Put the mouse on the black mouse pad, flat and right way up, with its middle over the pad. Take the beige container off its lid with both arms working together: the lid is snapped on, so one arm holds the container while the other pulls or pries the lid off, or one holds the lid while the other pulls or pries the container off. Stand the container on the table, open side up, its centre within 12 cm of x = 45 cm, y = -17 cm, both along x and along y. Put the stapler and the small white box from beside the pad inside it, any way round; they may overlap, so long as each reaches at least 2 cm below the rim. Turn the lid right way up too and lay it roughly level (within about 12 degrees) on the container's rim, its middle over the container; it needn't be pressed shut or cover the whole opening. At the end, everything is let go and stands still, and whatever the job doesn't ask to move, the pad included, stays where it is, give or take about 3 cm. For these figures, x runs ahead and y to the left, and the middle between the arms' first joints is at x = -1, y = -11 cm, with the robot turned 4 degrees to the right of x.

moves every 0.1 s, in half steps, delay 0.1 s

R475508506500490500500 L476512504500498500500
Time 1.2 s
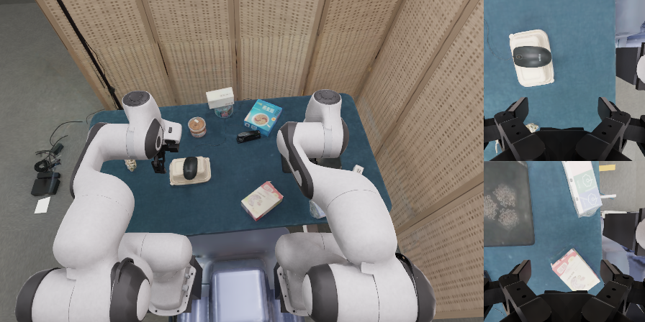C560 R559728382502600499499499400085e558640266 L433726381499600500499500400085e433641263

R451518509500478500500 L451526507500496500500
R412532519500464500500 L412548513500492500500
R393540524500456502500 L394560518500490500500
R383544527500452502500 L382564518500492500500
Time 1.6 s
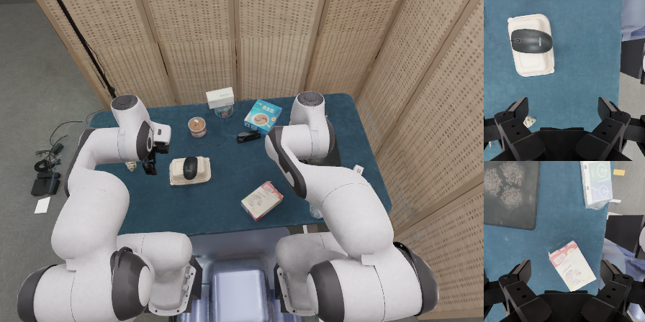C560 R542733385502600499524499403085e559638272 L417735383499600500505500400085e433639269

R387542527500452502500 L386562519498492498500
R387540529500454502500 L404550517500492500500
R385540527500454502500 L418542516500494500500
R385540527500452502500 L445528511
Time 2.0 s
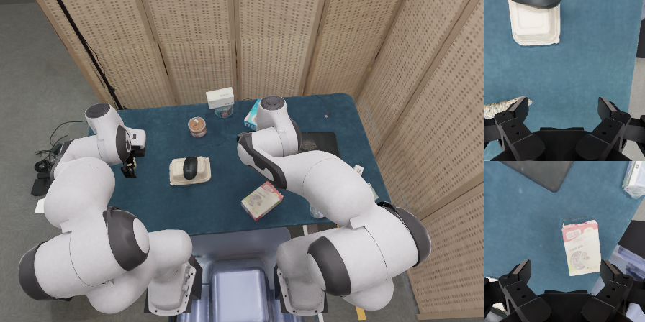C560 R518742390501600500558499419085e558634287 L396746386500600500511500401085e431635282

R387540527500452502500 L457522508498496500500
R387540527500454502500 L479510506
R387540527500454500500 L494504503
R389540527500452500500
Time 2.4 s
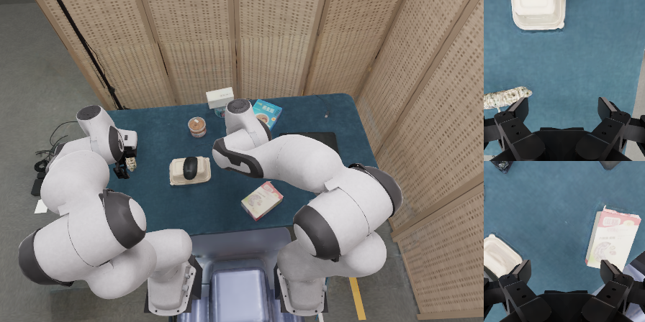C560 R493751395500600500584500445085e550634306 L390749387500600500513499401085e430634288

R387538529500452500500
R387540529500452500500
R387540529500452500500
R387544527498460500500
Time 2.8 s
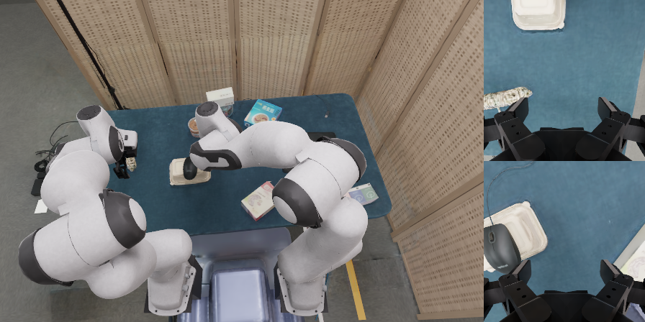C560 R469759400500600500598500480085e540639324 L390749387500600500513500401085e430634288

R389546527500464500500
R406544519500478500500
R422538514500492500500
R449528511
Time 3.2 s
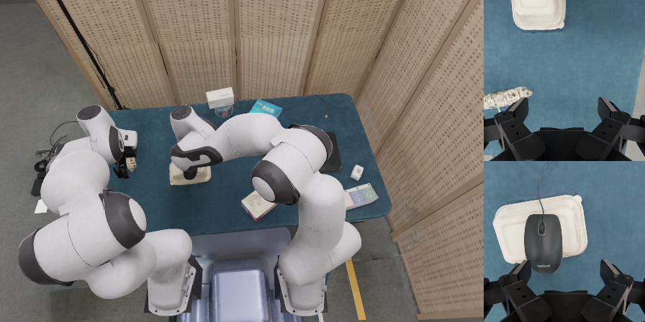C560 R449768403499600500600501498085e530647337 L390749387500600500513500401085e430634288

R459524508
R483512504
R496502504
hold
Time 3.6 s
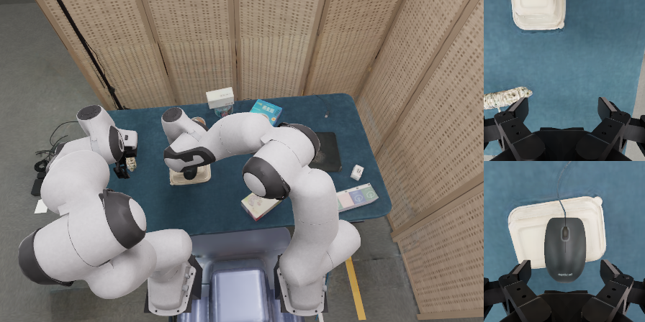C560 R444771404499600500600501498085e526651341 L390749387500600500513500401085e430634288

hold
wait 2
R498518502
R496536502
R496546504
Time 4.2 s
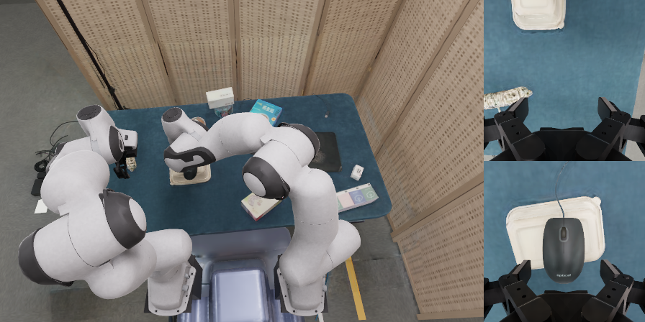C560 R444773404500600500600500498085e526652341 L390749387500600500513500401085e430634288

R496540504
R498524504
R496520502
R498516502
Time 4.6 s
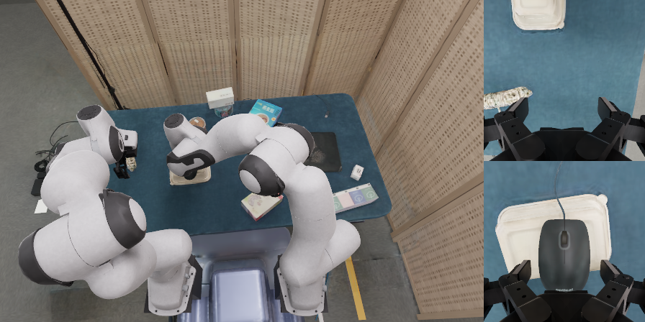C560 R444781404500600500600500498085e524655344 L390749387500600500513500401085e430634288

R498514504
R498506504500500500460
R498504502500500500460
R498502500500500500460
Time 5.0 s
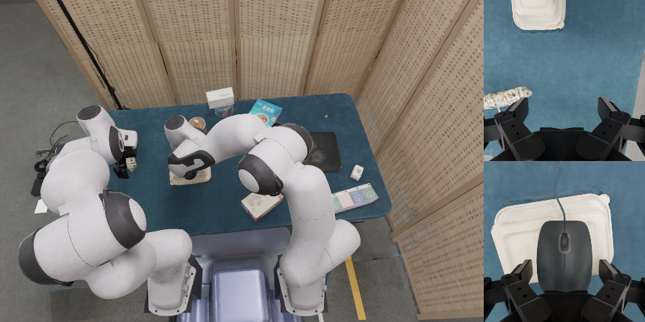C560 R444783404500600500600500498072e523656345 L390749387500600500513500401085e430634288

R498502500500500500460
R498502500500500500460
R498502502500500502460
R500502502500500502460
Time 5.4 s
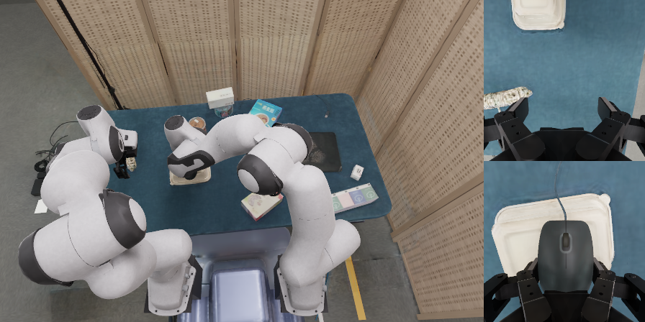C560 R443783404500600500600500498058e523656345 L390749387500600500513500401085e430634288

R510484505500498500460
R521466506500494500490
R564466520500476500490
R600482528498458502490
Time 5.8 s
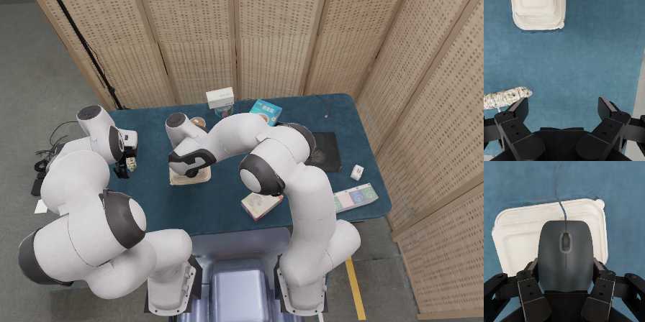C560 R448778407500600501600500507058e527653344 L390749387500600500513500401085e430634288

R621504536498454502490
R613504537500452502490
R602510530500452502490
R600520528500454502490
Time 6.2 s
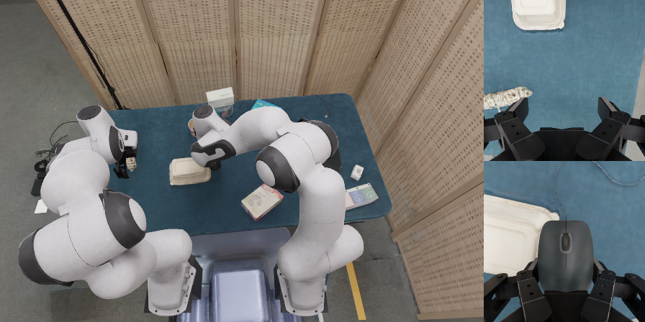C560 R473779415501600500591500542058e537650345 L390749387500600500513500401085e430634288

R598546530500456502490
R592560529500456500490
R589552531500458502490 L523508508500500504500
R597538536502460502490 L545518516499500508500
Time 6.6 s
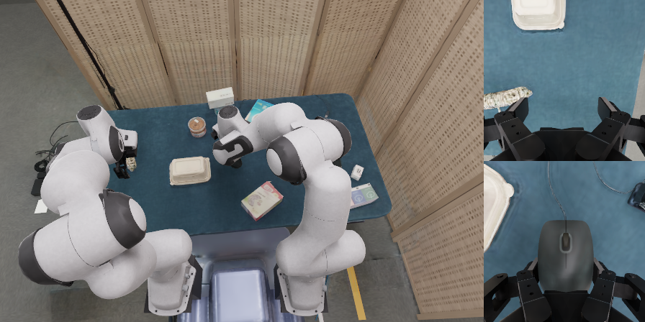C560 R494791421500600499572501570058e545651349 L391749388499600499513499401085e430634289

R609512539502462502490 L583534532499502512500
R607504535500462500490 L599544540498500516500
R607498537500460500490 L608548545498500518500
R609498537500460500490 L606546545498500518500
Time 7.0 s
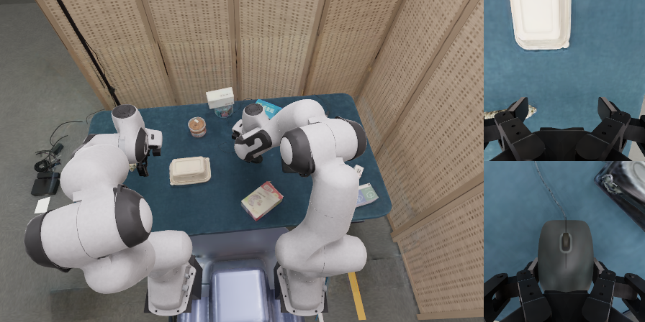C560 R518793429501600500548500588058e555652352 L412757395488599498512500401085e432633296

R609500537500462502490 L602544544498498518500
R609500537500462502490 L602544546498498518500
R609500537500462500490 L606546547498500518500
R607498537498462500490 L604546546498500516500
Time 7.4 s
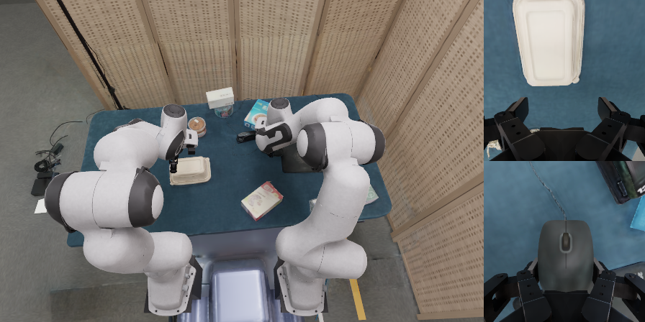C560 R542793437500600500521500598058e566654353 L435767403476597497512500401085e436634312

R589500533498468502490 L590542541497498514500
R575504530500474502490 L577540536497498512500
R545514516500484500490 L550540525499500510500
R525520509500494500490 L537544516
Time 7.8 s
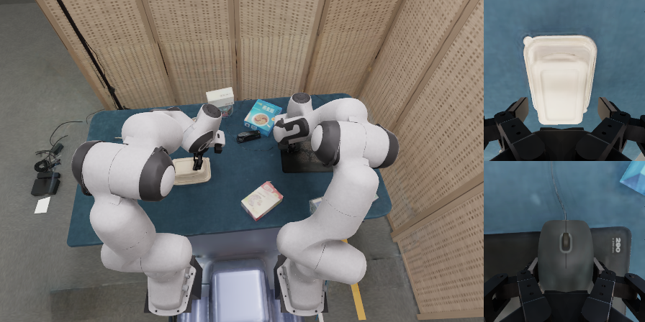C560 R559795443500600499502501600058e574657355 L452775410467594496512500401085e439638327

R509518507 L521540506
R507512507 L514534505
R506504505500498500520 L506518505
R502500502500498500520 L502506502
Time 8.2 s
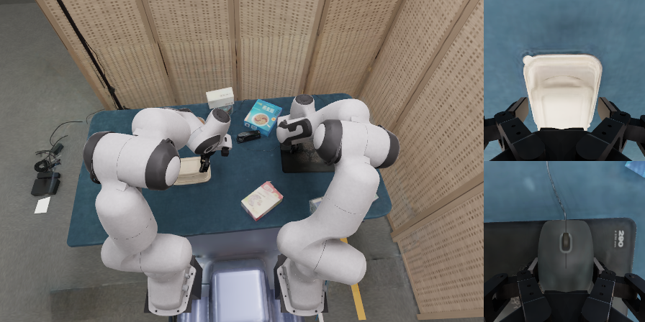C560 R560798443500600499501501600058e576659357 L455782410466594496512500401085e440641334

R502498502500500500520
R500500500500500500513
hold
hold
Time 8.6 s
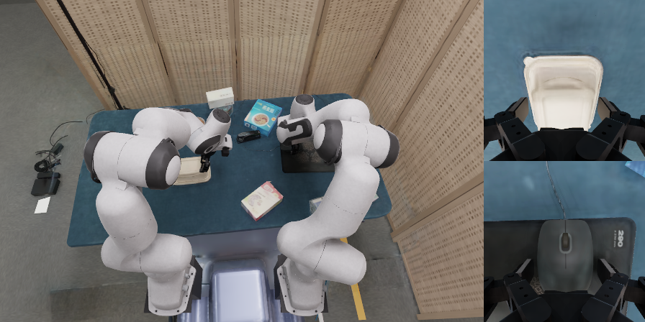C560 R561798444500600499500501600078e576659357 L455781411466594496512500401085e440641334

hold
R500472500 L498506502
R500444500 L498510502
R473412493 L498516502
R443406488 L500518502
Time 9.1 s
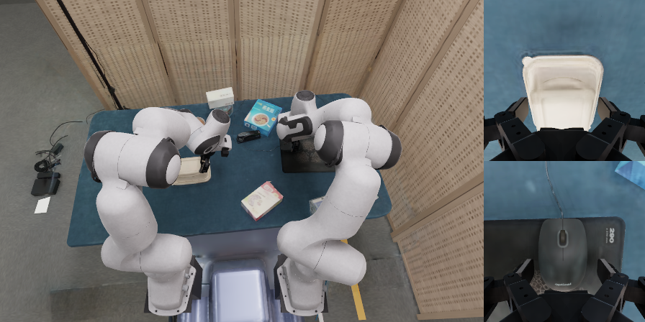C560 R559788444500600500500500600078e574655353 L454783411467594496512500401085e440642335

R397438484489514505460 L502516502
R381468484479528510460 L502512502
R370492489470534515460 L500510504
R374494494468540515460 L500510504
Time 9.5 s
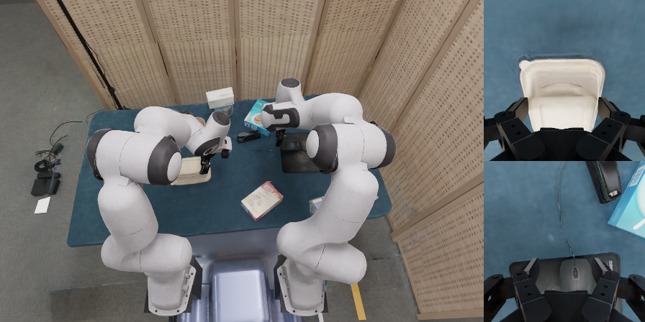C560 R535779441492599487517514598055e568653352 L454785411467594496512500401085e440643337

R374494492468540515460 L500508502
R368494491468540515460 L502506502
R368494489468540515464 L502506502501500490500
R372492491468540515474 L502506502502500480500
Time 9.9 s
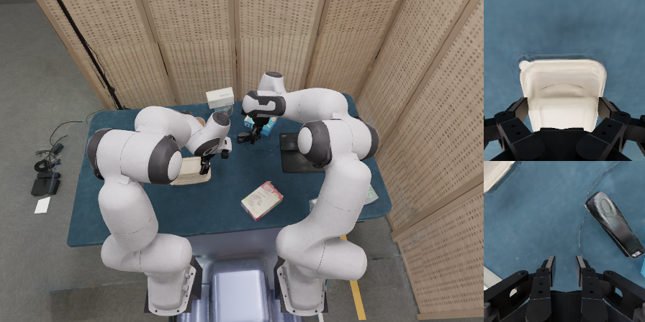C560 R507778438475592469543539582017e563661361 L454786411468595496512500401085e439643337

R370492491468540515483 L502506500504500464500
R368492491468540515493 L500506496504500456500
R377508486475534514500 L500504496504500460500
R390522479479528512500 L501504494503500472500
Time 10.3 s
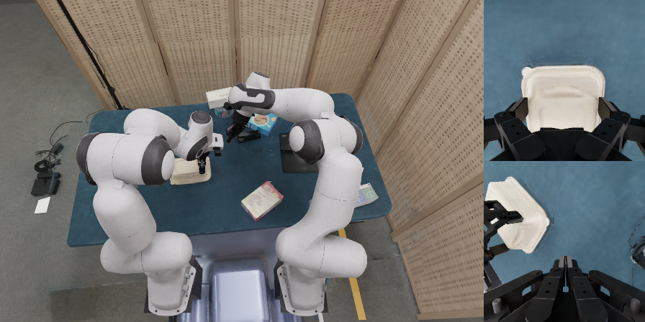C560 R479777435455580460558560556002e559669368 L454786412495600500512500401085e436641335

R420544472489516507500 L505504494501502488485
R442556472496506504499 L505502494500502496485
R466548477 L503504494498500500487
R476536482 L502504496498500500488
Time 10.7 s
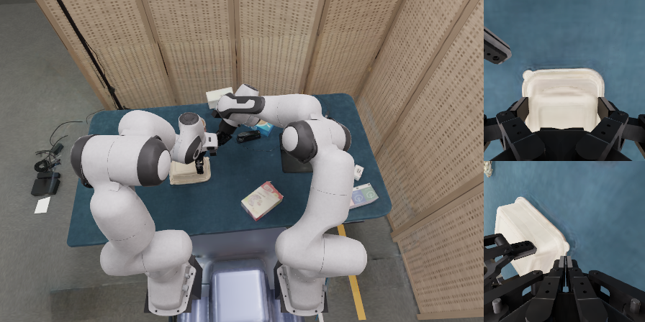C560 R465787429450576459559565547002e555675371 L455786412500600500512501401082e434641334

R491514493 L502504496498500500488
R498504500 L502504496
L500504496
L500504498
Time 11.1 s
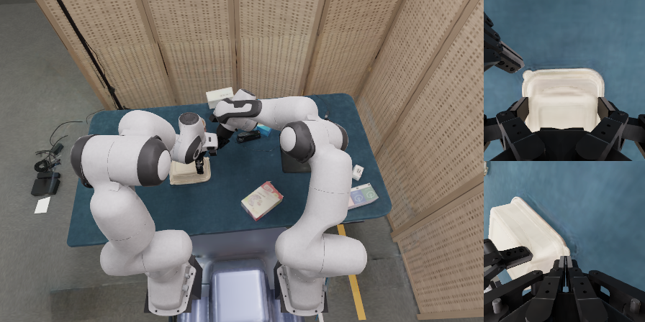C560 R464789429450576459559565547002e554677372 L455786411500600500512500401082e434641334

L500504498
L500504498
L500504496
L500504496
L500504496
L500504496
L500504496
L500504496
L500504496
R488510497 L500504496
R479522494500498500499 L500504496
R477528494 L500504496
R486524495 L500504496
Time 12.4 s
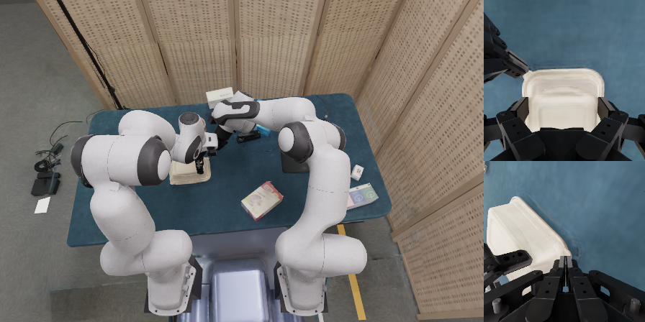C560 R461793427450576458559565548002e553678373 L455786411500600500512500401082e434641334

R496510498 L500502498
R498504498 L500500500
R498504500 L500496500
R500506500 L500492500
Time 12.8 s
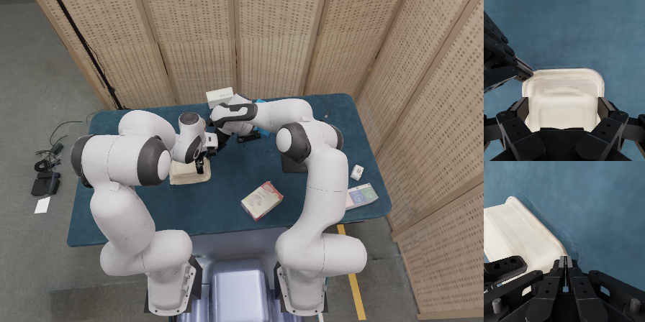C560 R460794426450576458559565548002e552680374 L455786411500600500512500401082e434641333

R500506502 L500486500
R500506502 L498482502502500496490
R500506502 L496478502503500494490
R500508502 L496476502503500492490
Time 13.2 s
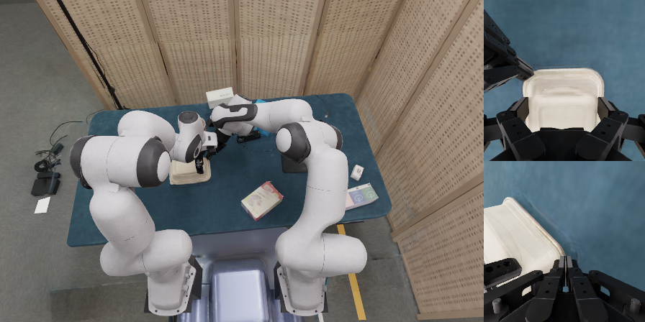C560 R460795426450576458559565548002e552680374 L454784411502600500512499401082e434640332

R500506502 L496474502503500490490
R500504502 L494472501503500486490
L490466501504500482490
L488460501504502480490
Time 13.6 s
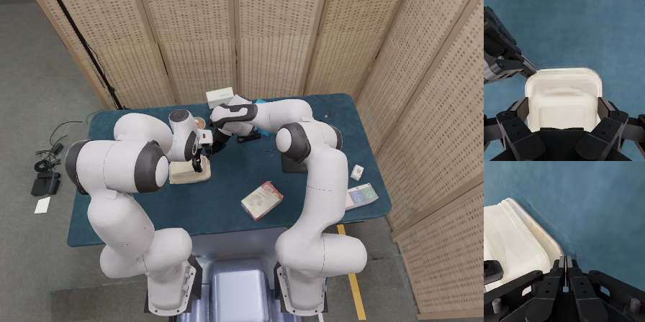C560 R460795427450576458559565548002e552681374 L453780411512599501512500401082e434638327

L484454498504502476490
L482450498505500472490
L478444498505500468490
L474438499507500467490
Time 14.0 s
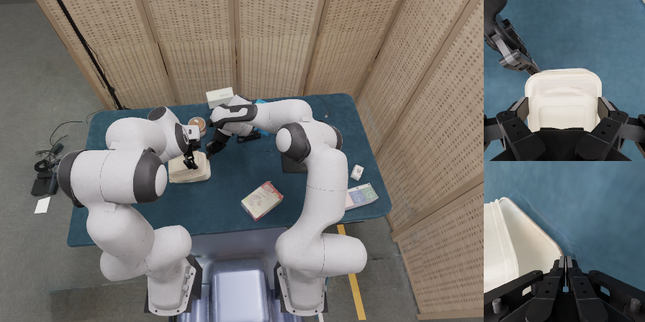C560 R460796427450576459559565548002e552681374 L450770410531595503512500401082e434636320

L488450501508502461490
L502468500506502456490
R517480510 L510480501507502454490
R534462519 L506478505507502454490
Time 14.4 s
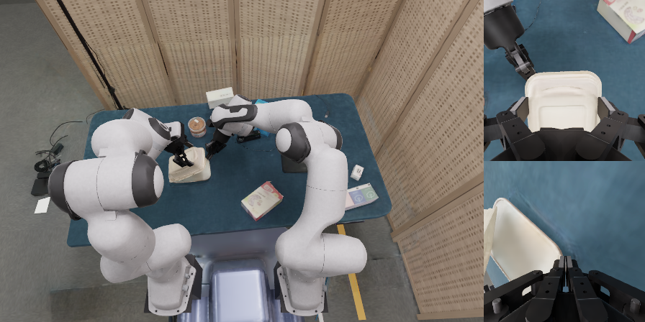C560 R461795427450576459559565548002e553679373 L450763410558581506511500401082e431635318

R558426524498504504539 L504474504507502454490
R564404518497508508539 L506474505507502454490
R546388482492522519536 L508476505507500454490
R521384450487536529526 L506476503507500454490
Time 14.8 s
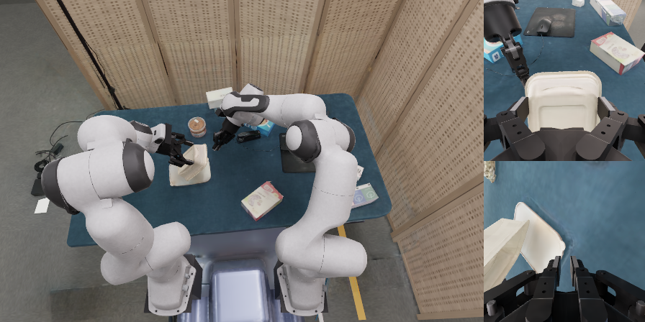C560 R472777431442572461559570541023e561669367 L451758409583556508510499401082e425638324

R511386433489542533517 L504476502508502457490
R514384435491542533508 L504474502509502455490
R514378437489540533500 L502476504507502454490
R512380439489542533500 L502476502507502454490
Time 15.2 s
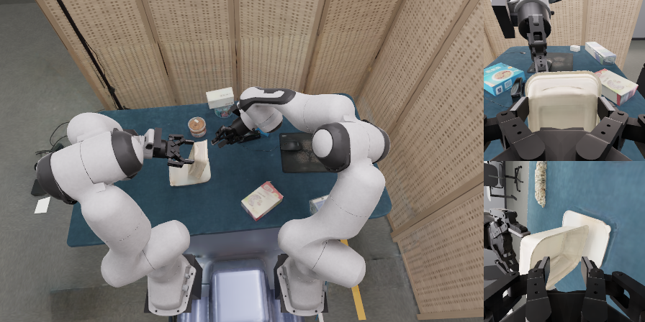C560 R474752419417551478549586516040e571652349 L453753409597524509509500400082e416643333

R501410450491534525500 L500480504506502462490
R492438459494524520500 L502482504505500470490
R474474479497512512500 L500484504504500478490
R471498491500504504500 L500486502504500484490
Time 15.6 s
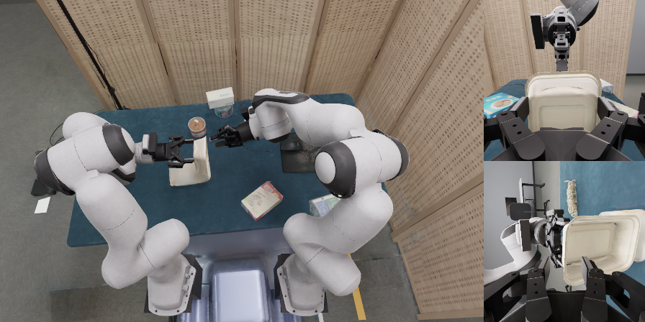C560 R472738411408537492537593503040e569641333 L454750409600500509509501400082e408649341

R482508498 L498494502503500492490
R494502501 L498496504
R506498503 L498496504
L498496504
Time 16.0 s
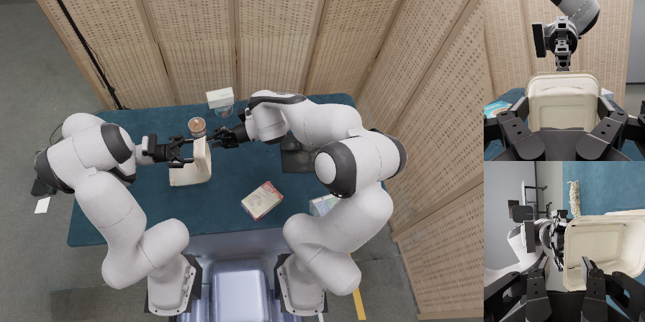C560 R469739411408537492537593503040e568641334 L454750409600496508508501400082e407651343

L498496502
hold
hold
hold
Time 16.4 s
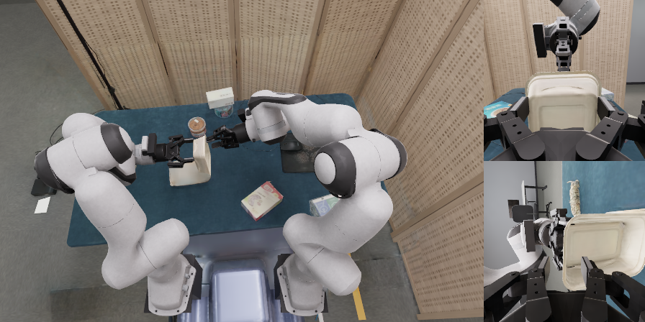C560 R469739410408538492537593503040e568641334 L453749409600496509509501400082e407651343

hold
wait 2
R484506498500502500486
R466512499500502500486
R458518498502500500489
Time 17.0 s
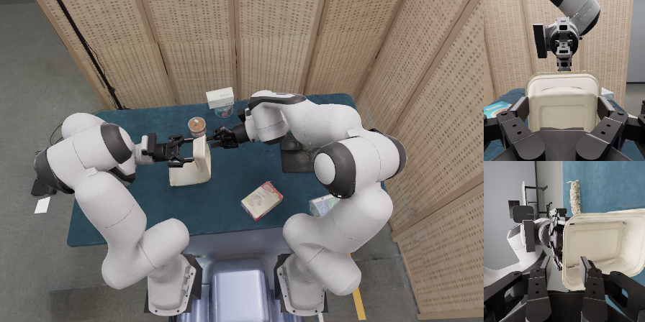C560 R466740410408537492537593503027e568642335 L453749409600496509509502400082e407651342

R466516501
R480510504
R480510502
R482508502
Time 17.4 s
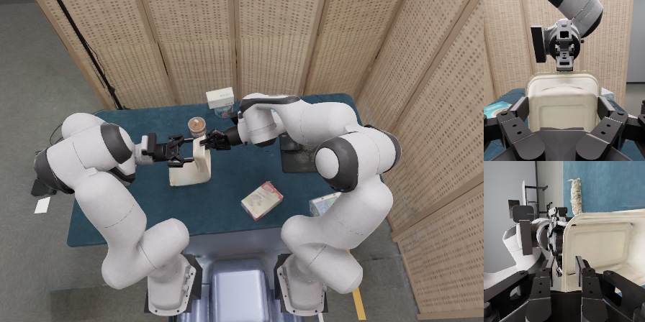C560 R461742409408537492537593503026e569644339 L453749409600496509509502400082e407651342

R488506503
R496504504500500500474
R496504504500500500474
R496502502500500500478
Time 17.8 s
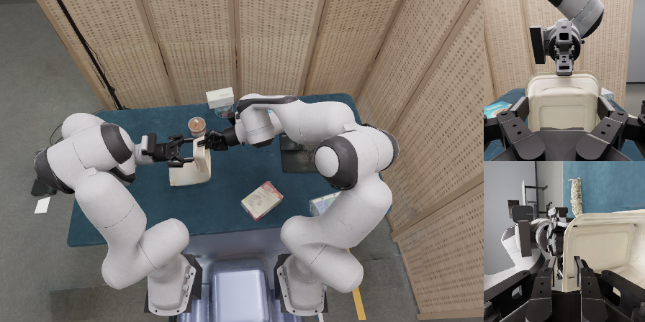C560 R459743409408537492537593503013e569644340 L453749409600496509509502400082e407651342

R498502504500500500487
R498500502500500500493
R498502502500500500493
R498500502500500500493 L500502500500500502514
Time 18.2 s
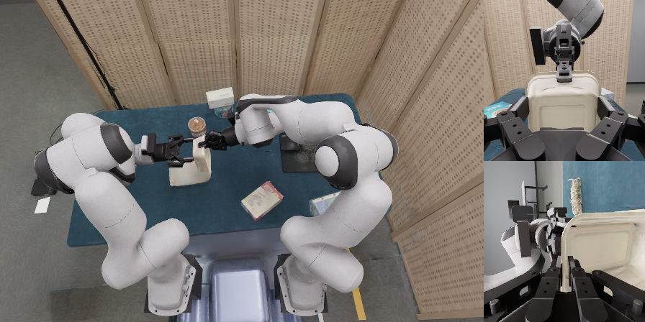C560 R459743409408537492537593503007e569645341 L453749409600496509509502400082e407650342

hold
L500500498
L498500498
L470502495
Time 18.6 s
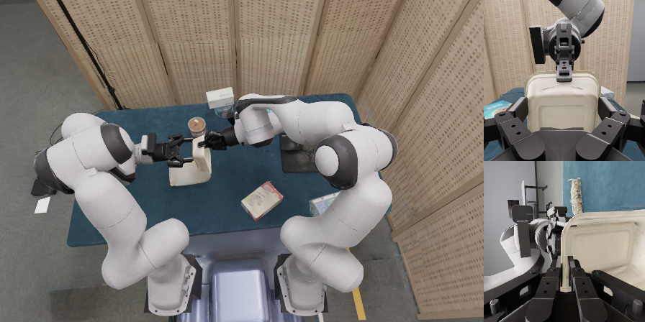C560 R459743409408537492537593503007e569645341 L453749409600497509509501400085e406651342

L442502494
R508508503501500488493 L412512493488496501460
R510516499502500476493 L408522495476494502460
R515528495504500458493 L432536495463490504460
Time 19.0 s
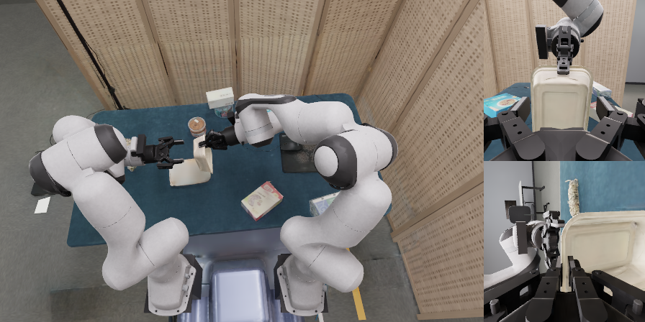C560 R460745410411544493544590504007e565643339 L438752407599500512512492401071e403652342

R515534493503500448493 L450542497453486507460
R520542496504500444493 L464552498445482511460
R522544498504500444493 L468552499441480510466
R526550499504500444493 L470552501441480512476
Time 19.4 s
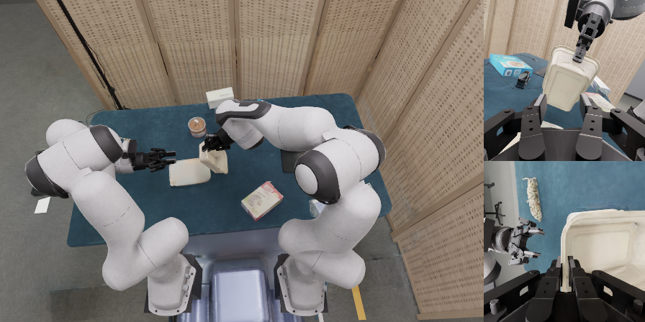C560 R464752410434575495575566506007e555640332 L429763406597513521525454415032e401652341

R524552498504500444493 L472552499441480512486
R524554500504500444493 L470552499441480512500
R526556503504500444493 L470552497441480510500
R524562504504500444493 L468554499439482510500
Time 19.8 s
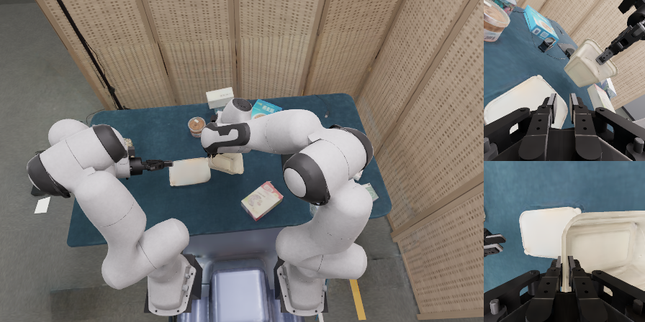C560 R469764409469595497595531508007e548641334 L422775405591532525540424448018e403652342

R524562504506502442493 L468554499439482510500
R523566506506502444493 L470550499447484511500
R523566506506500444493 L474544497453486509500
R521560508505500452493 L478534498461488506500
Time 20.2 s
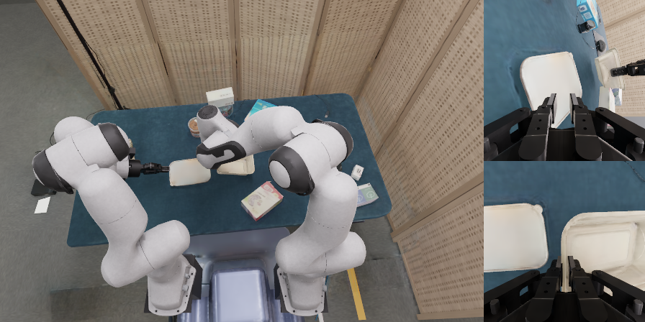C560 R474778409510600500599490509007e540647342 L417786404586548519550414489018e404653345

R516550506504500458493 L480530502467490505500
R512534503503500470493 L484522502478494504500
R510524505502502478493 L488516503483496504500
R506510505503500490493 L494508501492496501500
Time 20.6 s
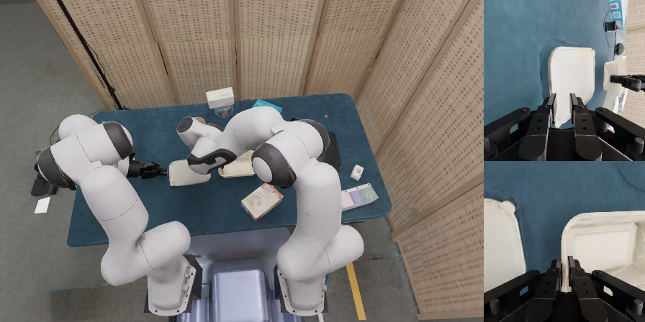C560 R476787409532595502594468508007e532654349 L414791403583554514553416508018e405655347

R506502503 L496504502
hold
L498500504
L498498504
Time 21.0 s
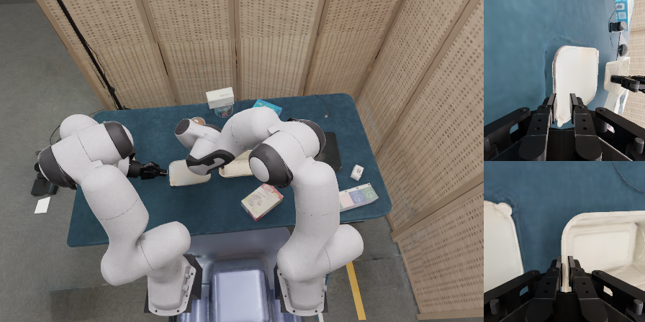C560 R477787409534594503594466508007e531656350 L414791403583554514553416509018e405655347

L498498504
hold
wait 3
R500510498500502500493
R500522498500504500493
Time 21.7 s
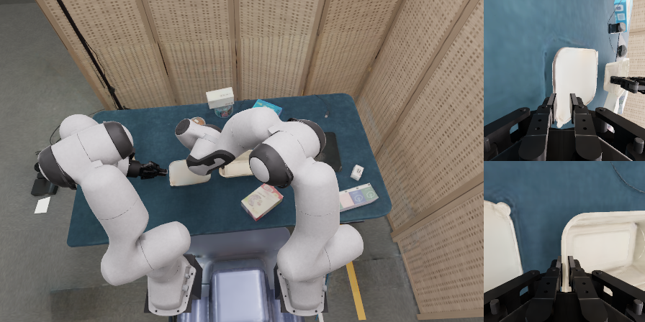C560 R477787409534594503594466507007e531656350 L413791404583554514553416509018e405655348

R500528498498504502493
R500524500
R498512502500502500493
R498506500
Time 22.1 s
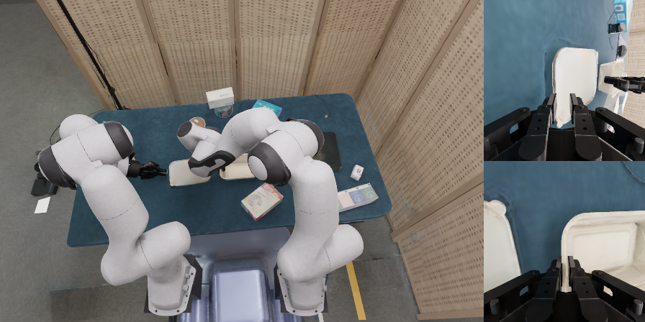C560 R477792409533594502594467505007e530657351 L413791404583554514553416509018e405655347

R498506500500502500525
R500506500498502500525
R500506500498500500524
R498502500500500500515
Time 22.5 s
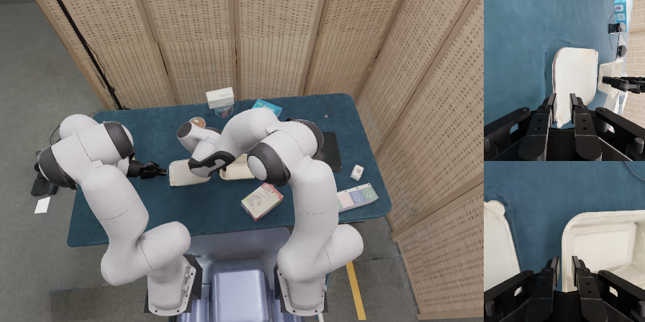C560 R477792409534594502594466505026e530658351 L413791404583554514553416509018e405655347

R498500500500500500505
hold
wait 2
R490476501
R482450500
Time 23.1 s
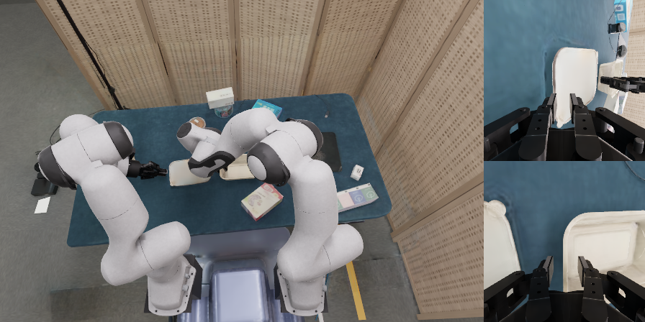C560 R477792409534594502594466505032e530657351 L413791404583554514553416509018e405655347

R494438520502518504515
R516450540505536509515
R544482567507550513512
R553498576509558515500
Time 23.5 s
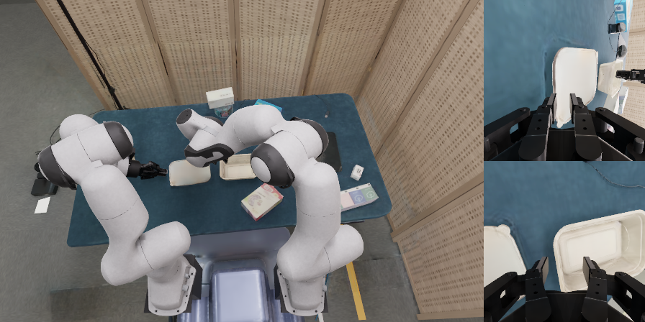C560 R479781417528596498594472480047e533655350 L413791404583554514553416509018e405655347

R551502575509560515500
R549500575509560515500
R547500577511560513500
R549500577511560513500
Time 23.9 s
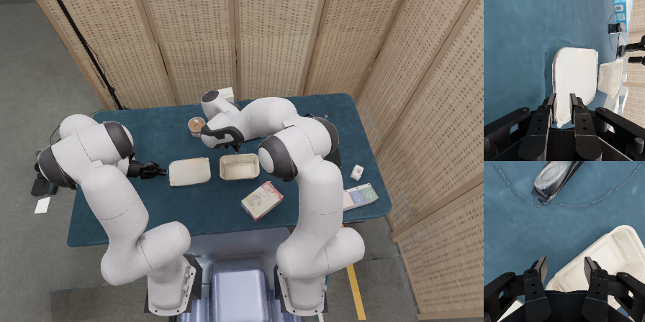C560 R491781434516599495577484438047e539656354 L413791404583554514553416509018e405655347

R549504577509560515500
R549508577509560515500
R543516569509552513500
R533520555509542511500
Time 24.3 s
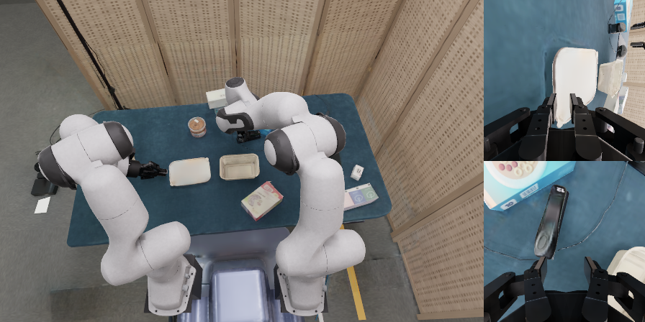C560 R502782450504600497543496410047e543660358 L413791404583554514553416509018e405655347

R518518538505530509500
R517512530504522504500
R507506515502512502500
R500502504
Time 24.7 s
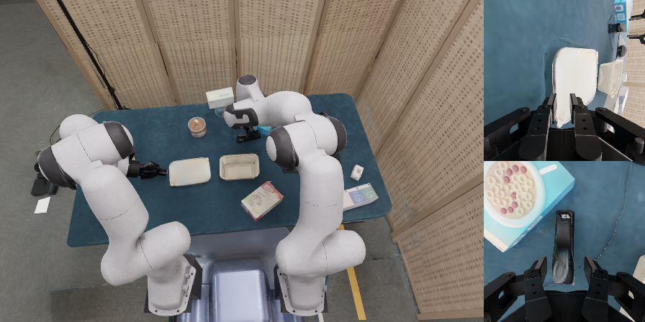C560 R506785457500600500527500404047e545662361 L413791404583554514553416509018e405655347

R496500498
hold
hold
hold
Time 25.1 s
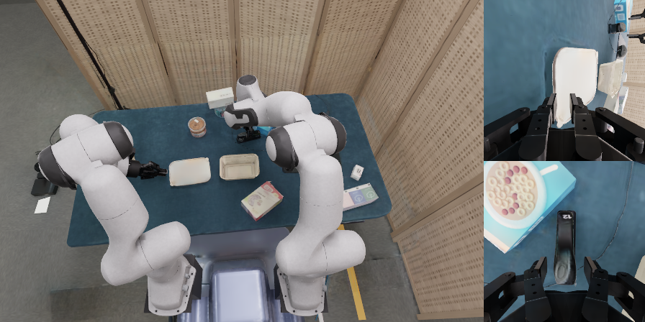C560 R506785456500600500527500404047e545663362 L413791404583554514553416509018e405655347

R498520498
R496540498
R496550500
R498542502
R500526504
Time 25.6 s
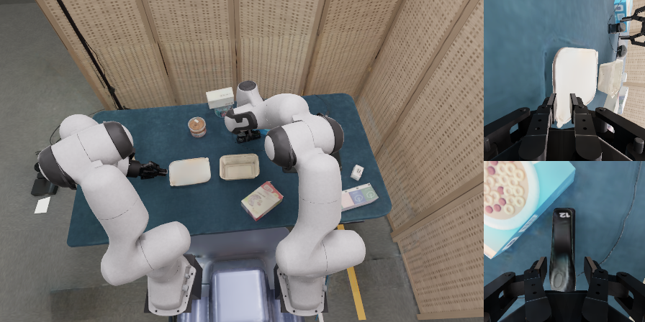C560 R505794456500600500527500404047e544666364 L413791404583554514553416509018e405655347

R500522504
R500520504
R500516502
R500506502500502500460
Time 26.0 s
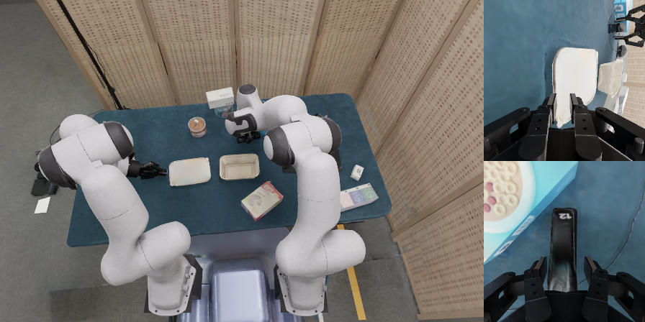C560 R505797456500600500527500404047e544668366 L413791404583554514553416509018e405655347

R500502502500502500460
R500502502500500500460
R500502502500500500466
R500502502500500500470
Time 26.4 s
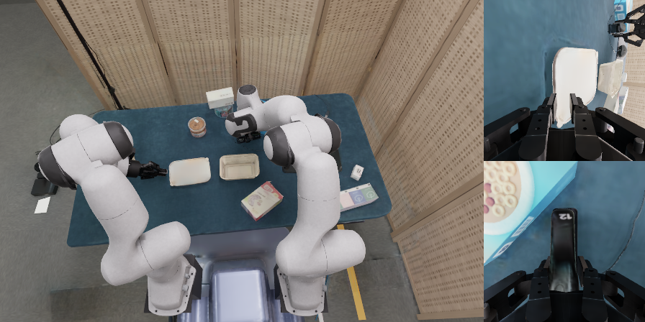C560 R505797456500600500526500404030e543668366 L413791404583554514553416509018e405655347

R500502502500500500470
R500502502500500500470
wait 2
R500474500
R498446500
R497402490
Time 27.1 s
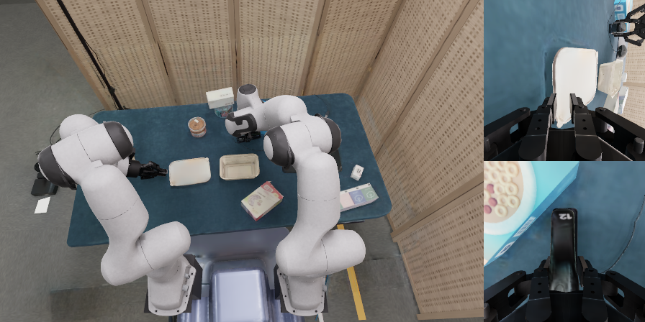C560 R505794457500600501526501404030e544665363 L413791404583554514553416509018e405655347

R494382477502502500490
R483428428508508501490
R475482387514514501490
R466520358520514504490
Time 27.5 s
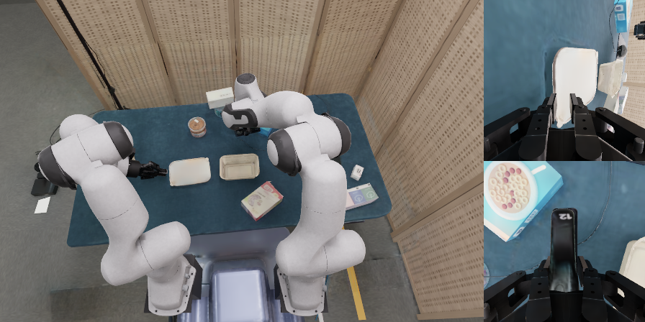C560 R502779444499600505521505402030e544653351 L413791404583554514553416509018e405655347

R467510366522516504490
R477498389518514502490
R481500408514510499490
R486502438510508501490
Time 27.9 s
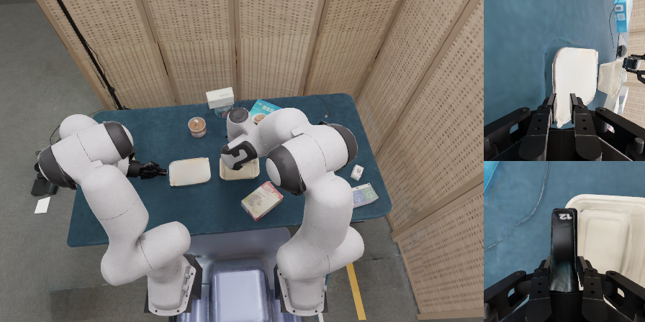C560 R495781420498598518511518402030e542644338 L413791404583554514553416509018e405655347

R493500453508506501490
R498496478506504501490
R501494492
R502496502
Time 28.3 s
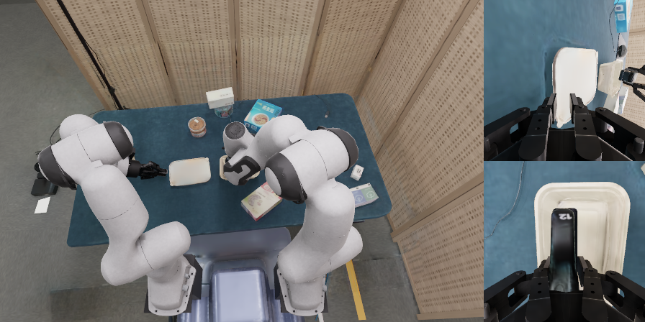C560 R494781414498598521508521403030e541642334 L413791404583554514553416509018e405655347

R502496502
hold
hold
hold
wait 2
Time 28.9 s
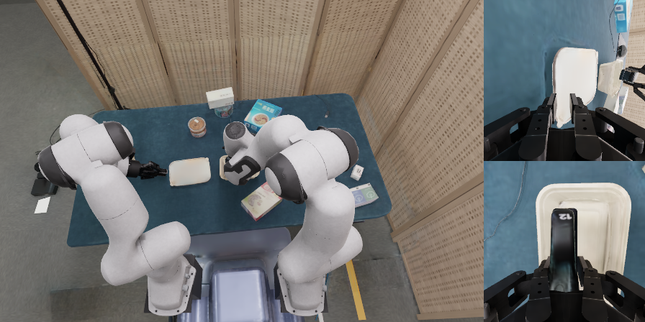C560 R494781414498598521508522403030e541642334 L413791404583554514553416509018e405655347

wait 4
R502524498498502500490
R504546498498504500490
R502558502
R497548506
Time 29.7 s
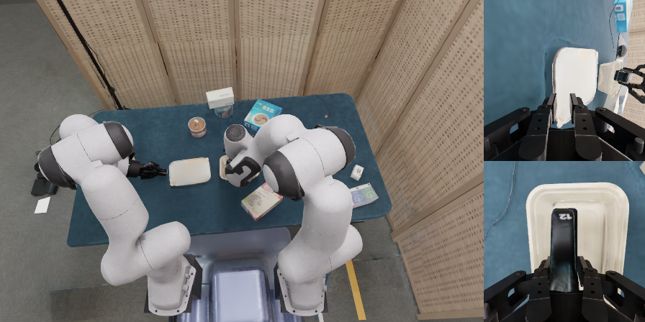C560 R495789413499598520506520402030e539644337 L413791404583554514553416509018e405655347

R496534504
R498528504
R500522504
R500516504
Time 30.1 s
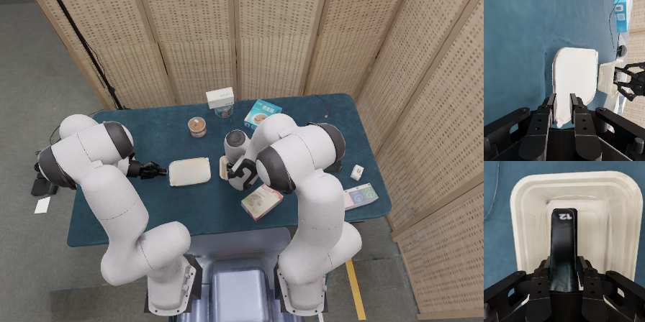C560 R495795413499598520506520402030e536648342 L413791404583554514553416509018e405655347

R498508504502500500514
R498504504502500500509
R500504504502500500509
hold
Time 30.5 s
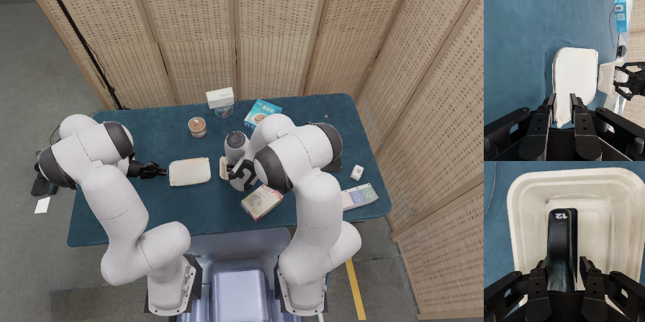C560 R495795414499598521506521402040e535649342 L413791404583554514553416509018e405655347

R498504500
R498504500
hold
hold
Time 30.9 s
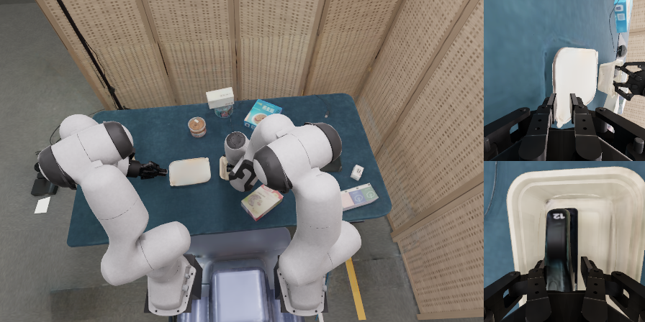C560 R494795414499598521506521403039e535649342 L413791404583554514553416509018e405655347

hold
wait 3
R500474500
R500446500
R526418497498502500500
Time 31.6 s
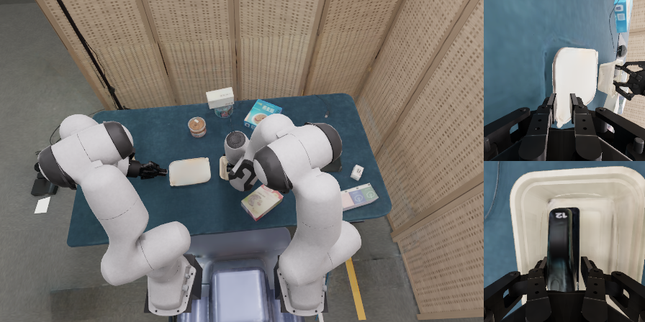C560 R494791414498598522506522403039e538646339 L413791404583554514553416509018e405655347

R553412491496504500500
R593440491494508499539
R616466489494512501539
R626492490494514501536
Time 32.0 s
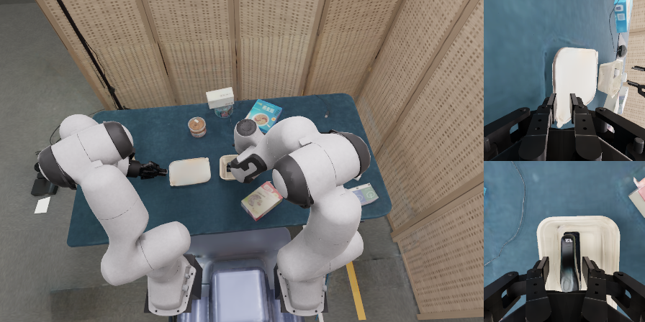C560 R511778413500598519499519402051e547639328 L413791404583554514553416509018e405655347

R625498492494512501527
R619502492494512501518
R621502492494512501508
R626502490496512502500
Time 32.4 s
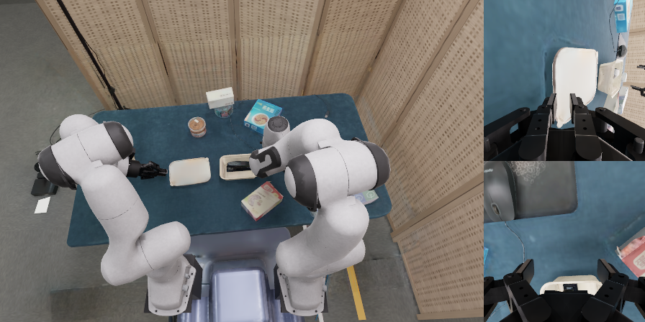C560 R538778412501599515489515402078e554637324 L413791404583554514553416509018e405655347

R625502492496512502500
R623502492494512501500
R621502492494512501500
R621502494494512501500
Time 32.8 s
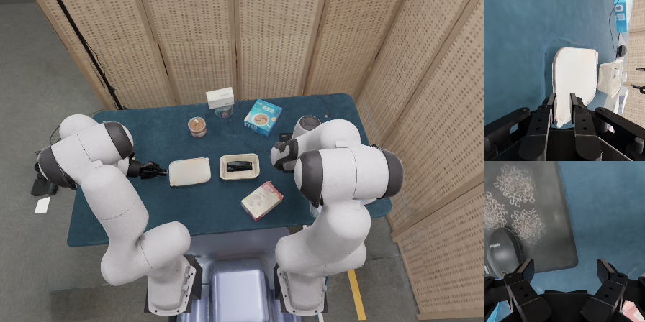C560 R565779411501599511478511403078e559637324 L413791404583554514553416509018e405655347

R623504494494514501500
R623504496494514501500
R621504496494512501500
R621504496494512501500
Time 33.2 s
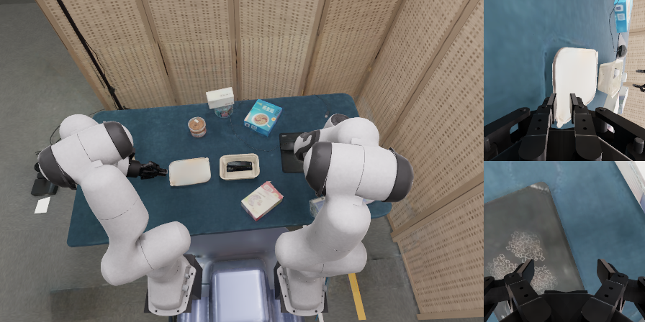C560 R592779410501600507468507406078e565638327 L413791404583554514553416509018e405655347

R621504496494512501500
R621512496494512503500
R617520495494512503500
R599530498494510501500
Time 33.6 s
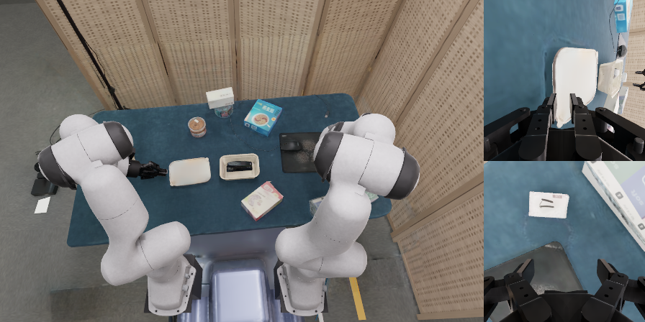C560 R618782408501600503458503409078e571642333 L413791404583554514553416509018e405655347

R578530500496508502500
R550526501
R540520500498504502500
R516510500
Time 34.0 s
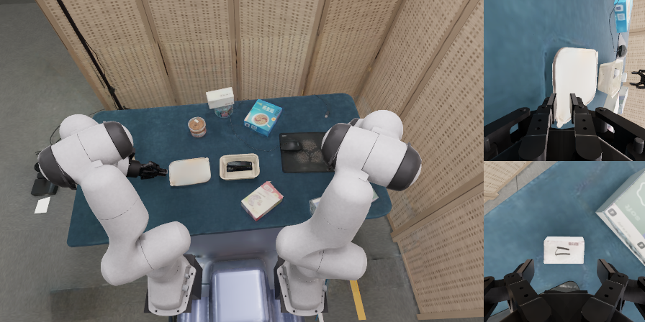C560 R632788408501600501454501411078e576646341 L413791404583554514553416509018e405655347

hold
R494496501
R496498498
R496498498
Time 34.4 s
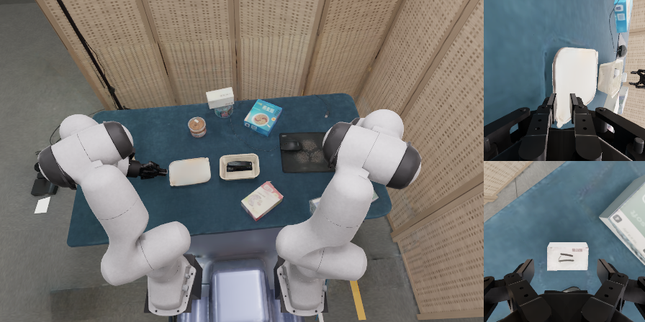C560 R632788408501600500454500411078e577647342 L413791404583554514553416509018e405655348

hold
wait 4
R500510498 L500510502500502500500
R502520498 L498518504500504500500
R502528498 L501522506
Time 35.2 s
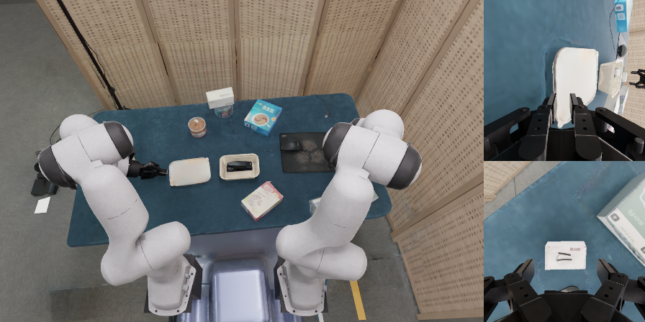C560 R632789407500600500453500411078e578648342 L413793404583554514553416508018e404656348

R504528502 L503518506
R502524504 L506510503
R502520504 L506508503
R502518502 L510508503
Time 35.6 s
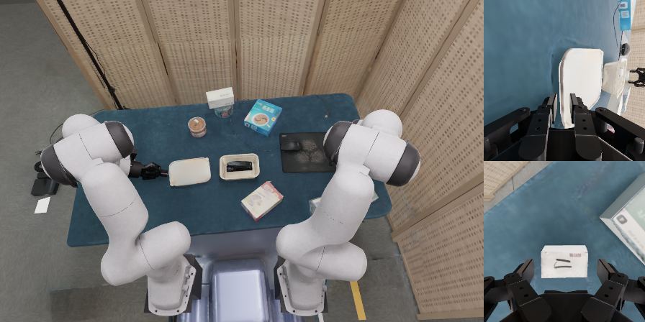C560 R632794407500600500453500411078e579650345 L414795404583554513553416508018e404658350

R504516502 L512508503
R504514502 L518506504
R502514502 L520504504
R502510502 L516502504
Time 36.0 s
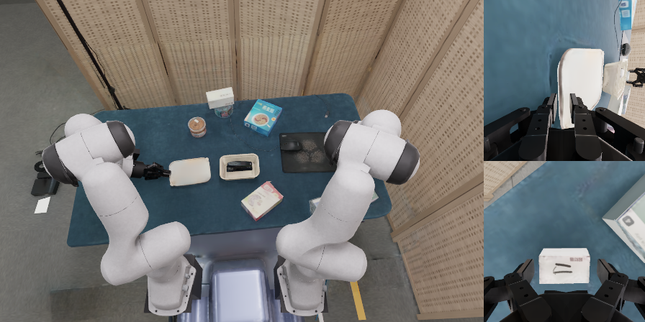C560 R632797407500600500453500411078e580651347 L417796405583554513553416508018e404658351

R502506502 L510500501
R504502502502502500460 L506500501500500502482
R502504502502502500460 L504500500500500502482
R502504502500500500460 L502498502500500502486
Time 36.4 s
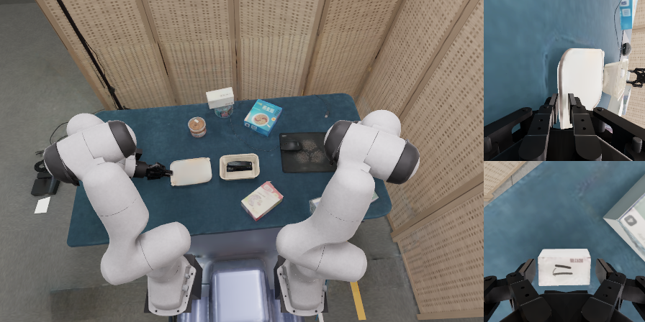C560 R632797407500600500453500412064e580652347 L419796405583554513554416508007e405658351

R500504502500498500460 L500498500500500500493
R502502502500500500460 L500500500500500500493
R500502502500500500460 L500500500500500500493
R500502502500500500460
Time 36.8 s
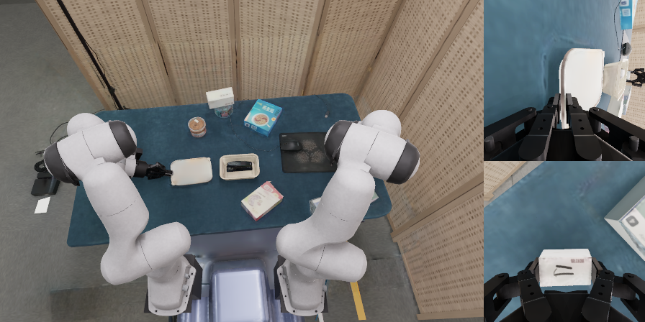C560 R632798407500600500453500412057e580651347 L419796405583554513554416508007e405658351

R500476500 L500474500499500494493
R500448500 L500448500499500486493
R474416497500488500490 L500426500484494478493
R446406493500478500490 L500424498468488475493
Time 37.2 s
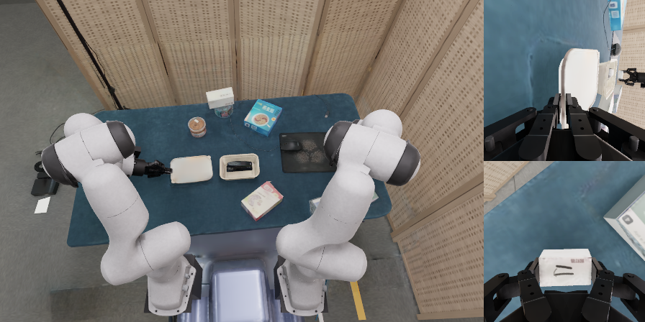C560 R631789408500600501457501410057e577648342 L419787405588547513545412514007e405656349

R406434491498462500490 L508438499454486475493
R388462491498450500490 L508448501444482478493
R382484492500446500490 L508456501440482480493
R392486493502446500490 L508456503440482480493
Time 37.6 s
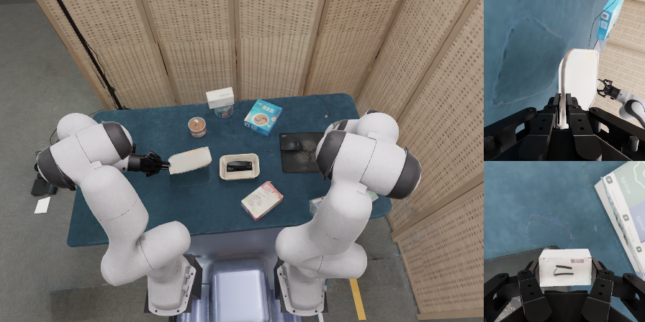C560 R608779408500600500490500400057e569640331 L421775405593535509525419553007e405654347

R400490492500446500490 L508462501437484482493
R400494494500446500490 L506466503437484484493
R400496496500444500490 L506470503435486484493
R400498494502444500490 L506472503435486484493
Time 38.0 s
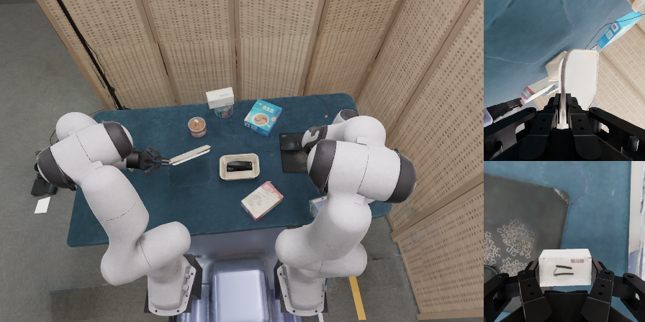C560 R586779407500600500533500406057e564637325 L423768405596526506507452588007e405654347

R402496494502446500490 L506478503435486486493
R400496494502446500490 L506480503435488488493
R400496494500446500490 L508480505435490488493
R402496494500446500490 L505482507435490488493
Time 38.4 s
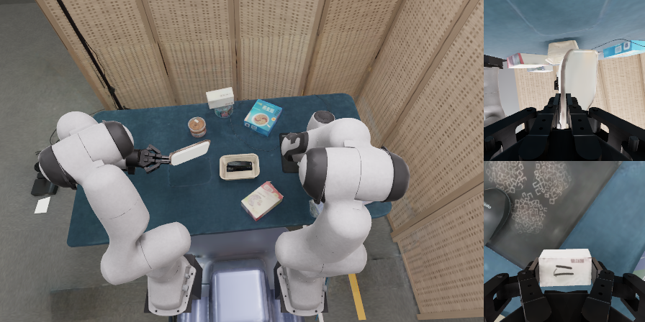C560 R564778407499600500569501427057e559636323 L424763405598519504495501600007e405655348

R402496494500446498490 L506486505433490487493
R402496494500446500490 L506486503433490487493
R402496496500446500490 L506486503435492488493
R404496499500446500490 L506486505433492487493
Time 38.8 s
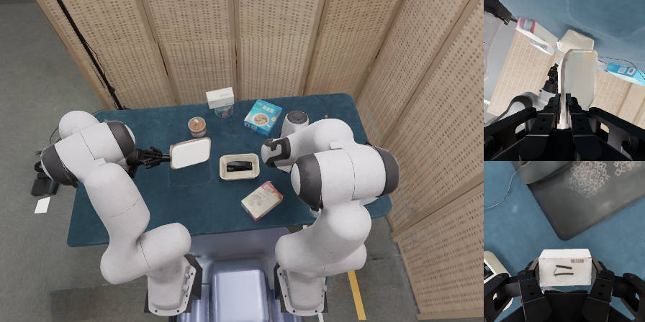C560 R542778406500600500593500462057e555636323 L426761405599512504490550586007e405657349

R402498498500446500490 L506488505433492487493
R402500496500446500490 L506490505435492488493
R398504498500458500490 L504492502445494489493
R396508500498470498490 L504492502453494491493
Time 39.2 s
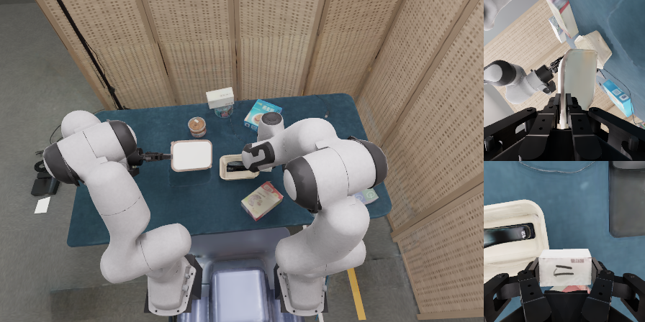C560 R523779406499600500600501496057e551637325 L427759406600506505492583556007e406658351

R403512501498484498490 L502494502464496494493
R418512500 L504494502474498495493
R446508501 L502496500488500497493
R458506500
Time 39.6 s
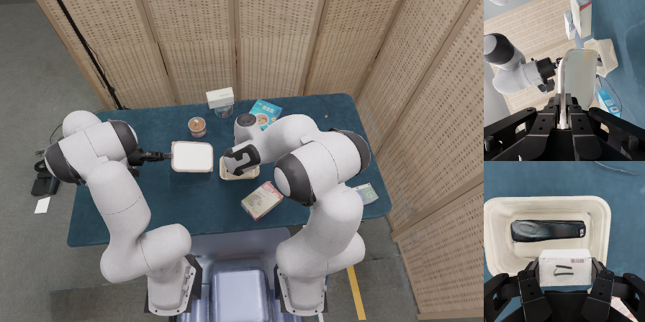C560 R501782405499600499600501507057e546640331 L428758406600504506494594534007e406658351

R482500500
hold
R508496501
R506496501
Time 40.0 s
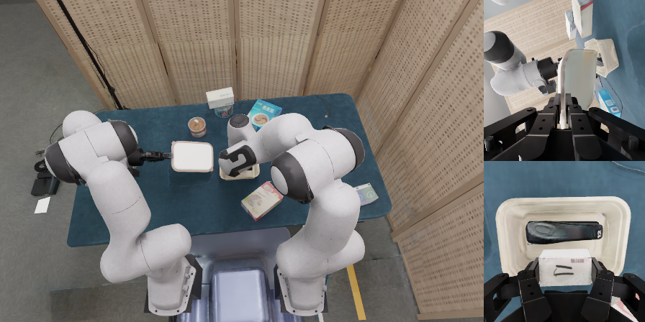C560 R498782406499600500600501506057e544641333 L428758406600503506495594534007e406658351

R506496501
R504496500
hold
hold
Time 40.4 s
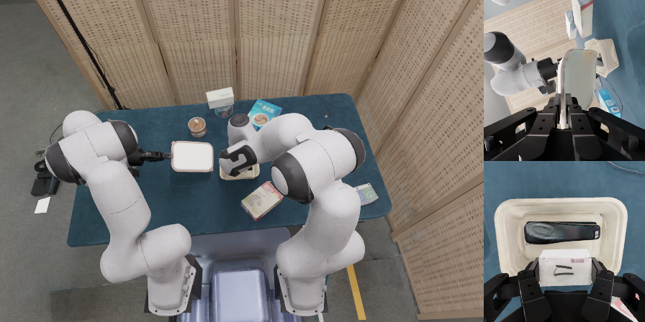C560 R499782406500600500600500507057e544641333 L428758406600503506495594534007e406658351

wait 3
R502524498500498500490
R502546496500496500490
R500558500
R498548504
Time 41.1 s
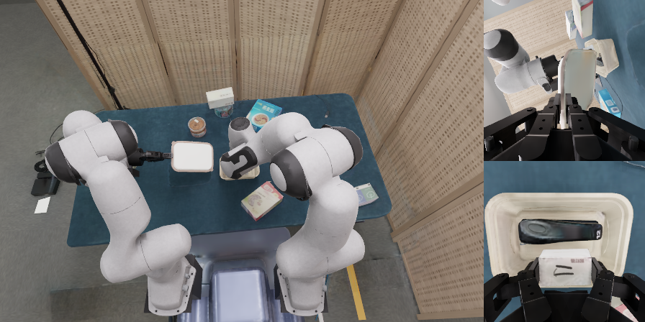C560 R500789405500600499600500509057e544643337 L427758406600503506495594534007e406658352

R495530506
R496526504
R498522502
R500518502
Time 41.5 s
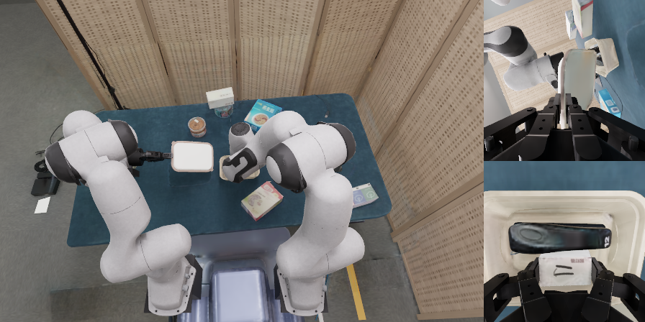C560 R500795405500600499600500509057e542646342 L427758406600503506495594534007e406658352

R498510502502500500514
R496506502502500500509
R496504500500500500509
hold
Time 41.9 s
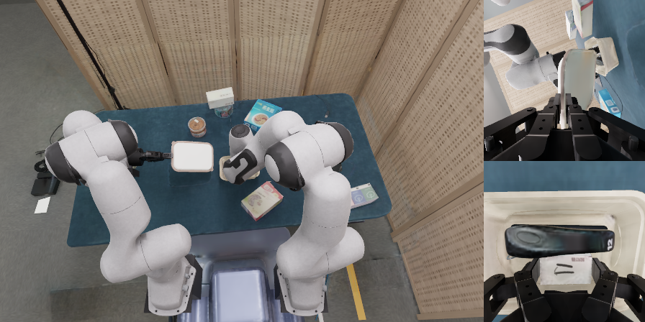C560 R499796405500600500600500509066e542647343 L427758406600503506495594534007e406658352

hold
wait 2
R500474502
R500446502
R518408500
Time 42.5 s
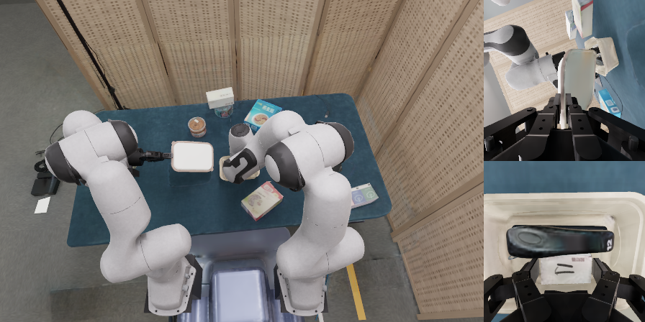C560 R499793406500600500600500509065e543646340 L427758406600503506495594534007e406658352

R538394498
R579410498500500502519 L524500502488498499493
R602430500500500502519 L546502503476496496493
R619454494500500500516 L586504506466494495493
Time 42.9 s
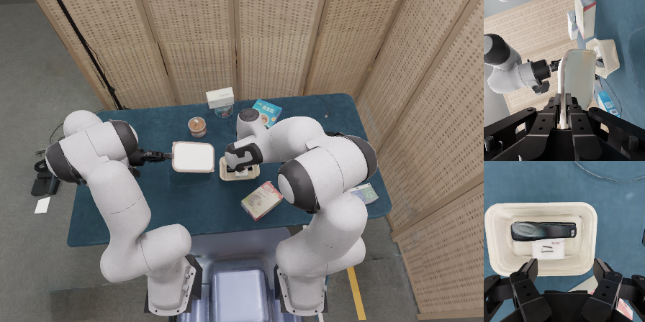C560 R514772406499600500600501509078e549637322 L432758406600502507496597526007e408657352

R620458490500500500507 L604504506456494494493
R618458484 L612506507466494495493
R620460482 L608510507478494496493
R604468486 L606516506488496499493
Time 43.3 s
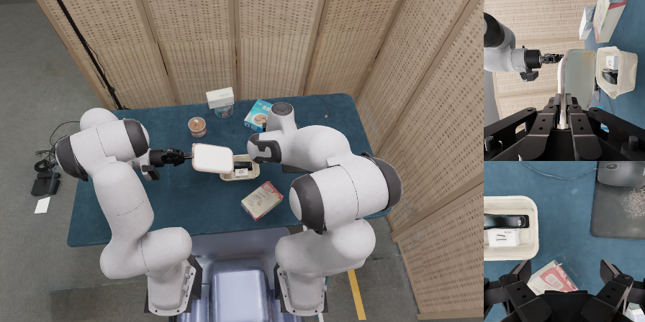C560 R536764405500600500600500508085e554634311 L451759407600500509500600503007e415655352

R586474488 L606518506
R559482492 L592514507
R545484492 L576512504
R520492496 L550508503
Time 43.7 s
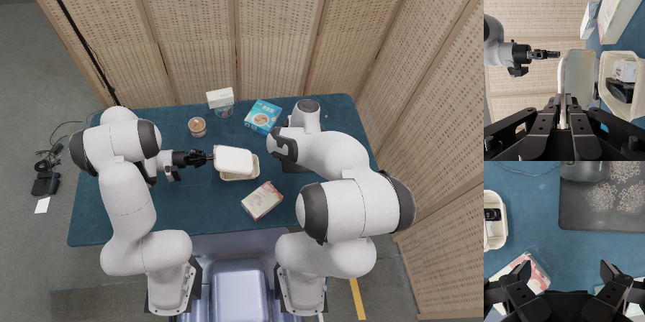C560 R554759403499600500600501508085e556633303 L474763408600500509500600500007e422655354

R506498497 L538506502
L518504504
L504502502
hold
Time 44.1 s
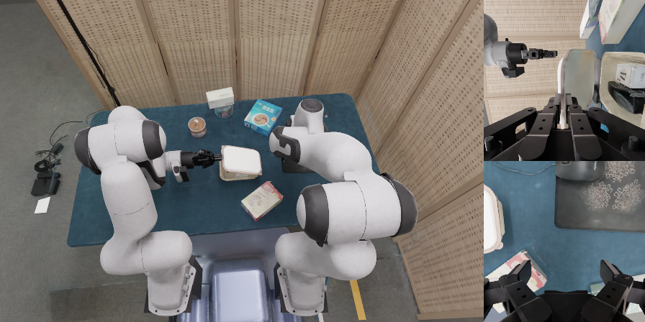C560 R555758402499600500600501508085e557633302 L479764408600500510500600500007e424655354

hold
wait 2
L498508500
L496516500
L494528499
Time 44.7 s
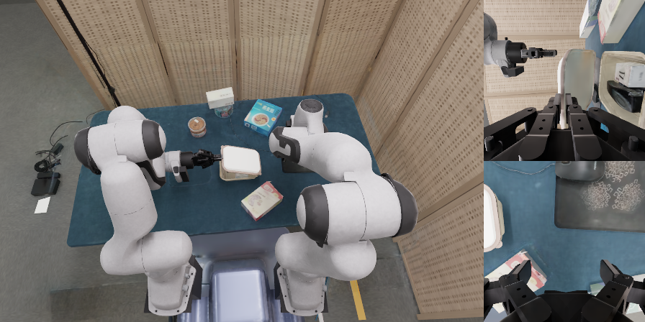C560 R555758402499600500600501509085e557633302 L478765408599500510500600500007e424656355

L494532499
L492530499
L490528499
L488528499
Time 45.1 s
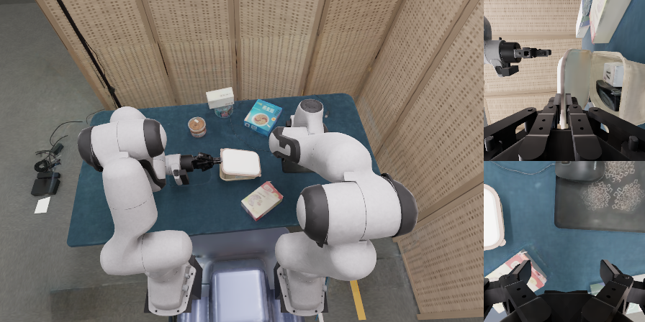C560 R555758402499600500600501509085e557633302 L477771408599500510500600500007e423660359

L490528499500502502494
L492528499499502506494
L492526501499500508494
L494524499499500510494
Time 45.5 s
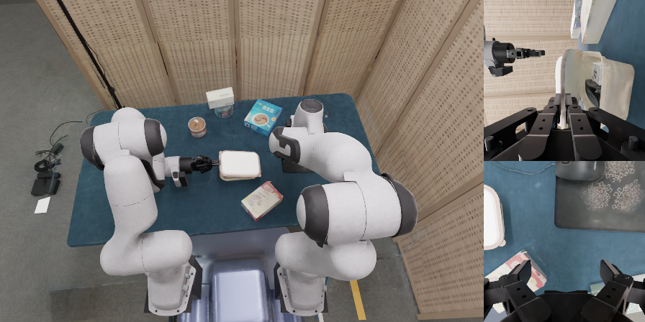C560 R555758402499600500600501509085e557633302 L475777408599503510497600499006e422663361

L496522498499500512494
L498518498499500512494
L498512498499500510494
L498506500499500506514
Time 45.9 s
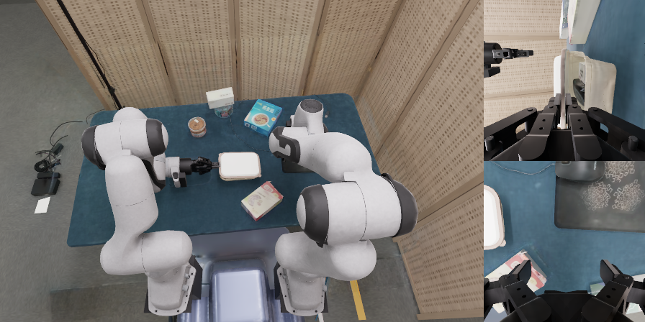C560 R555758402499600500600501509085e557633302 L475781408599510509490600499006e423663361

L498504500500500504508
L500500500500500502507
hold
hold
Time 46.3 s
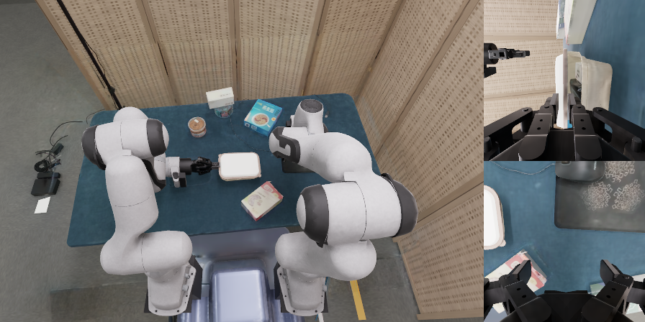C560 R555758402499600500600501509085e557633302 L475781408599511509489599499014e424662361

hold
hold
L494506499499500508500
L486514499498500518500
L470500497499500514500
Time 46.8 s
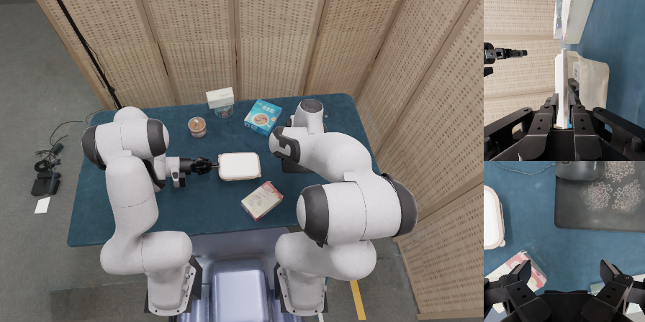C560 R555758402499600500600501509085e557633302 L473783408598518510482598498014e424661360

L460482494
L440454492500500498540
L435432492500500498540
L438412492500502500540
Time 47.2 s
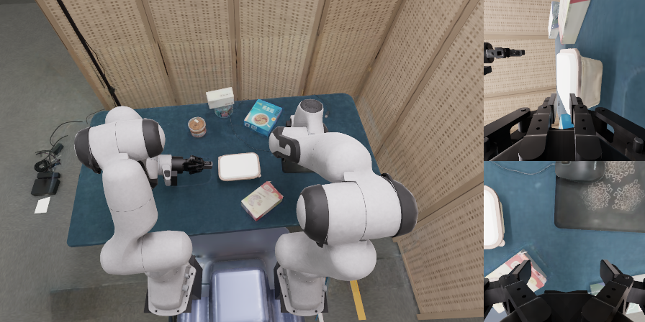C560 R555758402499600500600501509085e557633302 L462775407598519510481598498027e422655353

L445412491498502500540
L459434492498500500540
L469452493500500500540
L488480495500502500531
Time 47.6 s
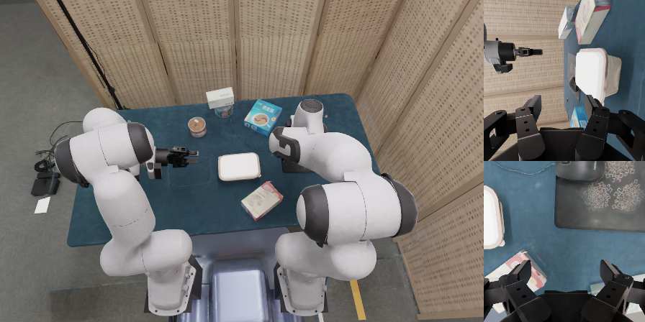C560 R555758402499600500600501509085e557633302 L453759406598519510481598498064e420647343

L498496498500502498522
L500504500500500500512
hold
hold
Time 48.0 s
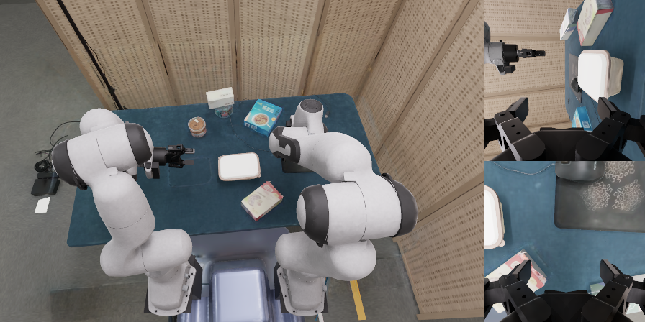C560 R555758402499600500600501509085e557633302 L452759405598519509481598498085e420646342

hold
hold
hold
hold
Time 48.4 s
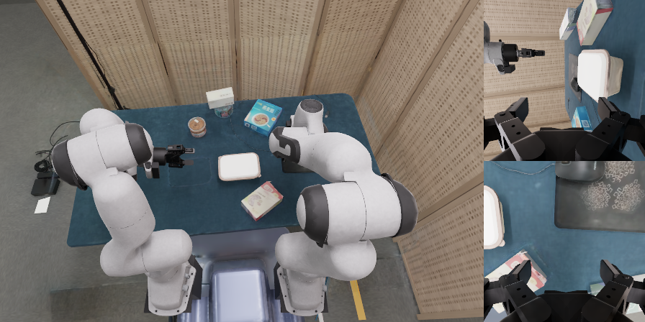C560 R555758402499600500600501509085e557633302 L452759406598519510481598498085e420646342

hold
hold
hold
hold
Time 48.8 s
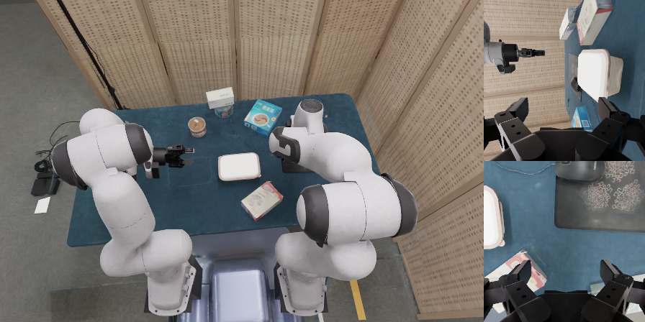C560 R555758402499600500600501509085e557633302 L452759406598519510481598498085e420646342

hold
hold
hold
hold
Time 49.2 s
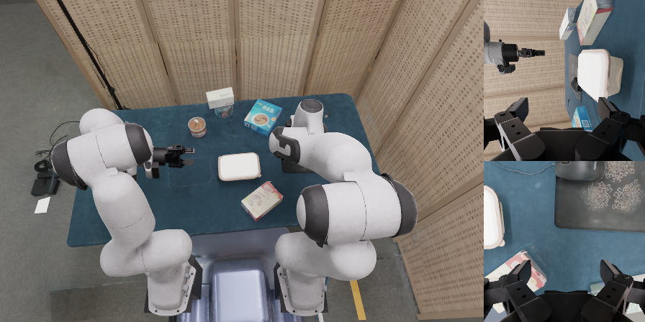C560 R555758402499600500600501509085e557633302 L452759406598519510481598498085e420646342

done
